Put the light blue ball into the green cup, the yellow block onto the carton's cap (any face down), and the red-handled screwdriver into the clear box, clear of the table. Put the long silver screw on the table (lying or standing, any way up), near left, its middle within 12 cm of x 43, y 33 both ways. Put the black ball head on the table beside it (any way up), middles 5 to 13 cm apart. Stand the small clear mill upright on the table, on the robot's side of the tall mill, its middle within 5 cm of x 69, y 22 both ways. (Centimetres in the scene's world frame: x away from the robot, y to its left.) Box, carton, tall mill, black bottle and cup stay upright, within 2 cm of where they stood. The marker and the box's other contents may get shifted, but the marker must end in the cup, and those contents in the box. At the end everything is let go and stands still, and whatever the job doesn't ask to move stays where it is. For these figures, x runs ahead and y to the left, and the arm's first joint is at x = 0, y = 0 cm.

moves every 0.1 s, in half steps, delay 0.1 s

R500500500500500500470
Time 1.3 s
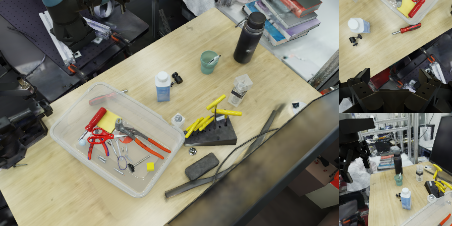C562 R454654421500600499400500490085

R500500500500500500470
R500500500500500500470
hold
R500500500500500500485
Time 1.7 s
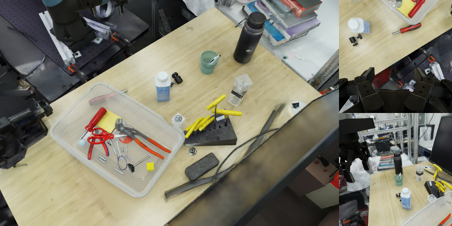C562 R454654421500600499400500490063

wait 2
R503502491498502502500
R512508470497506505500
R527518435491512509500
R549532396486520516500
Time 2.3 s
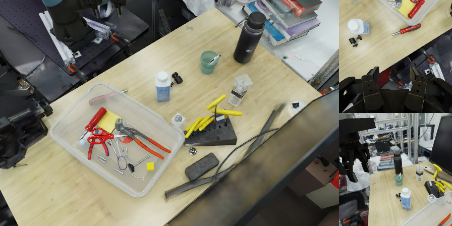C562 R454654419499600498400499491055

R575552355479528521500
R604576327469536525500
R635602308461542524500
R613588350468532519500
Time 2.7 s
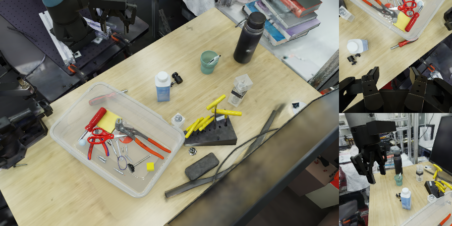C562 R460658406492599492400492500055

R633610349462536516500
R652634356457538512500
R625612390465530509500
R646636393459532508500
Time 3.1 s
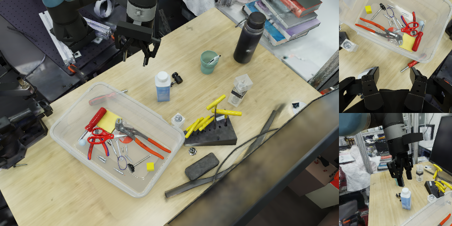C562 R477671384481596477403485520055

R656656406454534505500
R670678418448536502500
R635646441458528500500
R629648458457526496500
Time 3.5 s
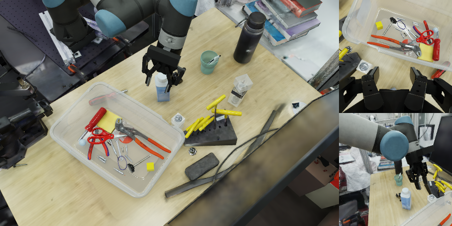C562 R495689372474589463407488535055

R616642475461524494500
R603632485465520493500
R582608492471516494500
R554576498481510497500
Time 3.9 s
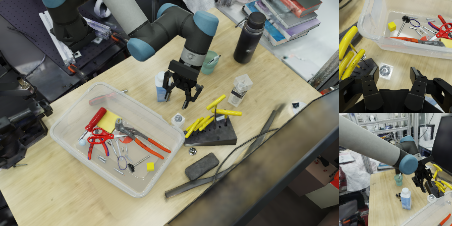C562 R508703367472584453411496545055

R533548501488506498500
R517526504494504499500
R509514503
R505508503
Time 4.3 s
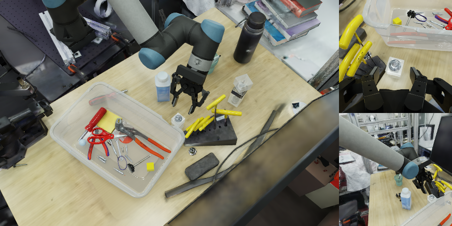C562 R515712367471580447413501549055

R502506502
R500506502
R500504502
hold
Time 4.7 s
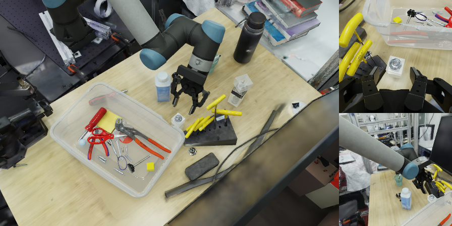C562 R515713367471580447413502550055

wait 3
R492524487500502500500
R476570463500508500500
R468594450500510500500
R469584456500510500500
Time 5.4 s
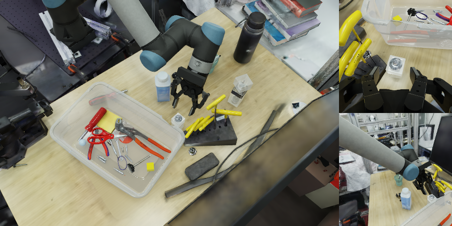C562 R514716366471580447414502551055

R477560467500508500500
R485536480
R490518489
R493508493
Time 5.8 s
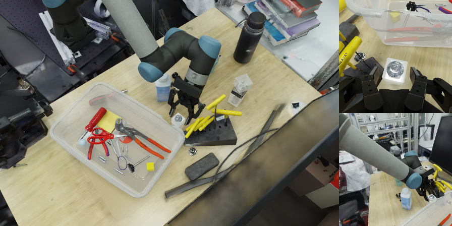C562 R512724362469580448415502553055

R495504495
R495500495
R497500496
hold
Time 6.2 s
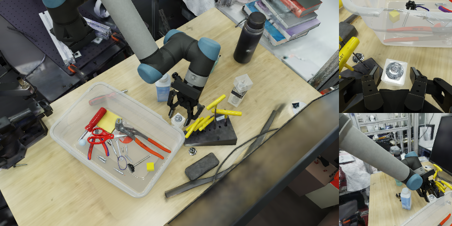C562 R511725361469580448416502554055

hold
hold
hold
R500498502500500500460
R500498502500500500460
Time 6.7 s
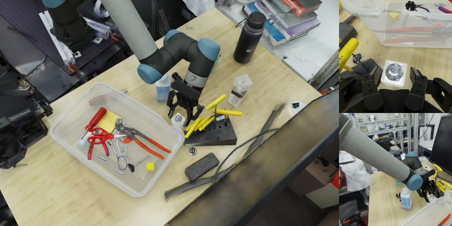C562 R511725361468580448416502554055

R500498502500500500460
hold
R502498502500500500460
R502498502500500500464
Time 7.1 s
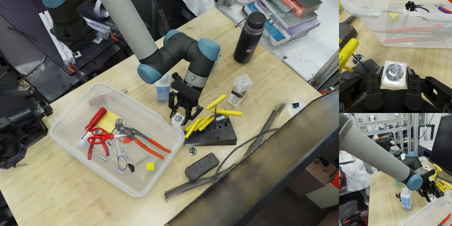C562 R511725361468580448416502554036

R502498502500500500464
R518482515502490500464
R563440553504468499490
R613384604504438499490
R653336655504412499490
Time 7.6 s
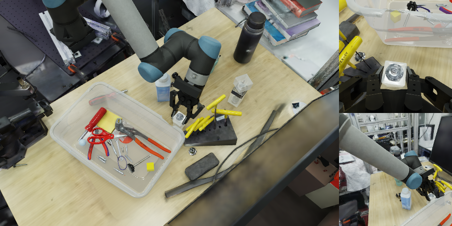C562 R513723363471580448414501550036

R630356636502424500490
R628350651500420500490
R600374631500434500490
R571408597500452500490
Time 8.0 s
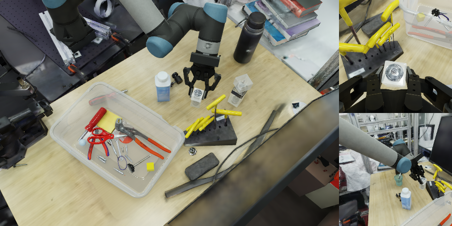C562 R530705379488581442402500520036

R544440564500468500490
R524466537500482500490
R511482519500492500490
R505490509
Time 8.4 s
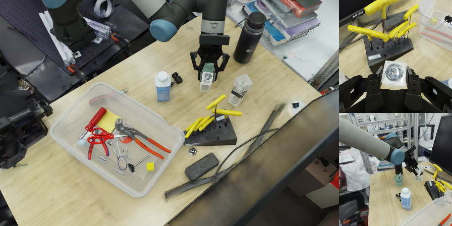C562 R536697389498581441400500504036

R503494504
R502496502
hold
hold
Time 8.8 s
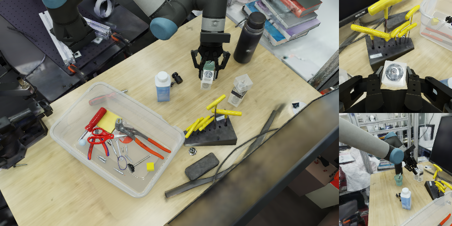C562 R537696390498581441400500503036

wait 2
R528534512498492500490
R588610546498474500490
R638688587496458501490
R625674580498462500490
R616674586498462500490
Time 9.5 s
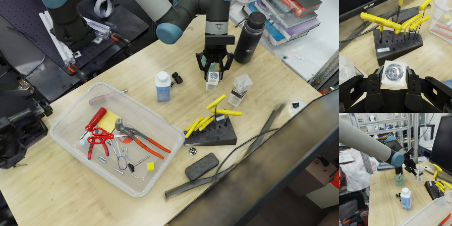C562 R543702392502580441400500497036

R576624561498474500490
R547584542498484500490
R524552525500490502490
R512530512
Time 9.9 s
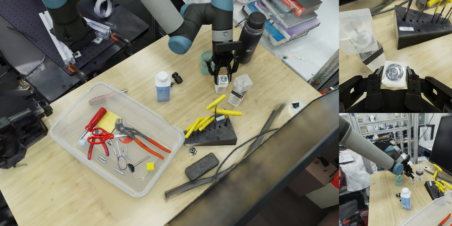C562 R556721402511580441402500483036

R505518505
R500514502
R500510502
R498506500
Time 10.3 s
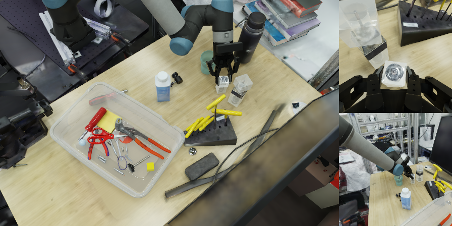C562 R557723403511580441402500481036

hold
hold
hold
R500498500500502500517
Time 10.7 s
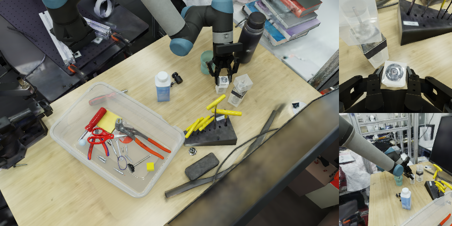C562 R557724403511580441402500481036

R500498500500502500517
R500498500500500500517
R500498500500500500517
R500498500498500498513
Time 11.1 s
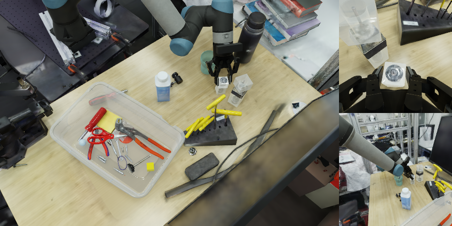C562 R557724403511580441402500481046

hold
hold
hold
hold
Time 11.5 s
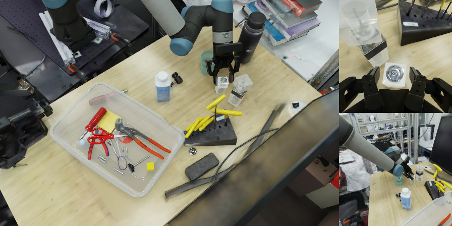C562 R557724403511580441402500481053

R491474495
R478426485
R471400480
R473410480
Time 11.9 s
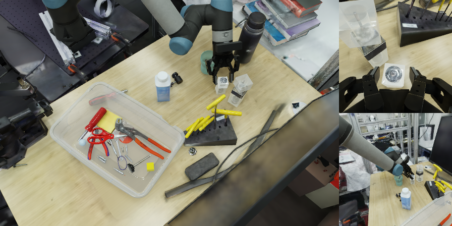C562 R556721403512579440402500481053

R480434485
R486460490
R493478493
R495486495
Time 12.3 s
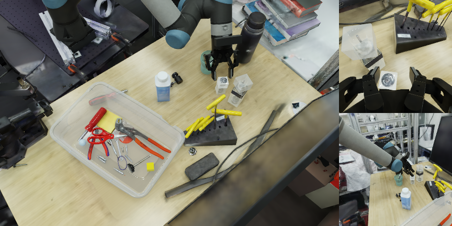C562 R554712401512579440402500481053

R497492494
R499496496
hold
hold
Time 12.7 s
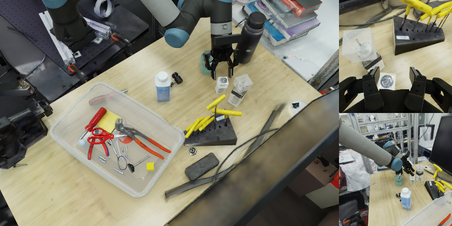C562 R553711401512580441402500481053

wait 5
R500504502
R500504502
R500504502500500500475
R500502502500500500475
R500502502500500500475
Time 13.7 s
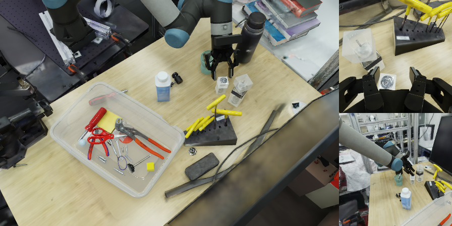C562 R554711400512580441402500481053

hold
R500500502500500500489
R498500500
hold
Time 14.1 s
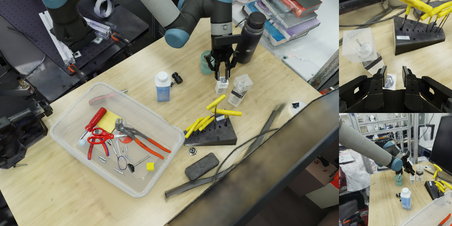C562 R554711401512580441402500481028

R487496480504506499500
R455486428512520496500
R404470361525540492500
R342450293536564486500
R358452319532558487500
R311438294540572484500
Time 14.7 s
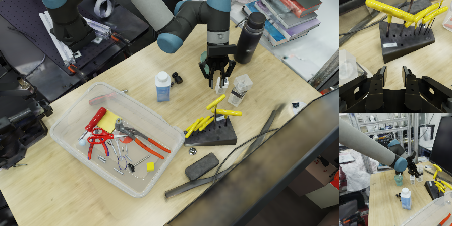C562 R544709387506584446400503495028

R352450350530556487500
R312438336536568483500
R284428340537576480500
R322438375530564483500
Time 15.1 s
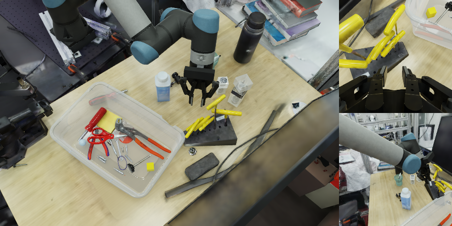C562 R524704366498591459403508522028

R319436387530564481500
R354446419522552485500
R397458445516536487500
R434470465509524493500
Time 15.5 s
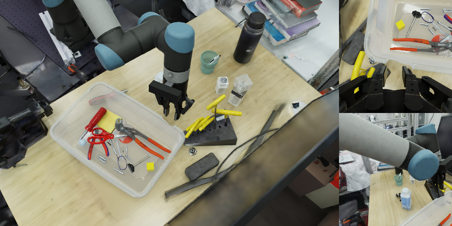C562 R505698353495596471412509546028

R463478479505512495500
R482484489502506498500
R491486493
R495488495
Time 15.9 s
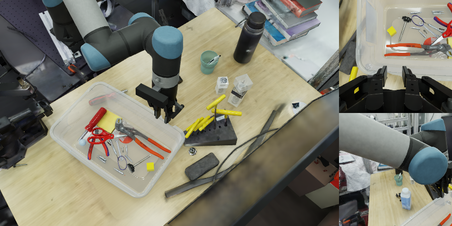C562 R497696350495597476416509554028

R497490496
R497492496
R500496498
hold
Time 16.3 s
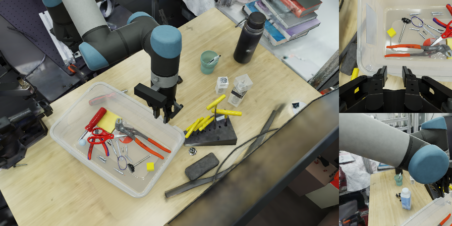C562 R497694349495597475417510555028

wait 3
R481538466508514497500
R428616398523544491500
R370696335538574482500
R379682350536568484500
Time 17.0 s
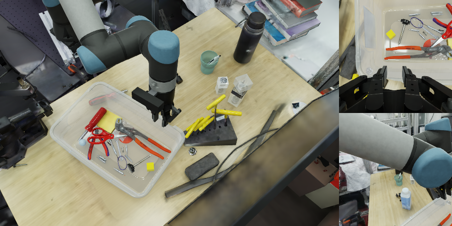C562 R494698344496598478421510560028

R402644387528554488500
R408628411525548490500
R437588445517532493500
R456562464512522496500
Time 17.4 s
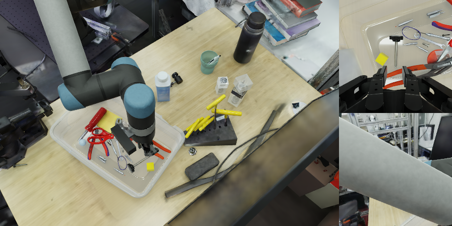C562 R482715329498600491437505578028

R473540480508512497500
R484524490504506499500
R491516497
R496512499
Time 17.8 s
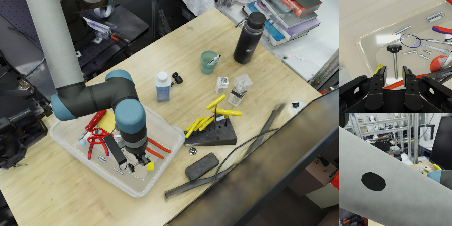C562 R477722325499600495445503583028

R498510500
R500508500
R500504502
hold
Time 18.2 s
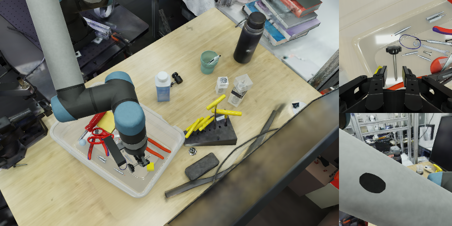C562 R476723325499600496445503584028

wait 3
R500524500
R500572498500498498500
R499596496
R500588498
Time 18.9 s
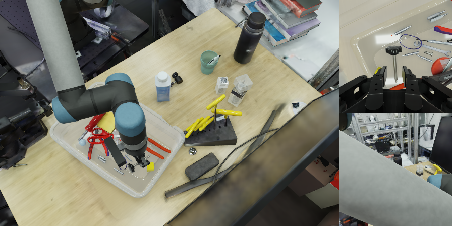C562 R476726325499600496445503583028

R498564498
R498538500
R498520500
R498510500
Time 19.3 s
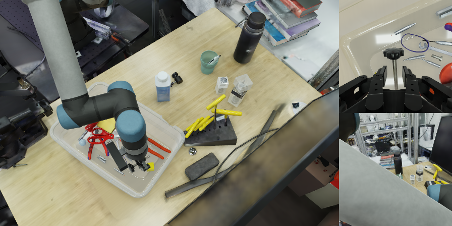C562 R476734324499600496445503583028

R498506500
hold
hold
hold
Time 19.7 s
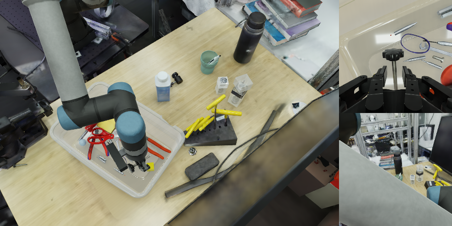C562 R476736324500600496444503583028

hold
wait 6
R502496500500500500472
R502496500500500500472
R502496500500500500472
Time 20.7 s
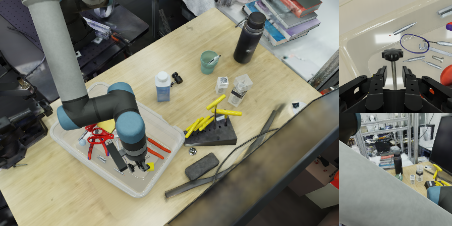C562 R476736324499600497444503583028

R502496498
R502496498500500500486
R502498498500500500493
R502498500500500500493
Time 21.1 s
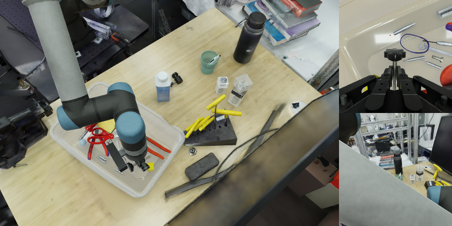C562 R476736324499600497444502583007

R508472501500500500493
R524408509
R540322524
R553248545
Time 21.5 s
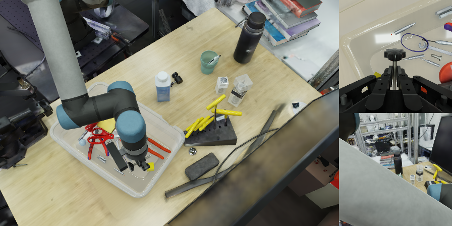C562 R476734324499600497445502583007

R545282542
R543270556
R533310556
R523362543
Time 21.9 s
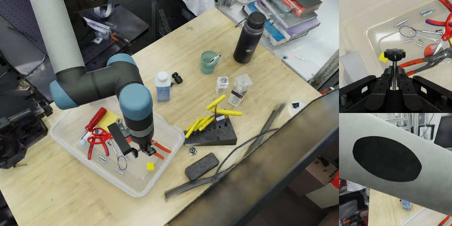C562 R483705329500600497445502583007

R513412530
R507454517
R503478510
R503492506
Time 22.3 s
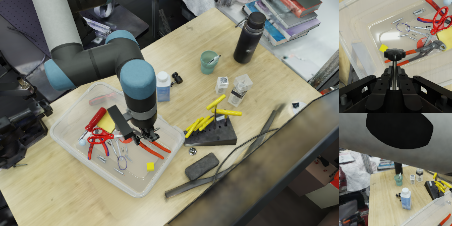C562 R485692333500600497445502583007

R500496502
R500500502
hold
hold
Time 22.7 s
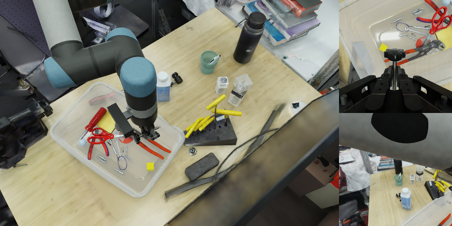C562 R485690334499600497445502583007

hold
R512506514
R549514557
R596528625
R642542705
R625538684
R640548746
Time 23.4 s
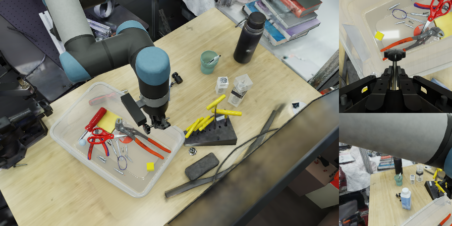C562 R495693346499600497444502583007

R601538689
R611548752
R580538698
R582548763
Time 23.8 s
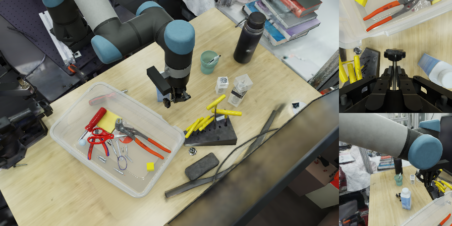C562 R509698372499600497444502583007

R557538706
R551548761
R532538699
R522544741
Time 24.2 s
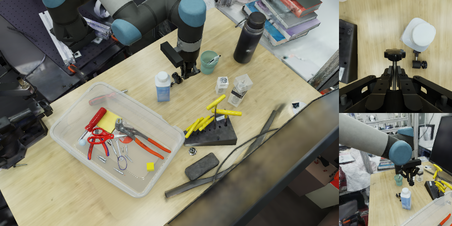C562 R518703400499600497444502583007

R506546756
R499538706
R489536694
R484528650
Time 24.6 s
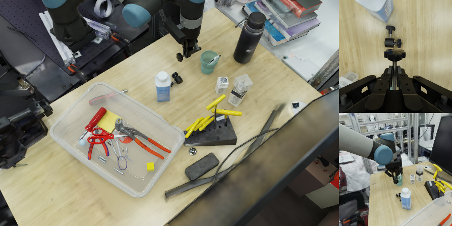C562 R520708428499600497444502583007

R487520603
R489514564
R495508533
R496506517
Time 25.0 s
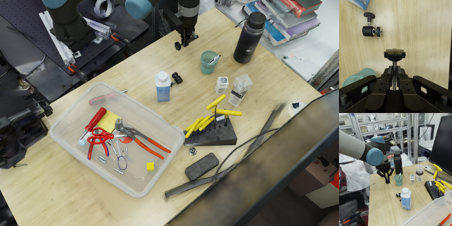C562 R518710442499600497444502583007

R497504509
R499502504
hold
hold
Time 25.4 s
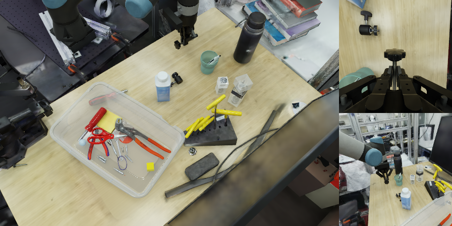C562 R518711444499600497444502583007

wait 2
R514530524
R535596584
R548662645
R540650634
R530646635
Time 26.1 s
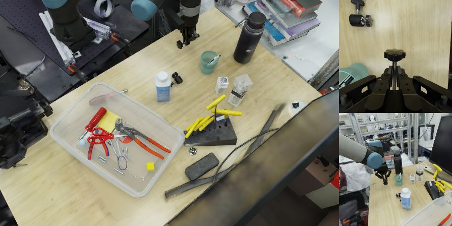C562 R522719452500600496445503583007

R516602593
R507568560
R501540534
R498524516
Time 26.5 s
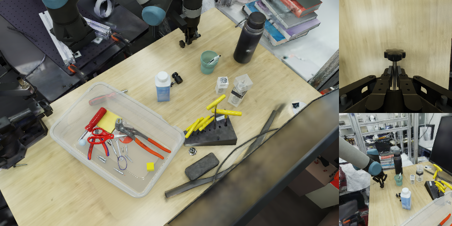C562 R525733464500600496445503583007

R497514509
R499510504
R498506502
R498504500
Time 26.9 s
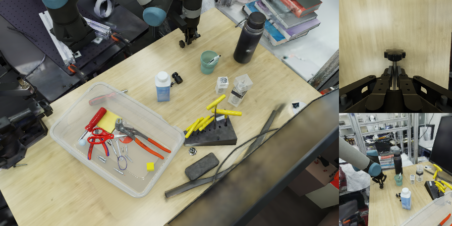C562 R525734466500600497444503583007

hold
hold
hold
R500498498500500500540
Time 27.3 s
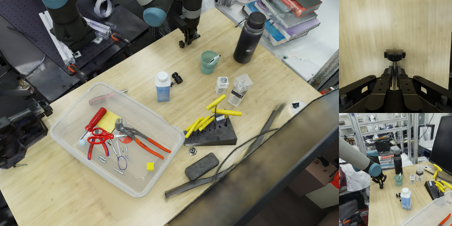C562 R524735466499600497444502583007

R500498498500500500540
R500498498500500500540
R500498498500500500540
R502498498500500500540
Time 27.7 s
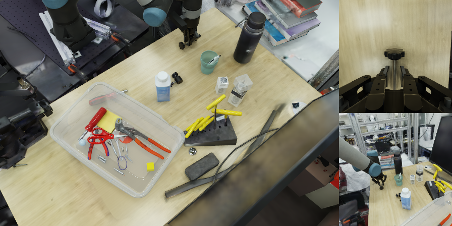C562 R524735466499600497444502583020

R502498498500500500537
R502498500500500498524
R502498500500500498524
R502498500500500498514
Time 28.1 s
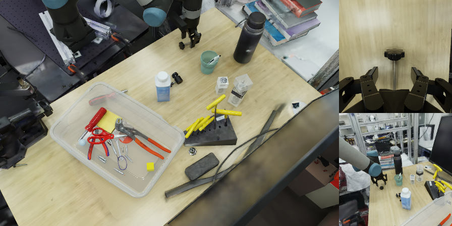C562 R524735466499600497444502583064

hold
hold
hold
R498476484
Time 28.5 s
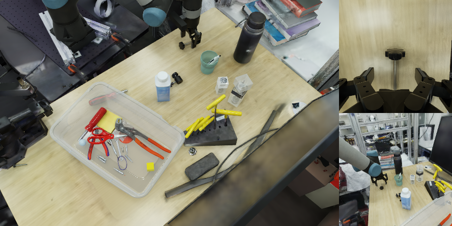C562 R525735466500600497444503583072

R490434457498502502500
R483414442
R484424450
R488444463
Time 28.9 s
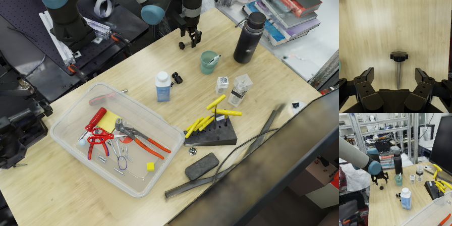C562 R524729462499600496445503583072

R493468479
R496484488
R499492494
R499496496
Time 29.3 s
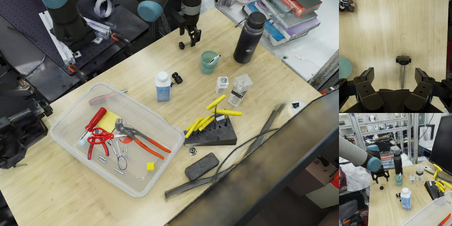C562 R522724459499600496445503584072

hold
hold
hold
hold
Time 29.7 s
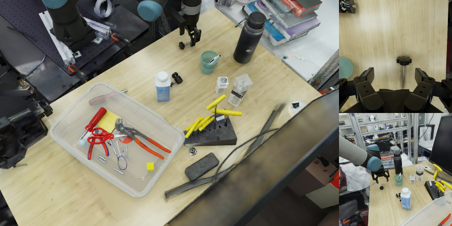C562 R522724459499600496445503584072

hold
R495502450499502504500
R474506338496506511500
R441508230494510517500
R443510254496510517500
R430510262498508516500
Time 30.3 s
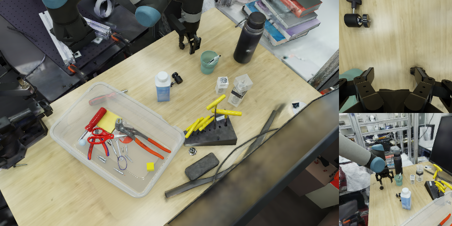C562 R520724443496600494447503585072

R446508340500506512500
R461508399501504508500
R476506445
R488506473
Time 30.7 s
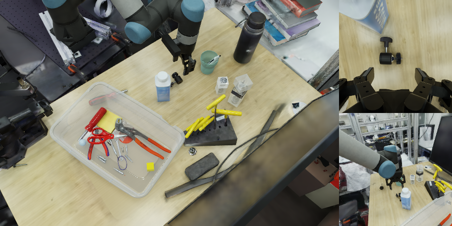C562 R514724421490599494449501586072

R494506489
R497506496
R498506500
R498506502
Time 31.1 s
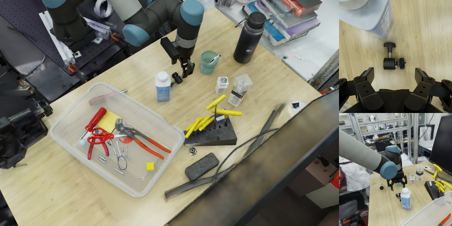C562 R513724418490599494450500586072

R498504502
hold
hold
hold
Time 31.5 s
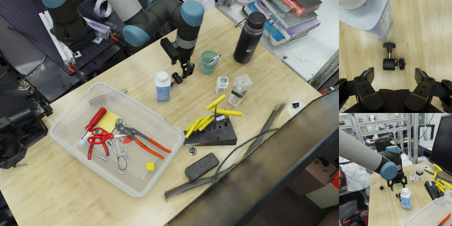C562 R512725418489599494450499586072

hold
R500524498
R495572495
R491596493500498500500
R491586495
R493562495
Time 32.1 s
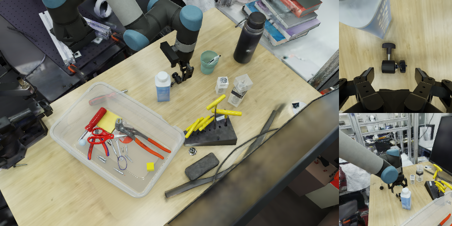C562 R512729418489599494449500586072

R495534497
R498518498
R498508498
R498504498
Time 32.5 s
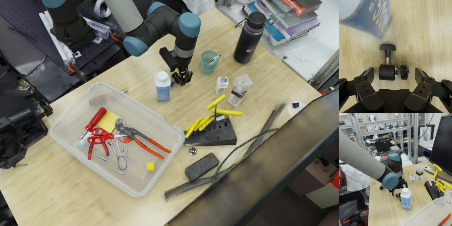C562 R512737418489599494449500586072

hold
hold
hold
R500498500498500500460
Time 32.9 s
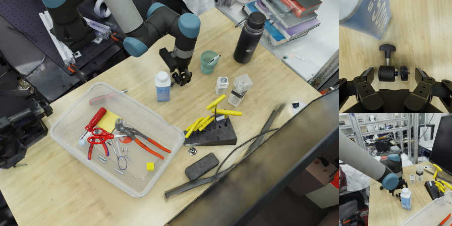C562 R511737417489599494449500586072

R500498500500500500460
R500498500500500500460
hold
R502498502500500500460
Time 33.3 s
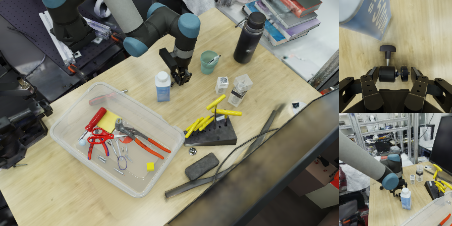C562 R511737417489599494449500586053

R502498502500500500460
R502498502500500500460
R505488509500494498460
R517458534500476498490
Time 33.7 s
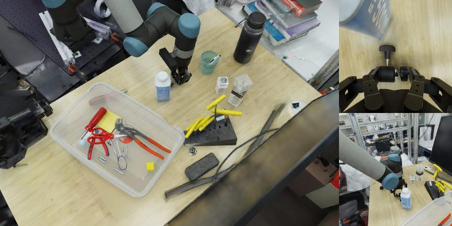C562 R511737417489599494449500586049

R532418568502450498490
R542374607502422498490
R546336643502398498490
R541314666501384496490
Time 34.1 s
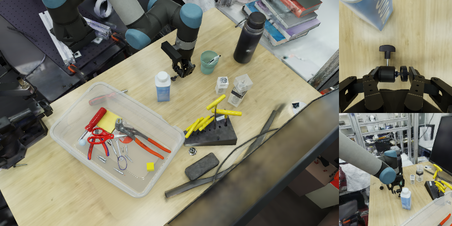C562 R514729424491599493435499576049

R528350635499408496490
R516354637499410496490
R506370624500418498490
R502390605500432498490
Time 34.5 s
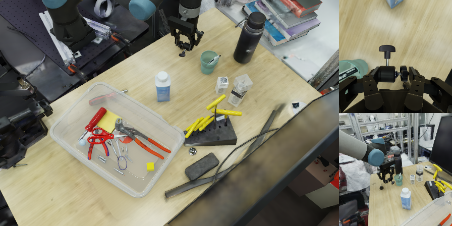C562 R518710441495599490410500543049

R501420575500450498490
R501450546500470498490
R502472524500484498490
R502484512500492498490
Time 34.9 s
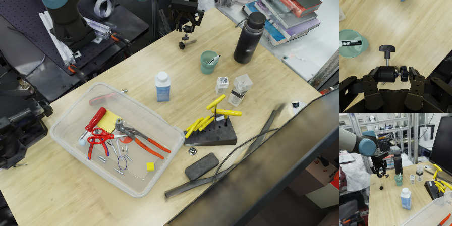C562 R518701451498599490402500522049

R503490506
R503492504
R502494502
hold
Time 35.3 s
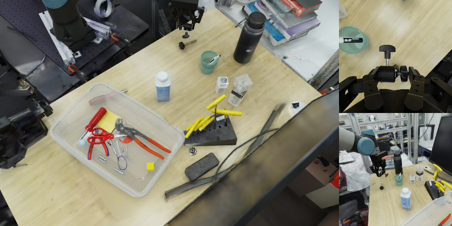C562 R518699453499599489402501519049

hold
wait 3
R509512507500494500490
R528536528500476500490
R558574560500452500490
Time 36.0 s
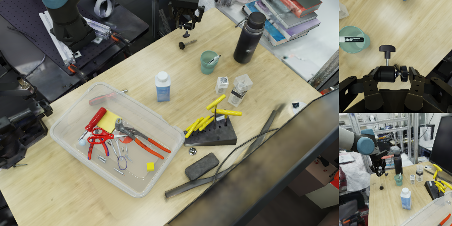C562 R518698453499599489402501518049

R583616597500424502490
R599654633498402502490
R599680661498388502490
R574648632498410500490
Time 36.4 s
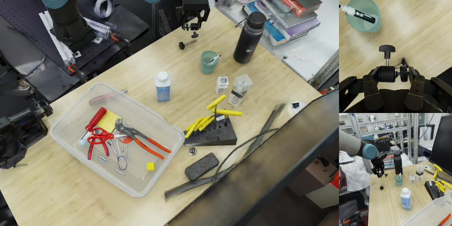C562 R527710463502599489400501491049

R561648637498412500490
R545636627498422500490
R532614606498436500490
R522584578498454500490
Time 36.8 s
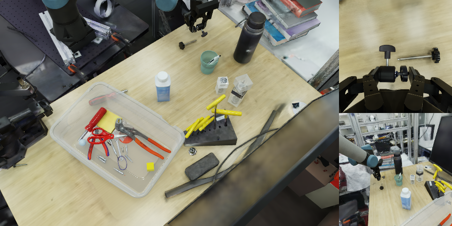C562 R535725477506599490409501458049

R511554549498472500490
R504532526498484500490
R500520512500492502490
R499512504
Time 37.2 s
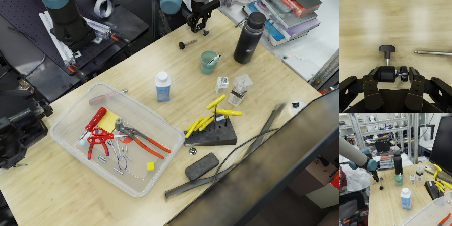C562 R538734487508599490419501442049

R498510502
R498508500
R498506500
hold
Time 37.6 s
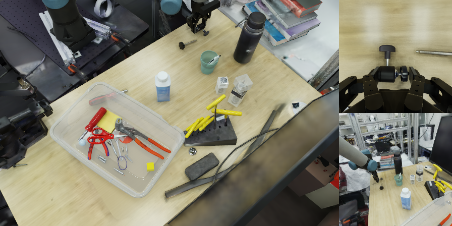C562 R538735487507599490420500440049

hold
hold
R500498500500502500514
R500496500500502498513
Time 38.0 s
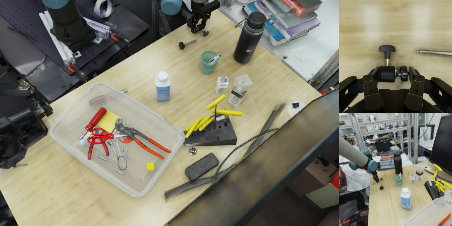C562 R538736487507599491420500440049

R500496500500502498513
R502496500500500498513
R500496500500500500510
R500496500
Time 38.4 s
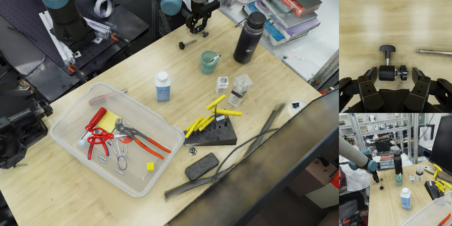C562 R538736487507599491420500441062

R500498500
hold
R500472488
R495424468
R492400457
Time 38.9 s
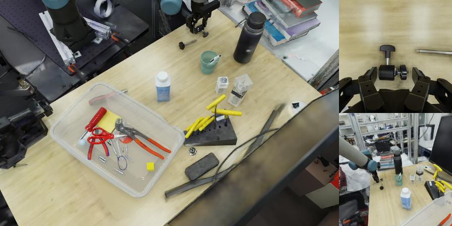C562 R537736487507599491420500440062

R492412461
R494436471
R497464482
R500482490
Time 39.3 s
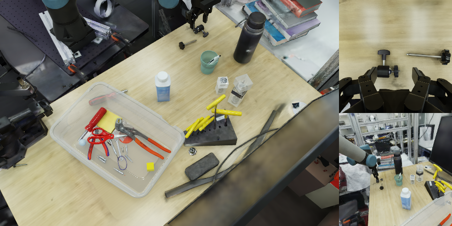C562 R536725483507599491420500440062

R501494494
hold
R502506500
R500506502
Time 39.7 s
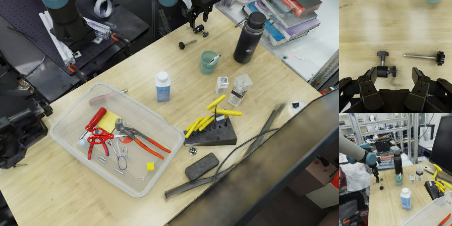C562 R536722482507599491420500440062

R500506502
R500508502
R500508502
R498506502
R498504502
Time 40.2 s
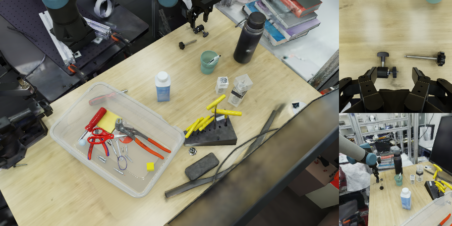C562 R537723482507599491420500440062

hold
hold
hold
R498500502500500500474
R498500502500500500474
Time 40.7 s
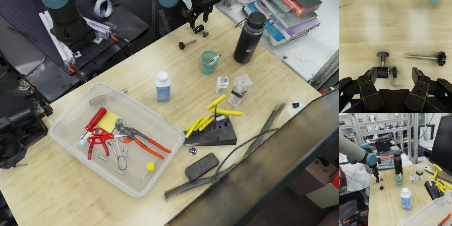C562 R537723482507599491420500440062

R498500500500500500474
hold
R500498500500500500488
hold
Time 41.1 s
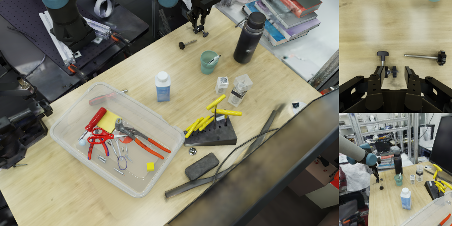C562 R536723482507599491420500440036

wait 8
R500496490
R494488462498498500500
R484474419
R466458368496496501500
R444442316494494501500
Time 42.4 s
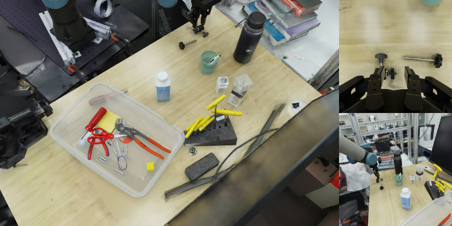C562 R536722478507599490420500440036

R415430272492492503500
R426442313492494503500
R400436292493492505500
R372432279491492507500
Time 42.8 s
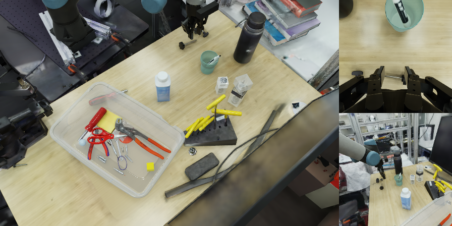C562 R529714455507599488422498438036

R391446322493492505500
R360440305493492507500
R328436299491492509500
R355450340493494507500
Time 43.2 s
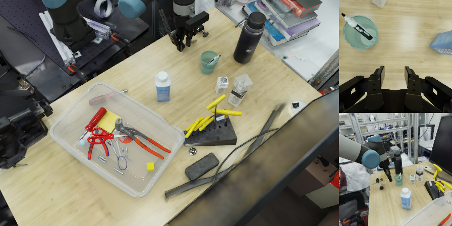C562 R515706432506599485424494435036

R326446334493492509500
R302446341494492511500
R338460377495492509500
R317458382496492511500
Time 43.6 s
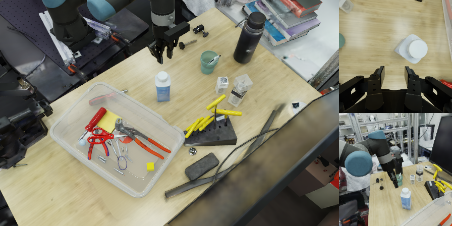C562 R499700414503598482426490433036

R306462393496492513500
R293462403496492515500
R292466418496492515500
R308472436496494515500
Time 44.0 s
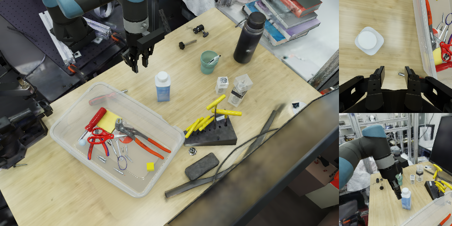C562 R477694399500598480429486431036

R340480455498494512500
R380488471499496508500
R421494484501498506500
R452498493
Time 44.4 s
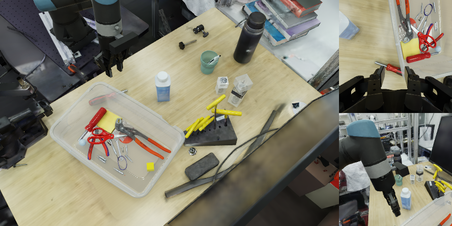C562 R455690391495597478432481429036

R473502498
R486504500
R492506501
R494506501
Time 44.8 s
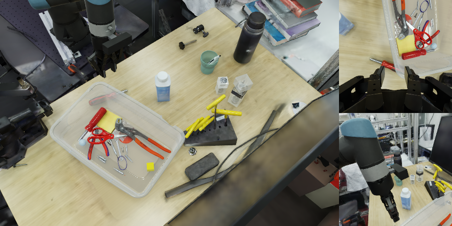C562 R450689390494597478433480429036

R496504501
R496504501
hold
hold
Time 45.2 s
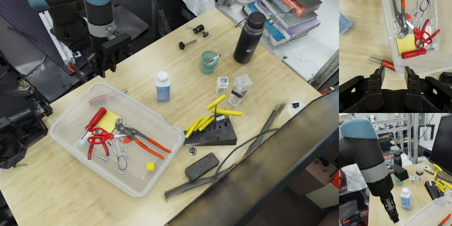C562 R449690390494597479433480429036

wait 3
R498506484498498500500
R488524447499496504500
R468552394497492509500
R442586341498488512500
R411620299496486517500
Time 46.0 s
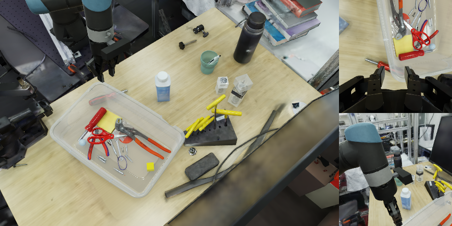C562 R448693385492597478434479428036

R423602334498488512500
R404622328498488514500
R391632340498488514500
R387634351498488516500
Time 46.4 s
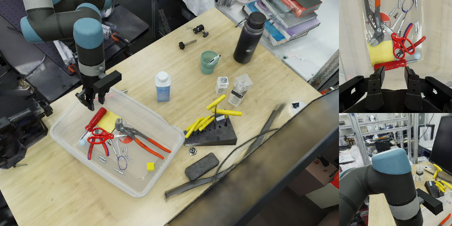C562 R439704366488597477439475425036

R399616380498490514500
R427582418500492510500
R454550450499496506500
R476526473
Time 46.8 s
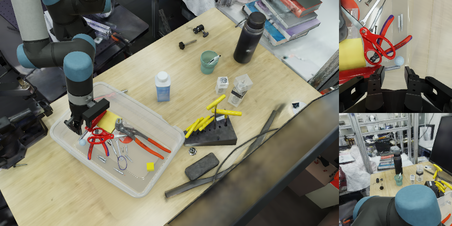C562 R426720349483596476444471422036

R490512485
R495504493
R499500494
R499500496
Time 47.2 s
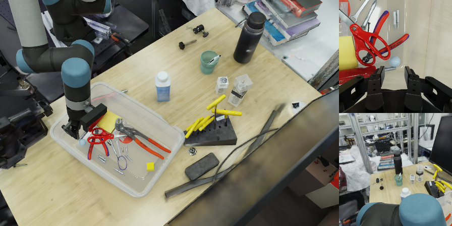C562 R424723347482596476445470422036

hold
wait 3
R497524494
R492570485
R487594482500498500500
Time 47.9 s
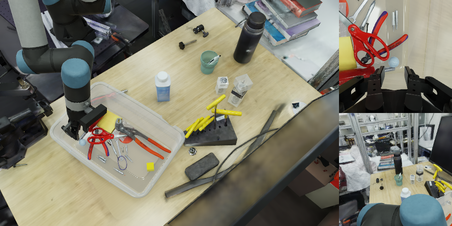C562 R424724346482595476445470422036

R489584483
R492562489
R495536495
R498524500
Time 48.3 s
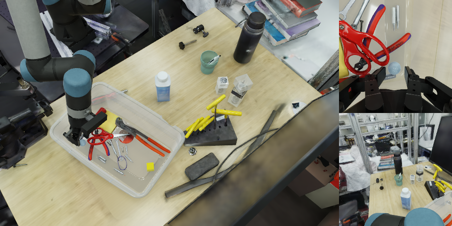C562 R423732344482595475445470422036

R498524500
R498518500
R500512502
R500506502
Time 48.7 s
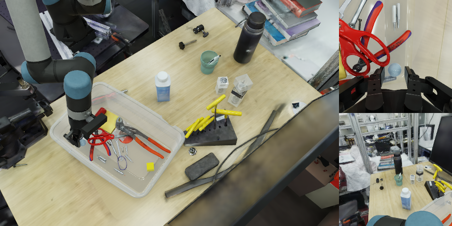C562 R422734344482595475446470422036

R500504502
hold
hold
hold
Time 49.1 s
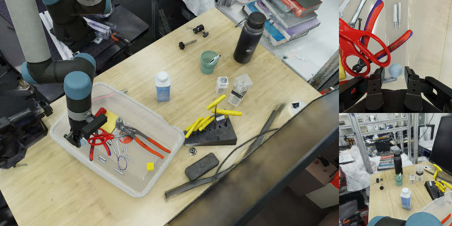C562 R422735344483595476446470422036

hold
R500498500500500500464
R500498500500500500464
R500498500500500500464
hold
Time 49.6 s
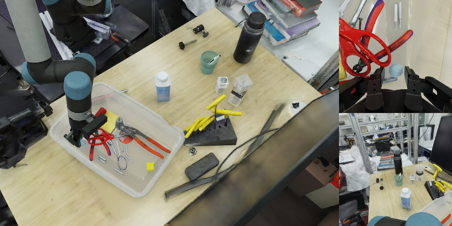C562 R422735344483595476446470421030

R500498500500500500477
R500498500500500500476
R502488500500496500476
R505460505502484502490
R512420512507468505490
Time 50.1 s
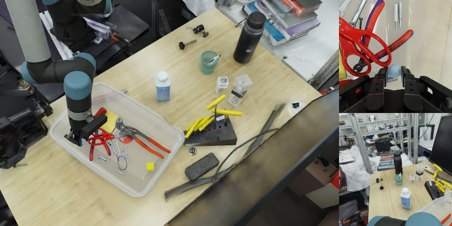C562 R422735344483596476446470421024

R518374526511450508490
R522336541516434512490
R525308561518422513490
R528298577518416513490
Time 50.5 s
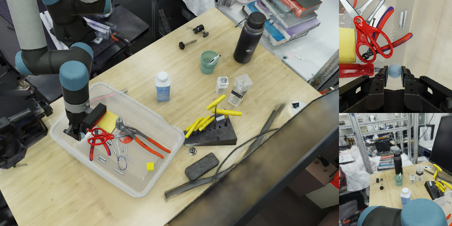C562 R423725346484596477458472413024

R525304589518418511490
R522328590516426510490
R517368574511442506490
R512412553507462505490
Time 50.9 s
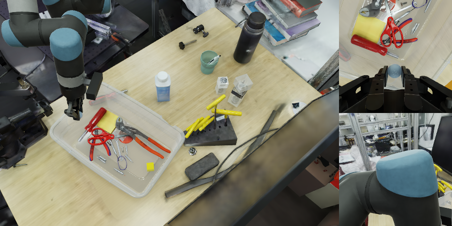C562 R426701355486597480491478403024

R509448531504478501490
R506472515502488502490
R505486505
R506492501
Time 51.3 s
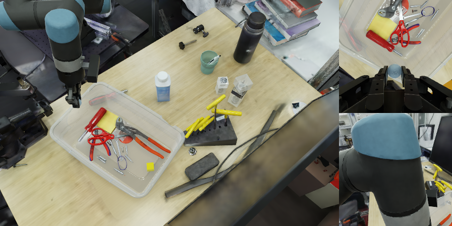C562 R427691362487597481506482402024

R506494499
R504496499
hold
hold
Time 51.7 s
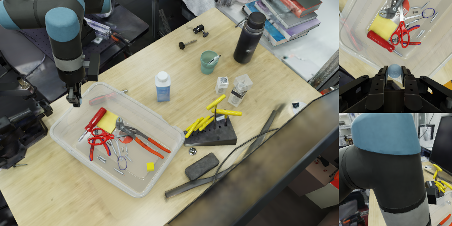C562 R427691362487597481508482402024

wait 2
R502502498
R512502498502492500490
R528502498504482501490
R546504497507468503490
R568506498509454505490
R589510501513440506490
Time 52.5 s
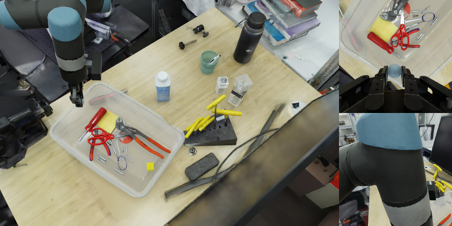C562 R430690362488597481514483403024

R612512504515428508490
R631514509518416510490
R648516514520406511490
R663518524522396513490
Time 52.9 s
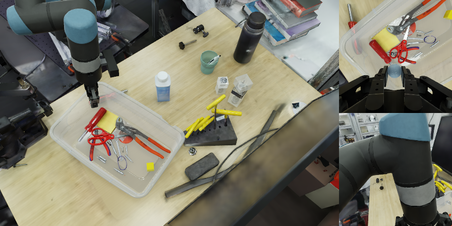C562 R440690361490598483537488408024

R679522534524386513490
R691524546524378515490
R699528559526372514490
R705530574526368514490
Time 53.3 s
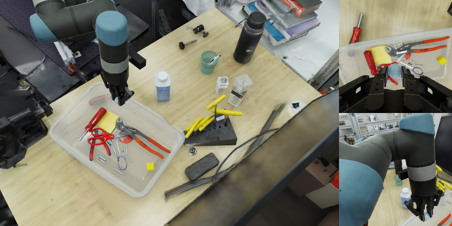C562 R463692365491599487578499437024

R710534590526366514490
R710536604526362514490
R708538619526362514490
R704540631526362512490
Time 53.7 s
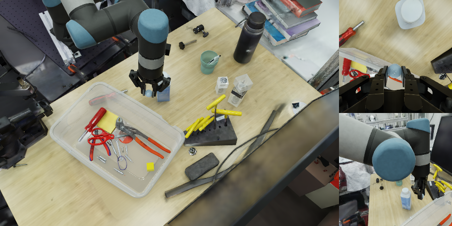C562 R488695374491599493599509489024

R697542642526364512490
R687544652526366512490
R676544660526370512490
R662546664526376512490
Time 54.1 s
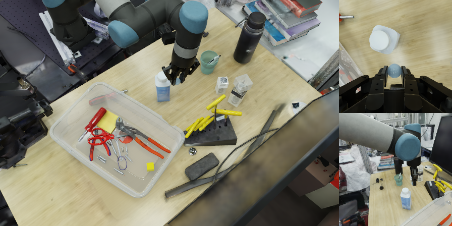C562 R512699390488599497588512545024

R646544664526382512490
R629544661524390513490
R614542655522398511490
R599540645520408509490
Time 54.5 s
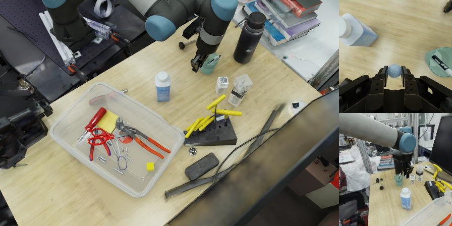C562 R529703407485599500559509580024

R582536631518420510490
R566532614515434508490
R550528592513448506490
R534522568511462504490
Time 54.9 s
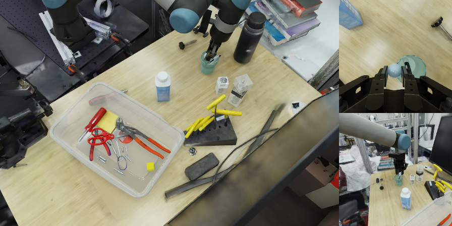C562 R542707425481598501522504597024

R521516543507476503490
R510514525505486503490
R504510514502494502490
R501510506
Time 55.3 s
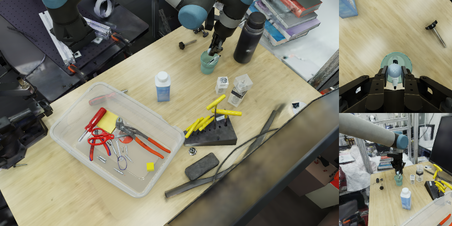C562 R545708431479598501510501599024

R501508504
R500508502
R500508502
R500506502
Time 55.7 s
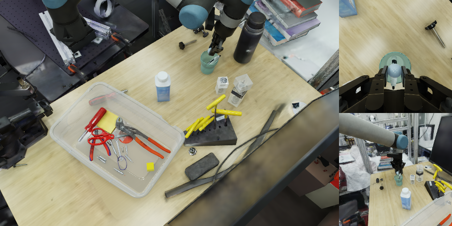C562 R545709432479598501509501600024

R500504500
hold
hold
hold
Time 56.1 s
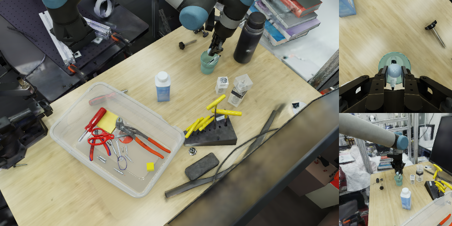C562 R545710432479598501509501600024

hold
R494524499
R484572500
R478598501502498500490
R478588501
R482564499
R488538498
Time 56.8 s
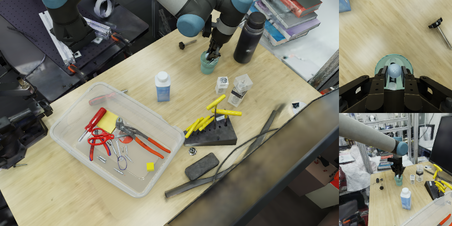C562 R544718432479598502509500600024

R491520497
R493510497
R496506499
R496504499
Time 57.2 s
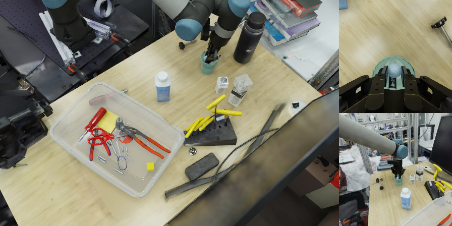C562 R543722432479598502508500600024

hold
hold
hold
R500498500500500500514
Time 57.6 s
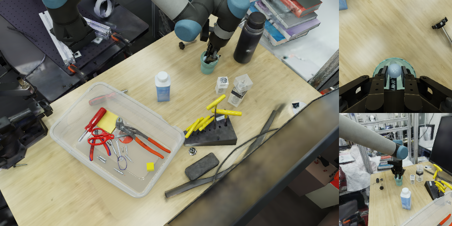C562 R542722432479598502509500600024

R502498500500500500507
R502498500500500500507
R502498500500500500507
hold
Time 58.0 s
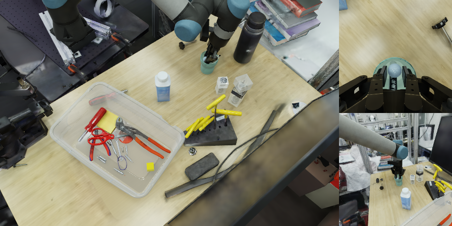C562 R542722432479598502509500600030

hold
hold
hold
R498472500498498500500
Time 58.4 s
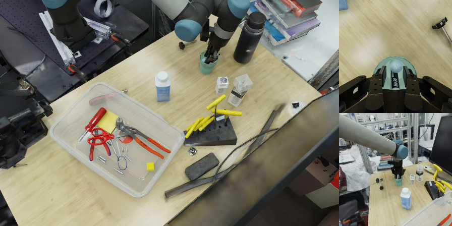C562 R542722432479598502509500600030

R490420501496494499500
R486392502496492499500
R488402502496494499500
R492426501496494499500
R496454503
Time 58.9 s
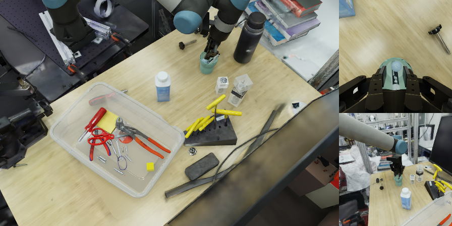C562 R541713432479598501507501600030

R498472502
R500482502
R500486502
R500490502
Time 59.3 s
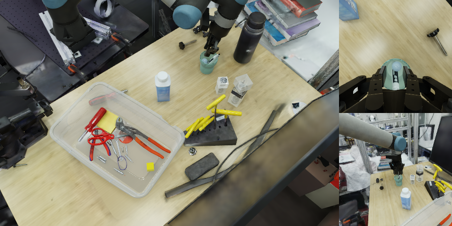C562 R540710432479598500506501600030

R500494502
hold
hold
hold
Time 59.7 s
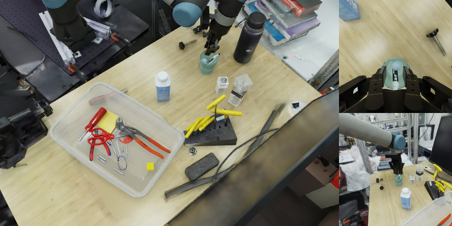C562 R541708432479598499505502600030

hold
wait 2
R500502500502502500513
R500502500502502500513
R500502500502502500513
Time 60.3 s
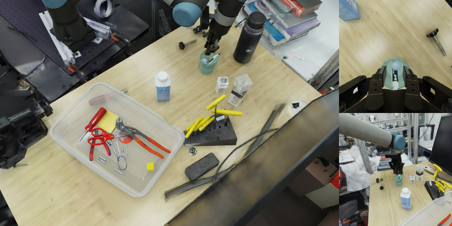C562 R541708432479598499505502600030

R500502498500500500513
hold
hold
hold
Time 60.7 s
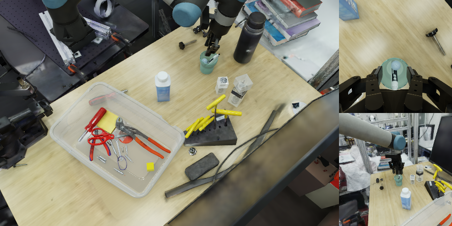C562 R541708432480598499505502600043

R487500492500498500500
R456500478498490500500
R411500461494478501500
R360498442490466503500
R310498433487454506500
R274500433485446508500
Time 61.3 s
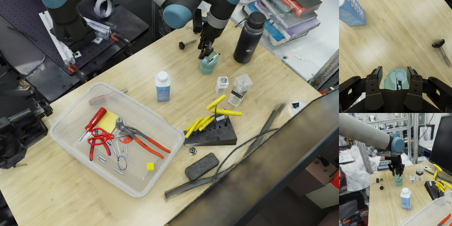C562 R531709428479598496498503600043

R253502442486444512500
R253506458486446514500
R278508473488452514500
R326506486492464511500
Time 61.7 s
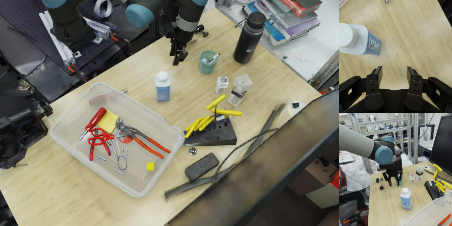C562 R503710421476596486475508597043

R384504493493476507500
R433500498497486505500
R465498499498492502500
R484496500
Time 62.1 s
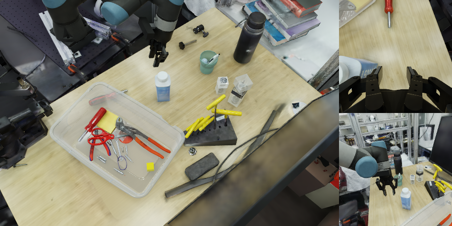C562 R487711420475595480463510593043

R494496499
R498496498
R500496498
hold
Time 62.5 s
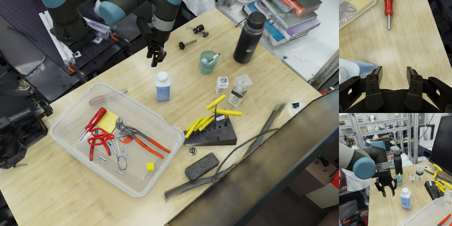C562 R485711420475595480462510592043

hold
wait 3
R488508488
R453526454498498500500
R403550417498494502500
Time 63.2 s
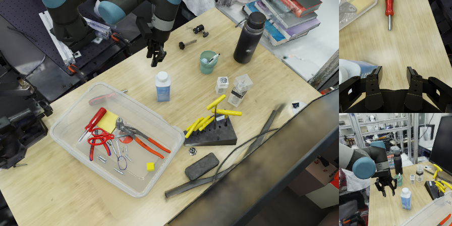C562 R485710419475595479462510592043

R348570387499492504500
R308578379499490508500
R296576393500490510500
R322562421500492510500
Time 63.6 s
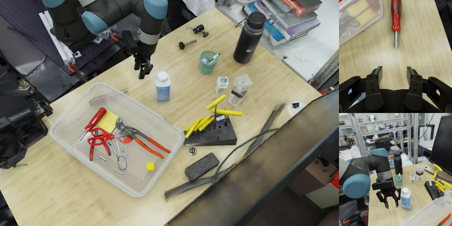C562 R470717407474594478459510591043

R374542452499494508500
R421526475501496504500
R458516490
R479510497
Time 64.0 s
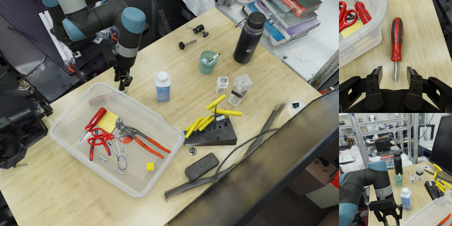C562 R453723399472593476457510590043

R490508500
R494506501
R498504502
R500504502
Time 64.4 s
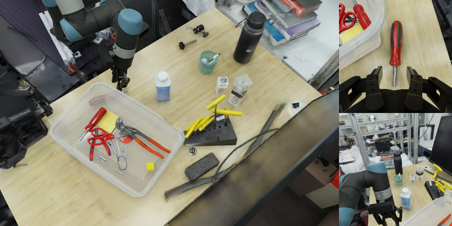C562 R451723398472593476456509589043

hold
hold
hold
hold
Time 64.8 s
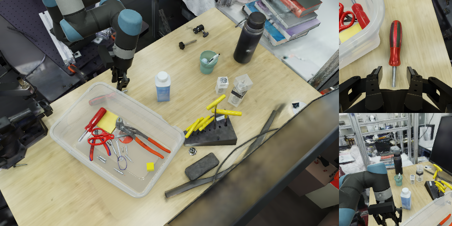C562 R451724399472593477456509589043

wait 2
R497512494
R486544486500500502500
R472576478
R468584476
R471568482
R478546489
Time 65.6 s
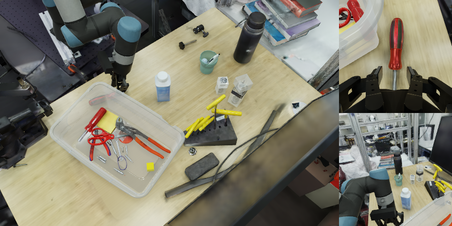C562 R449731397472593477456509589043

R487524494
R491512497
R493506497
R494502499
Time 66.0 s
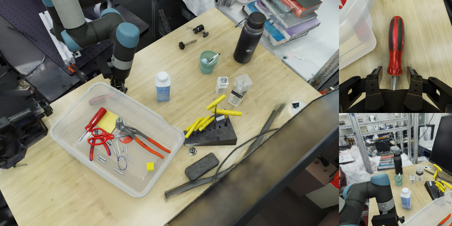C562 R447735396472593477456509589043

R496502499
hold
hold
hold
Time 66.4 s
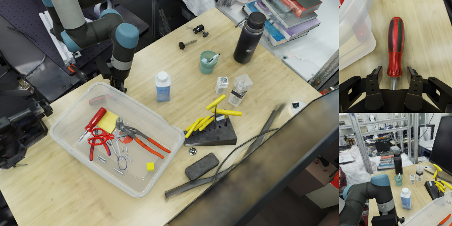C562 R447735396471593477456508589043

hold
R500498500500498502460
R500498500500498502460
R500498500500498502460
hold
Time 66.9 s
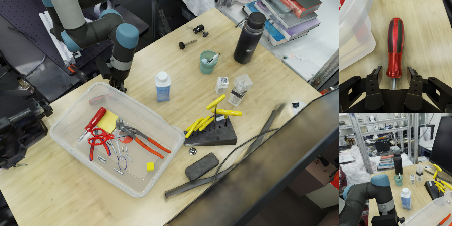C562 R446735396471593477456508589036

R502498500500500500471
R504498499500500500473
R504498499500500498473
R502488502500500500473
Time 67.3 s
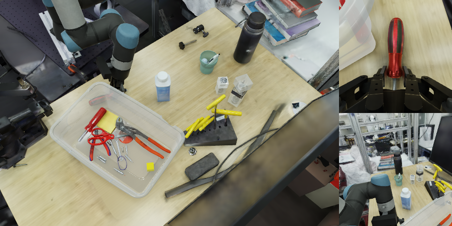C562 R446735396470593477455508589027

R501460508498500500490
R497418519496502503490
R491376532492502503490
R481342549491502505490
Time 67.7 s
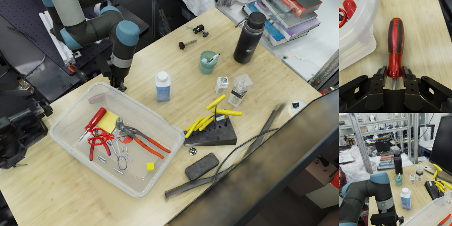C562 R446731397470593477455508589027

R473324565489502506490
R465324576489502506490
R461344579491502505490
R464380568492502503490
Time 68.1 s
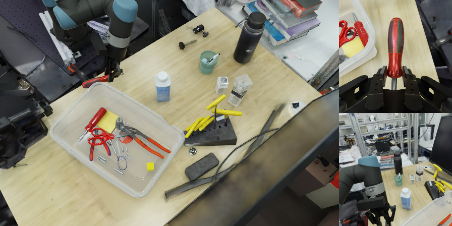C562 R444711403468591473456510589027

R473420549494502503490
R482454529
R490476516
R495490507
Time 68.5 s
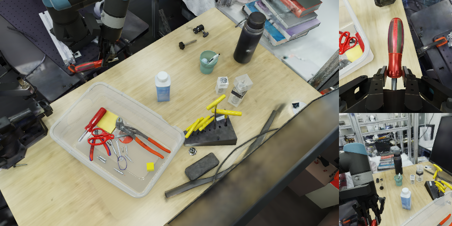C562 R441700410466590471456512589027

R498496502
hold
hold
hold
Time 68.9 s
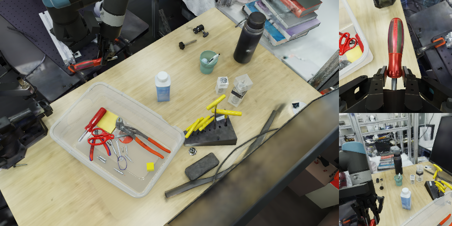C562 R440699410466590471456512589027

R509494480
R531482427504502497490
R559474354508506497490
R580474278511510494490
R568482306509508495490
R569496273511510494490
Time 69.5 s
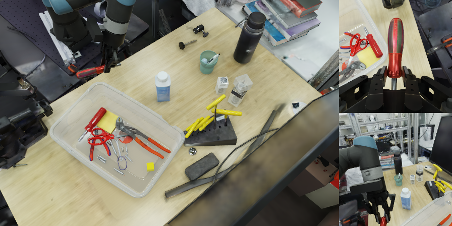C562 R446696396467590473458511590027

R559510275511510494490
R547518299509508495490
R532518352508506497490
R518516406506504497490
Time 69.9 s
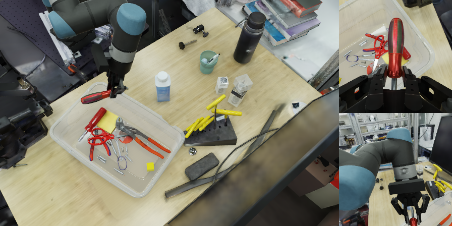C562 R454695371468592478462509592027

R506512448
R502510475
R498508488
R499508494
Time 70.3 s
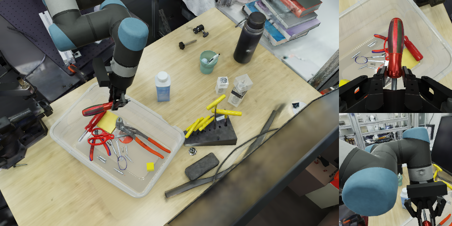C562 R456696362468593480463508593027

R497506496
R498504498
hold
hold
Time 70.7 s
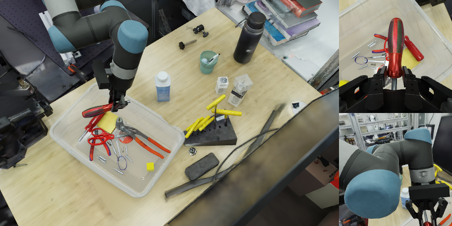C562 R456697361468593481463507593027

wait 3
R506510489
R524542456
R544592413500504500490
R562644373
R571686354498506498490
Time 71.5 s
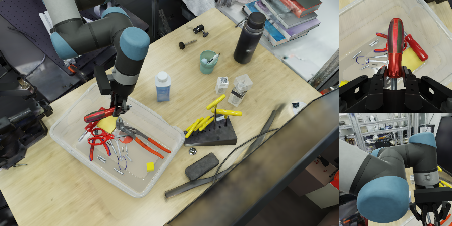C562 R457702357468593481464507593027

R559656382
R553660395
R541632421
R530596447
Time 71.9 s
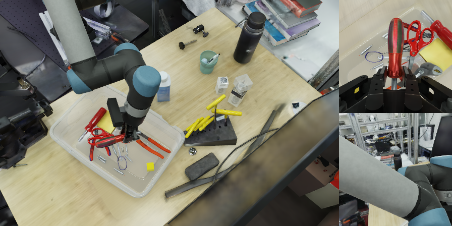C562 R464721341468593481466507594027

R521564466
R513536482
R509518491
R508508497
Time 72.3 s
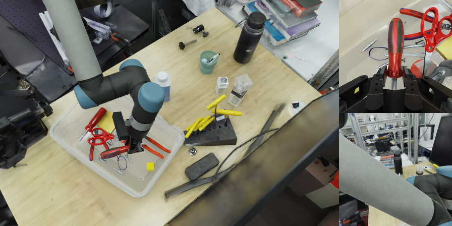C562 R467730336468593481466507594027

R506504499
R506502499
hold
hold
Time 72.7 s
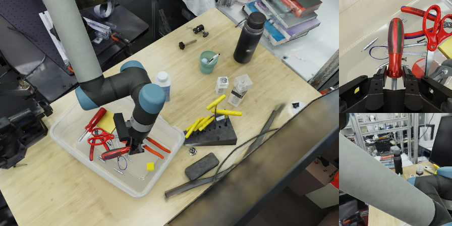C562 R467731336468593481466508594027

hold
R498498500500500500515
R498498500500502500515
R498498500500502500515
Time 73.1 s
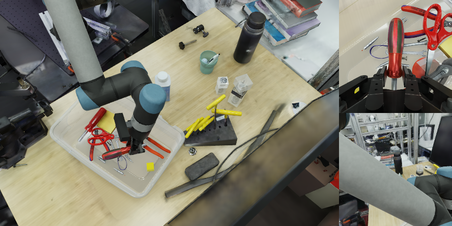C562 R468731336469593481466508594027

R498498500500500500515
R498498500500500500510
hold
hold
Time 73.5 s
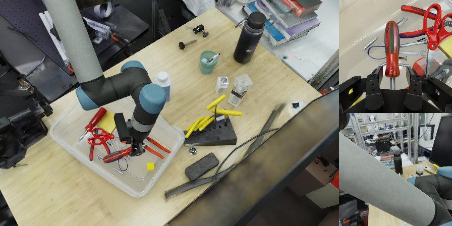C562 R468731336469593481466508594042

hold
R506484497501504494500
R521454489502516475500
R536420483506526459500
R539408480505528453500
R532422483505522463500
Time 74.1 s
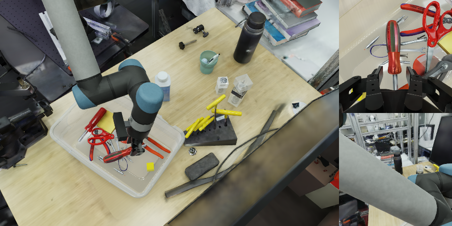C562 R470727335475595483471509595042

R523446489502516475500
R511468492502508486500
R505482495501506492500
R501490496
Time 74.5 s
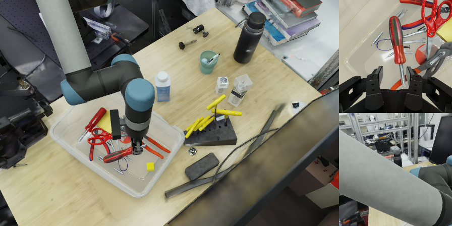C562 R473720334486598486480511597042

R501494496
R499496496
hold
hold
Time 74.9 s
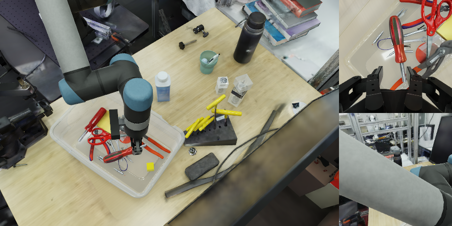C562 R473719334488598487481511598042

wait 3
R516508485501504492500
R548520454504514471500
R577532422507526452500
R584534413508528446500
R566528429508524456500
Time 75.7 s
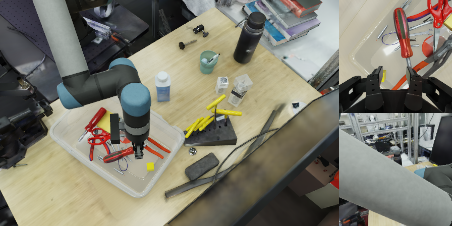C562 R478720329497599488487512599042

R544520453506516471500
R524516474504508483500
R512512488503504491500
R505512495
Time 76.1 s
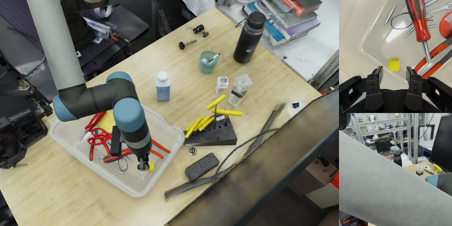C562 R484722322510599490497511599042

R502510498
R500506500
R498504502
hold
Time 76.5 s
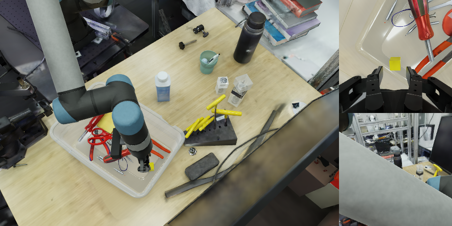C562 R485723321512599491498510600042

hold
hold
hold
hold
hold
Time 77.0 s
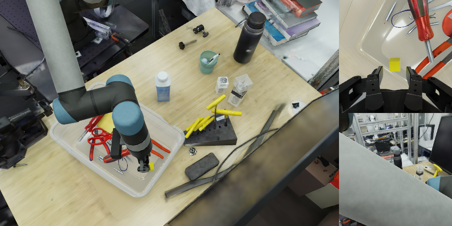C562 R484723321512599491498510600042

hold
R502496500
R502496500
R502496500
R506522497500504500500
R511570492502514498500
R515596492504518497500
R513590492504516497500
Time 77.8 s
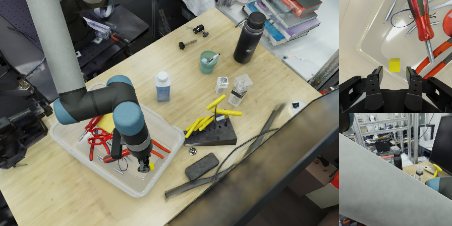C562 R485726321512599490499510600042

R509568495504512497500
R506542497504508497500
R504526497
R502516500
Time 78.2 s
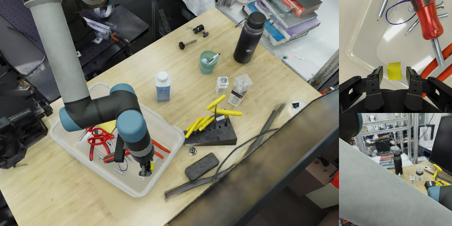C562 R486734320512599491505509600042

R500512498
R500510498
R500506498
hold
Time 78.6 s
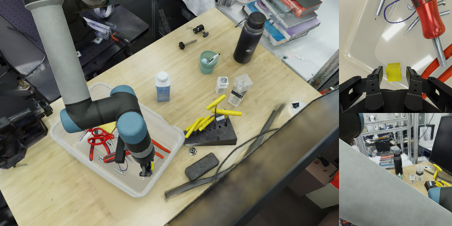C562 R486735320513599492506508600042

hold
hold
hold
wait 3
R498498502498500500460
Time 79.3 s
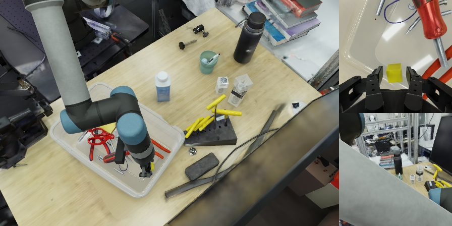C562 R486736320513599492506507600042

R500498502498500500460
R500498502498500500460
hold
R500496500500500500473
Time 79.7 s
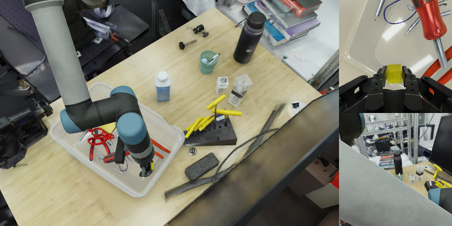C562 R486736320512599491506508599026

R500496500500500500476
R502498500500500500476
R502498500500500500476
R503484506
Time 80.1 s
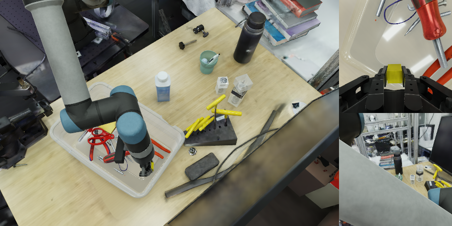C562 R486736320512599491506508599024

R508446525502496500490
R512390555502494500490
R516328593502490500490
R516274635502486500490
R513312617502488500490
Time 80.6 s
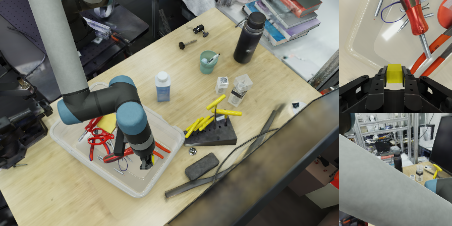C562 R487724325513599492504508600024

R506290651502486500490
R499282680504484497490
R496326652504488497490
R488318680504486497490
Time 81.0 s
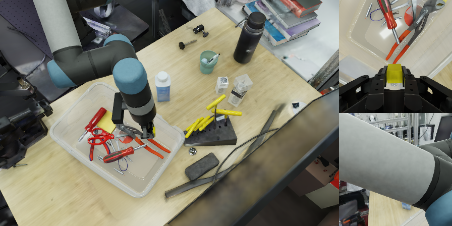C562 R488701340513599493500507600024

R479326695504486499490
R481366657502488500490
R476374663502488500490
R474394650502490500490
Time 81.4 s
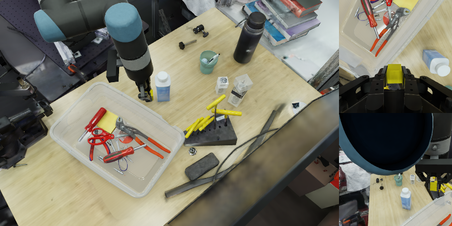C562 R486677363514599495494506600024

R476418627502490500490
R483444591502494500490
R490468558
R497486531
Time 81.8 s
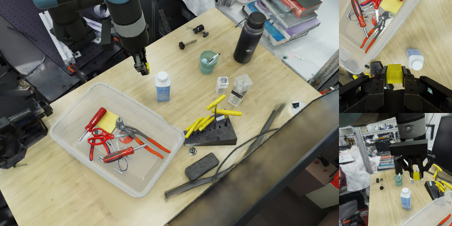C562 R483666378514599496490506599024

R498496516
R501500508
R501502504
hold
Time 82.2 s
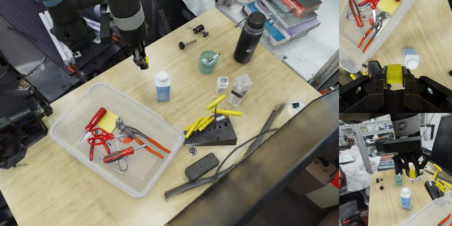C562 R483665381514599496490505599023

hold
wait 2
R522544511502494500490
R562636549506484501490
R594724599509474505490
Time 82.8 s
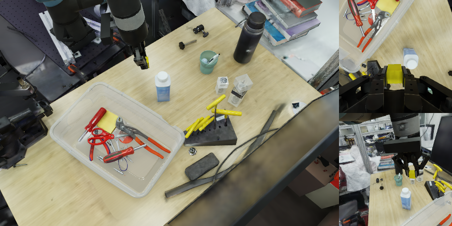C562 R483666382514599497489505599023

R585706593509476505490
R574698602509478505490
R547634574507486503490
R528586550504492501490
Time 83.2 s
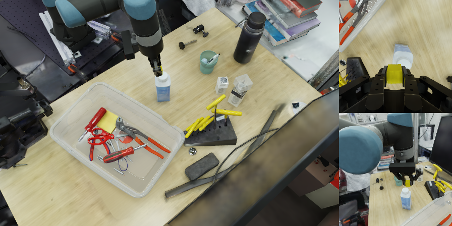C562 R493690392513599502479501598023

R514548528
R508524513
R503512506
R502506502
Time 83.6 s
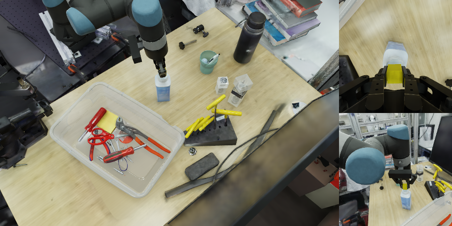C562 R496697397513599503476500597023

R500504500
hold
hold
hold
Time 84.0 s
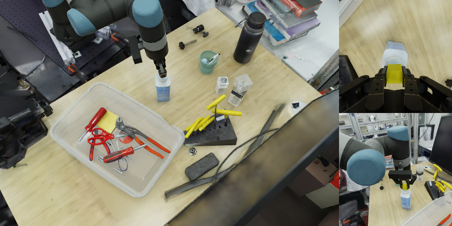C562 R496698397513599503477500597023

R500498500498500500540
R500498500498500500540
R500498500500500500540
R500498500500500500540
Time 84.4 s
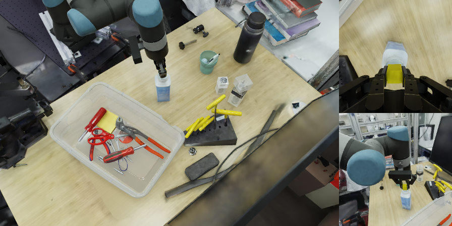C562 R496698397513599503477500597028

R500498500500498500540
R500498500500498500537
R500498500500500500522
R500498498500500500521
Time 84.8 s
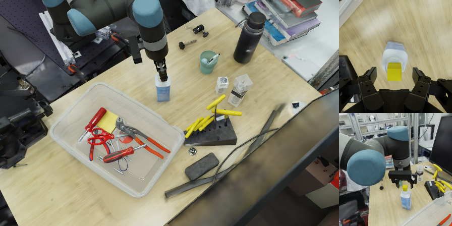C562 R496698397512599503476500597067

R499468496500500500513
R499400492
R491334493
R487316496
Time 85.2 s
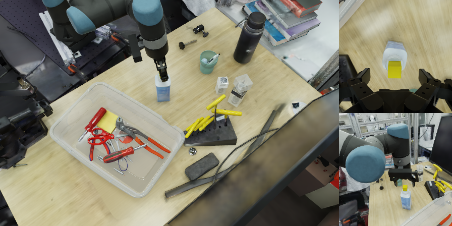C562 R496694397512599503476500597085

R488350500
R490398501
R492442501
R496472499
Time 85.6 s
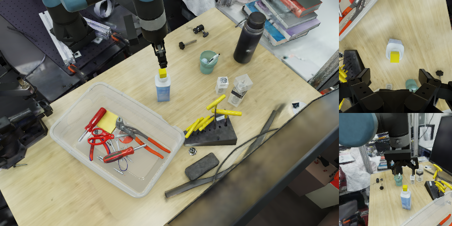C562 R495676397512599503476500597085

R496486499
R497494496
hold
hold
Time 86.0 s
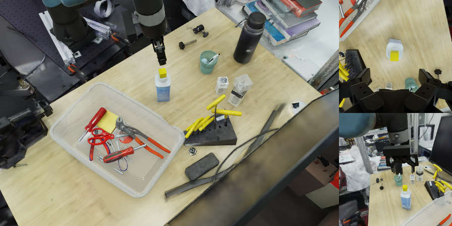C562 R495673397512599503476500597085

R502504500
R502506500
R502506500
R502506502
R500506502
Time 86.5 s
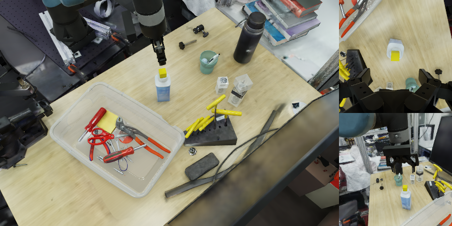C562 R495673396513599503476500597085

R500504502
R500504502
hold
hold
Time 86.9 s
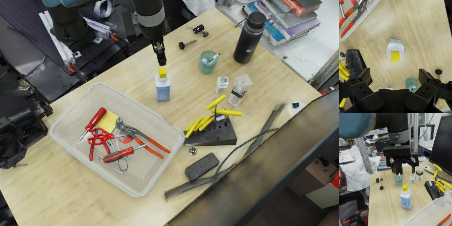C562 R495673396513599503476500597085

hold
hold
hold
hold
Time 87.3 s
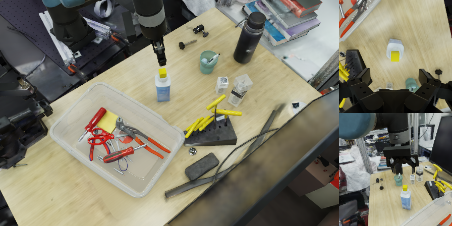C562 R495674397512599503476500597085

hold
hold
hold
hold
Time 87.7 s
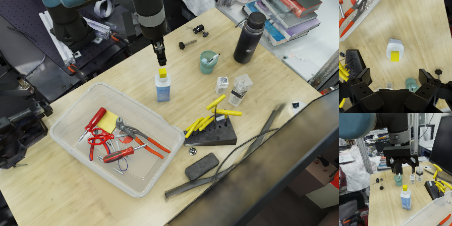C562 R495674397512599503476500597085

hold
hold
hold
hold
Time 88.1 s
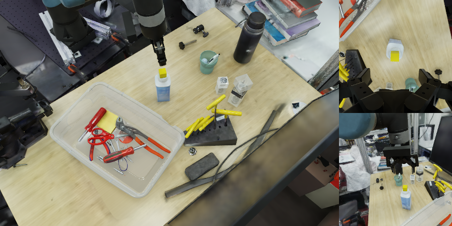C562 R495674397512599503476500597085

done
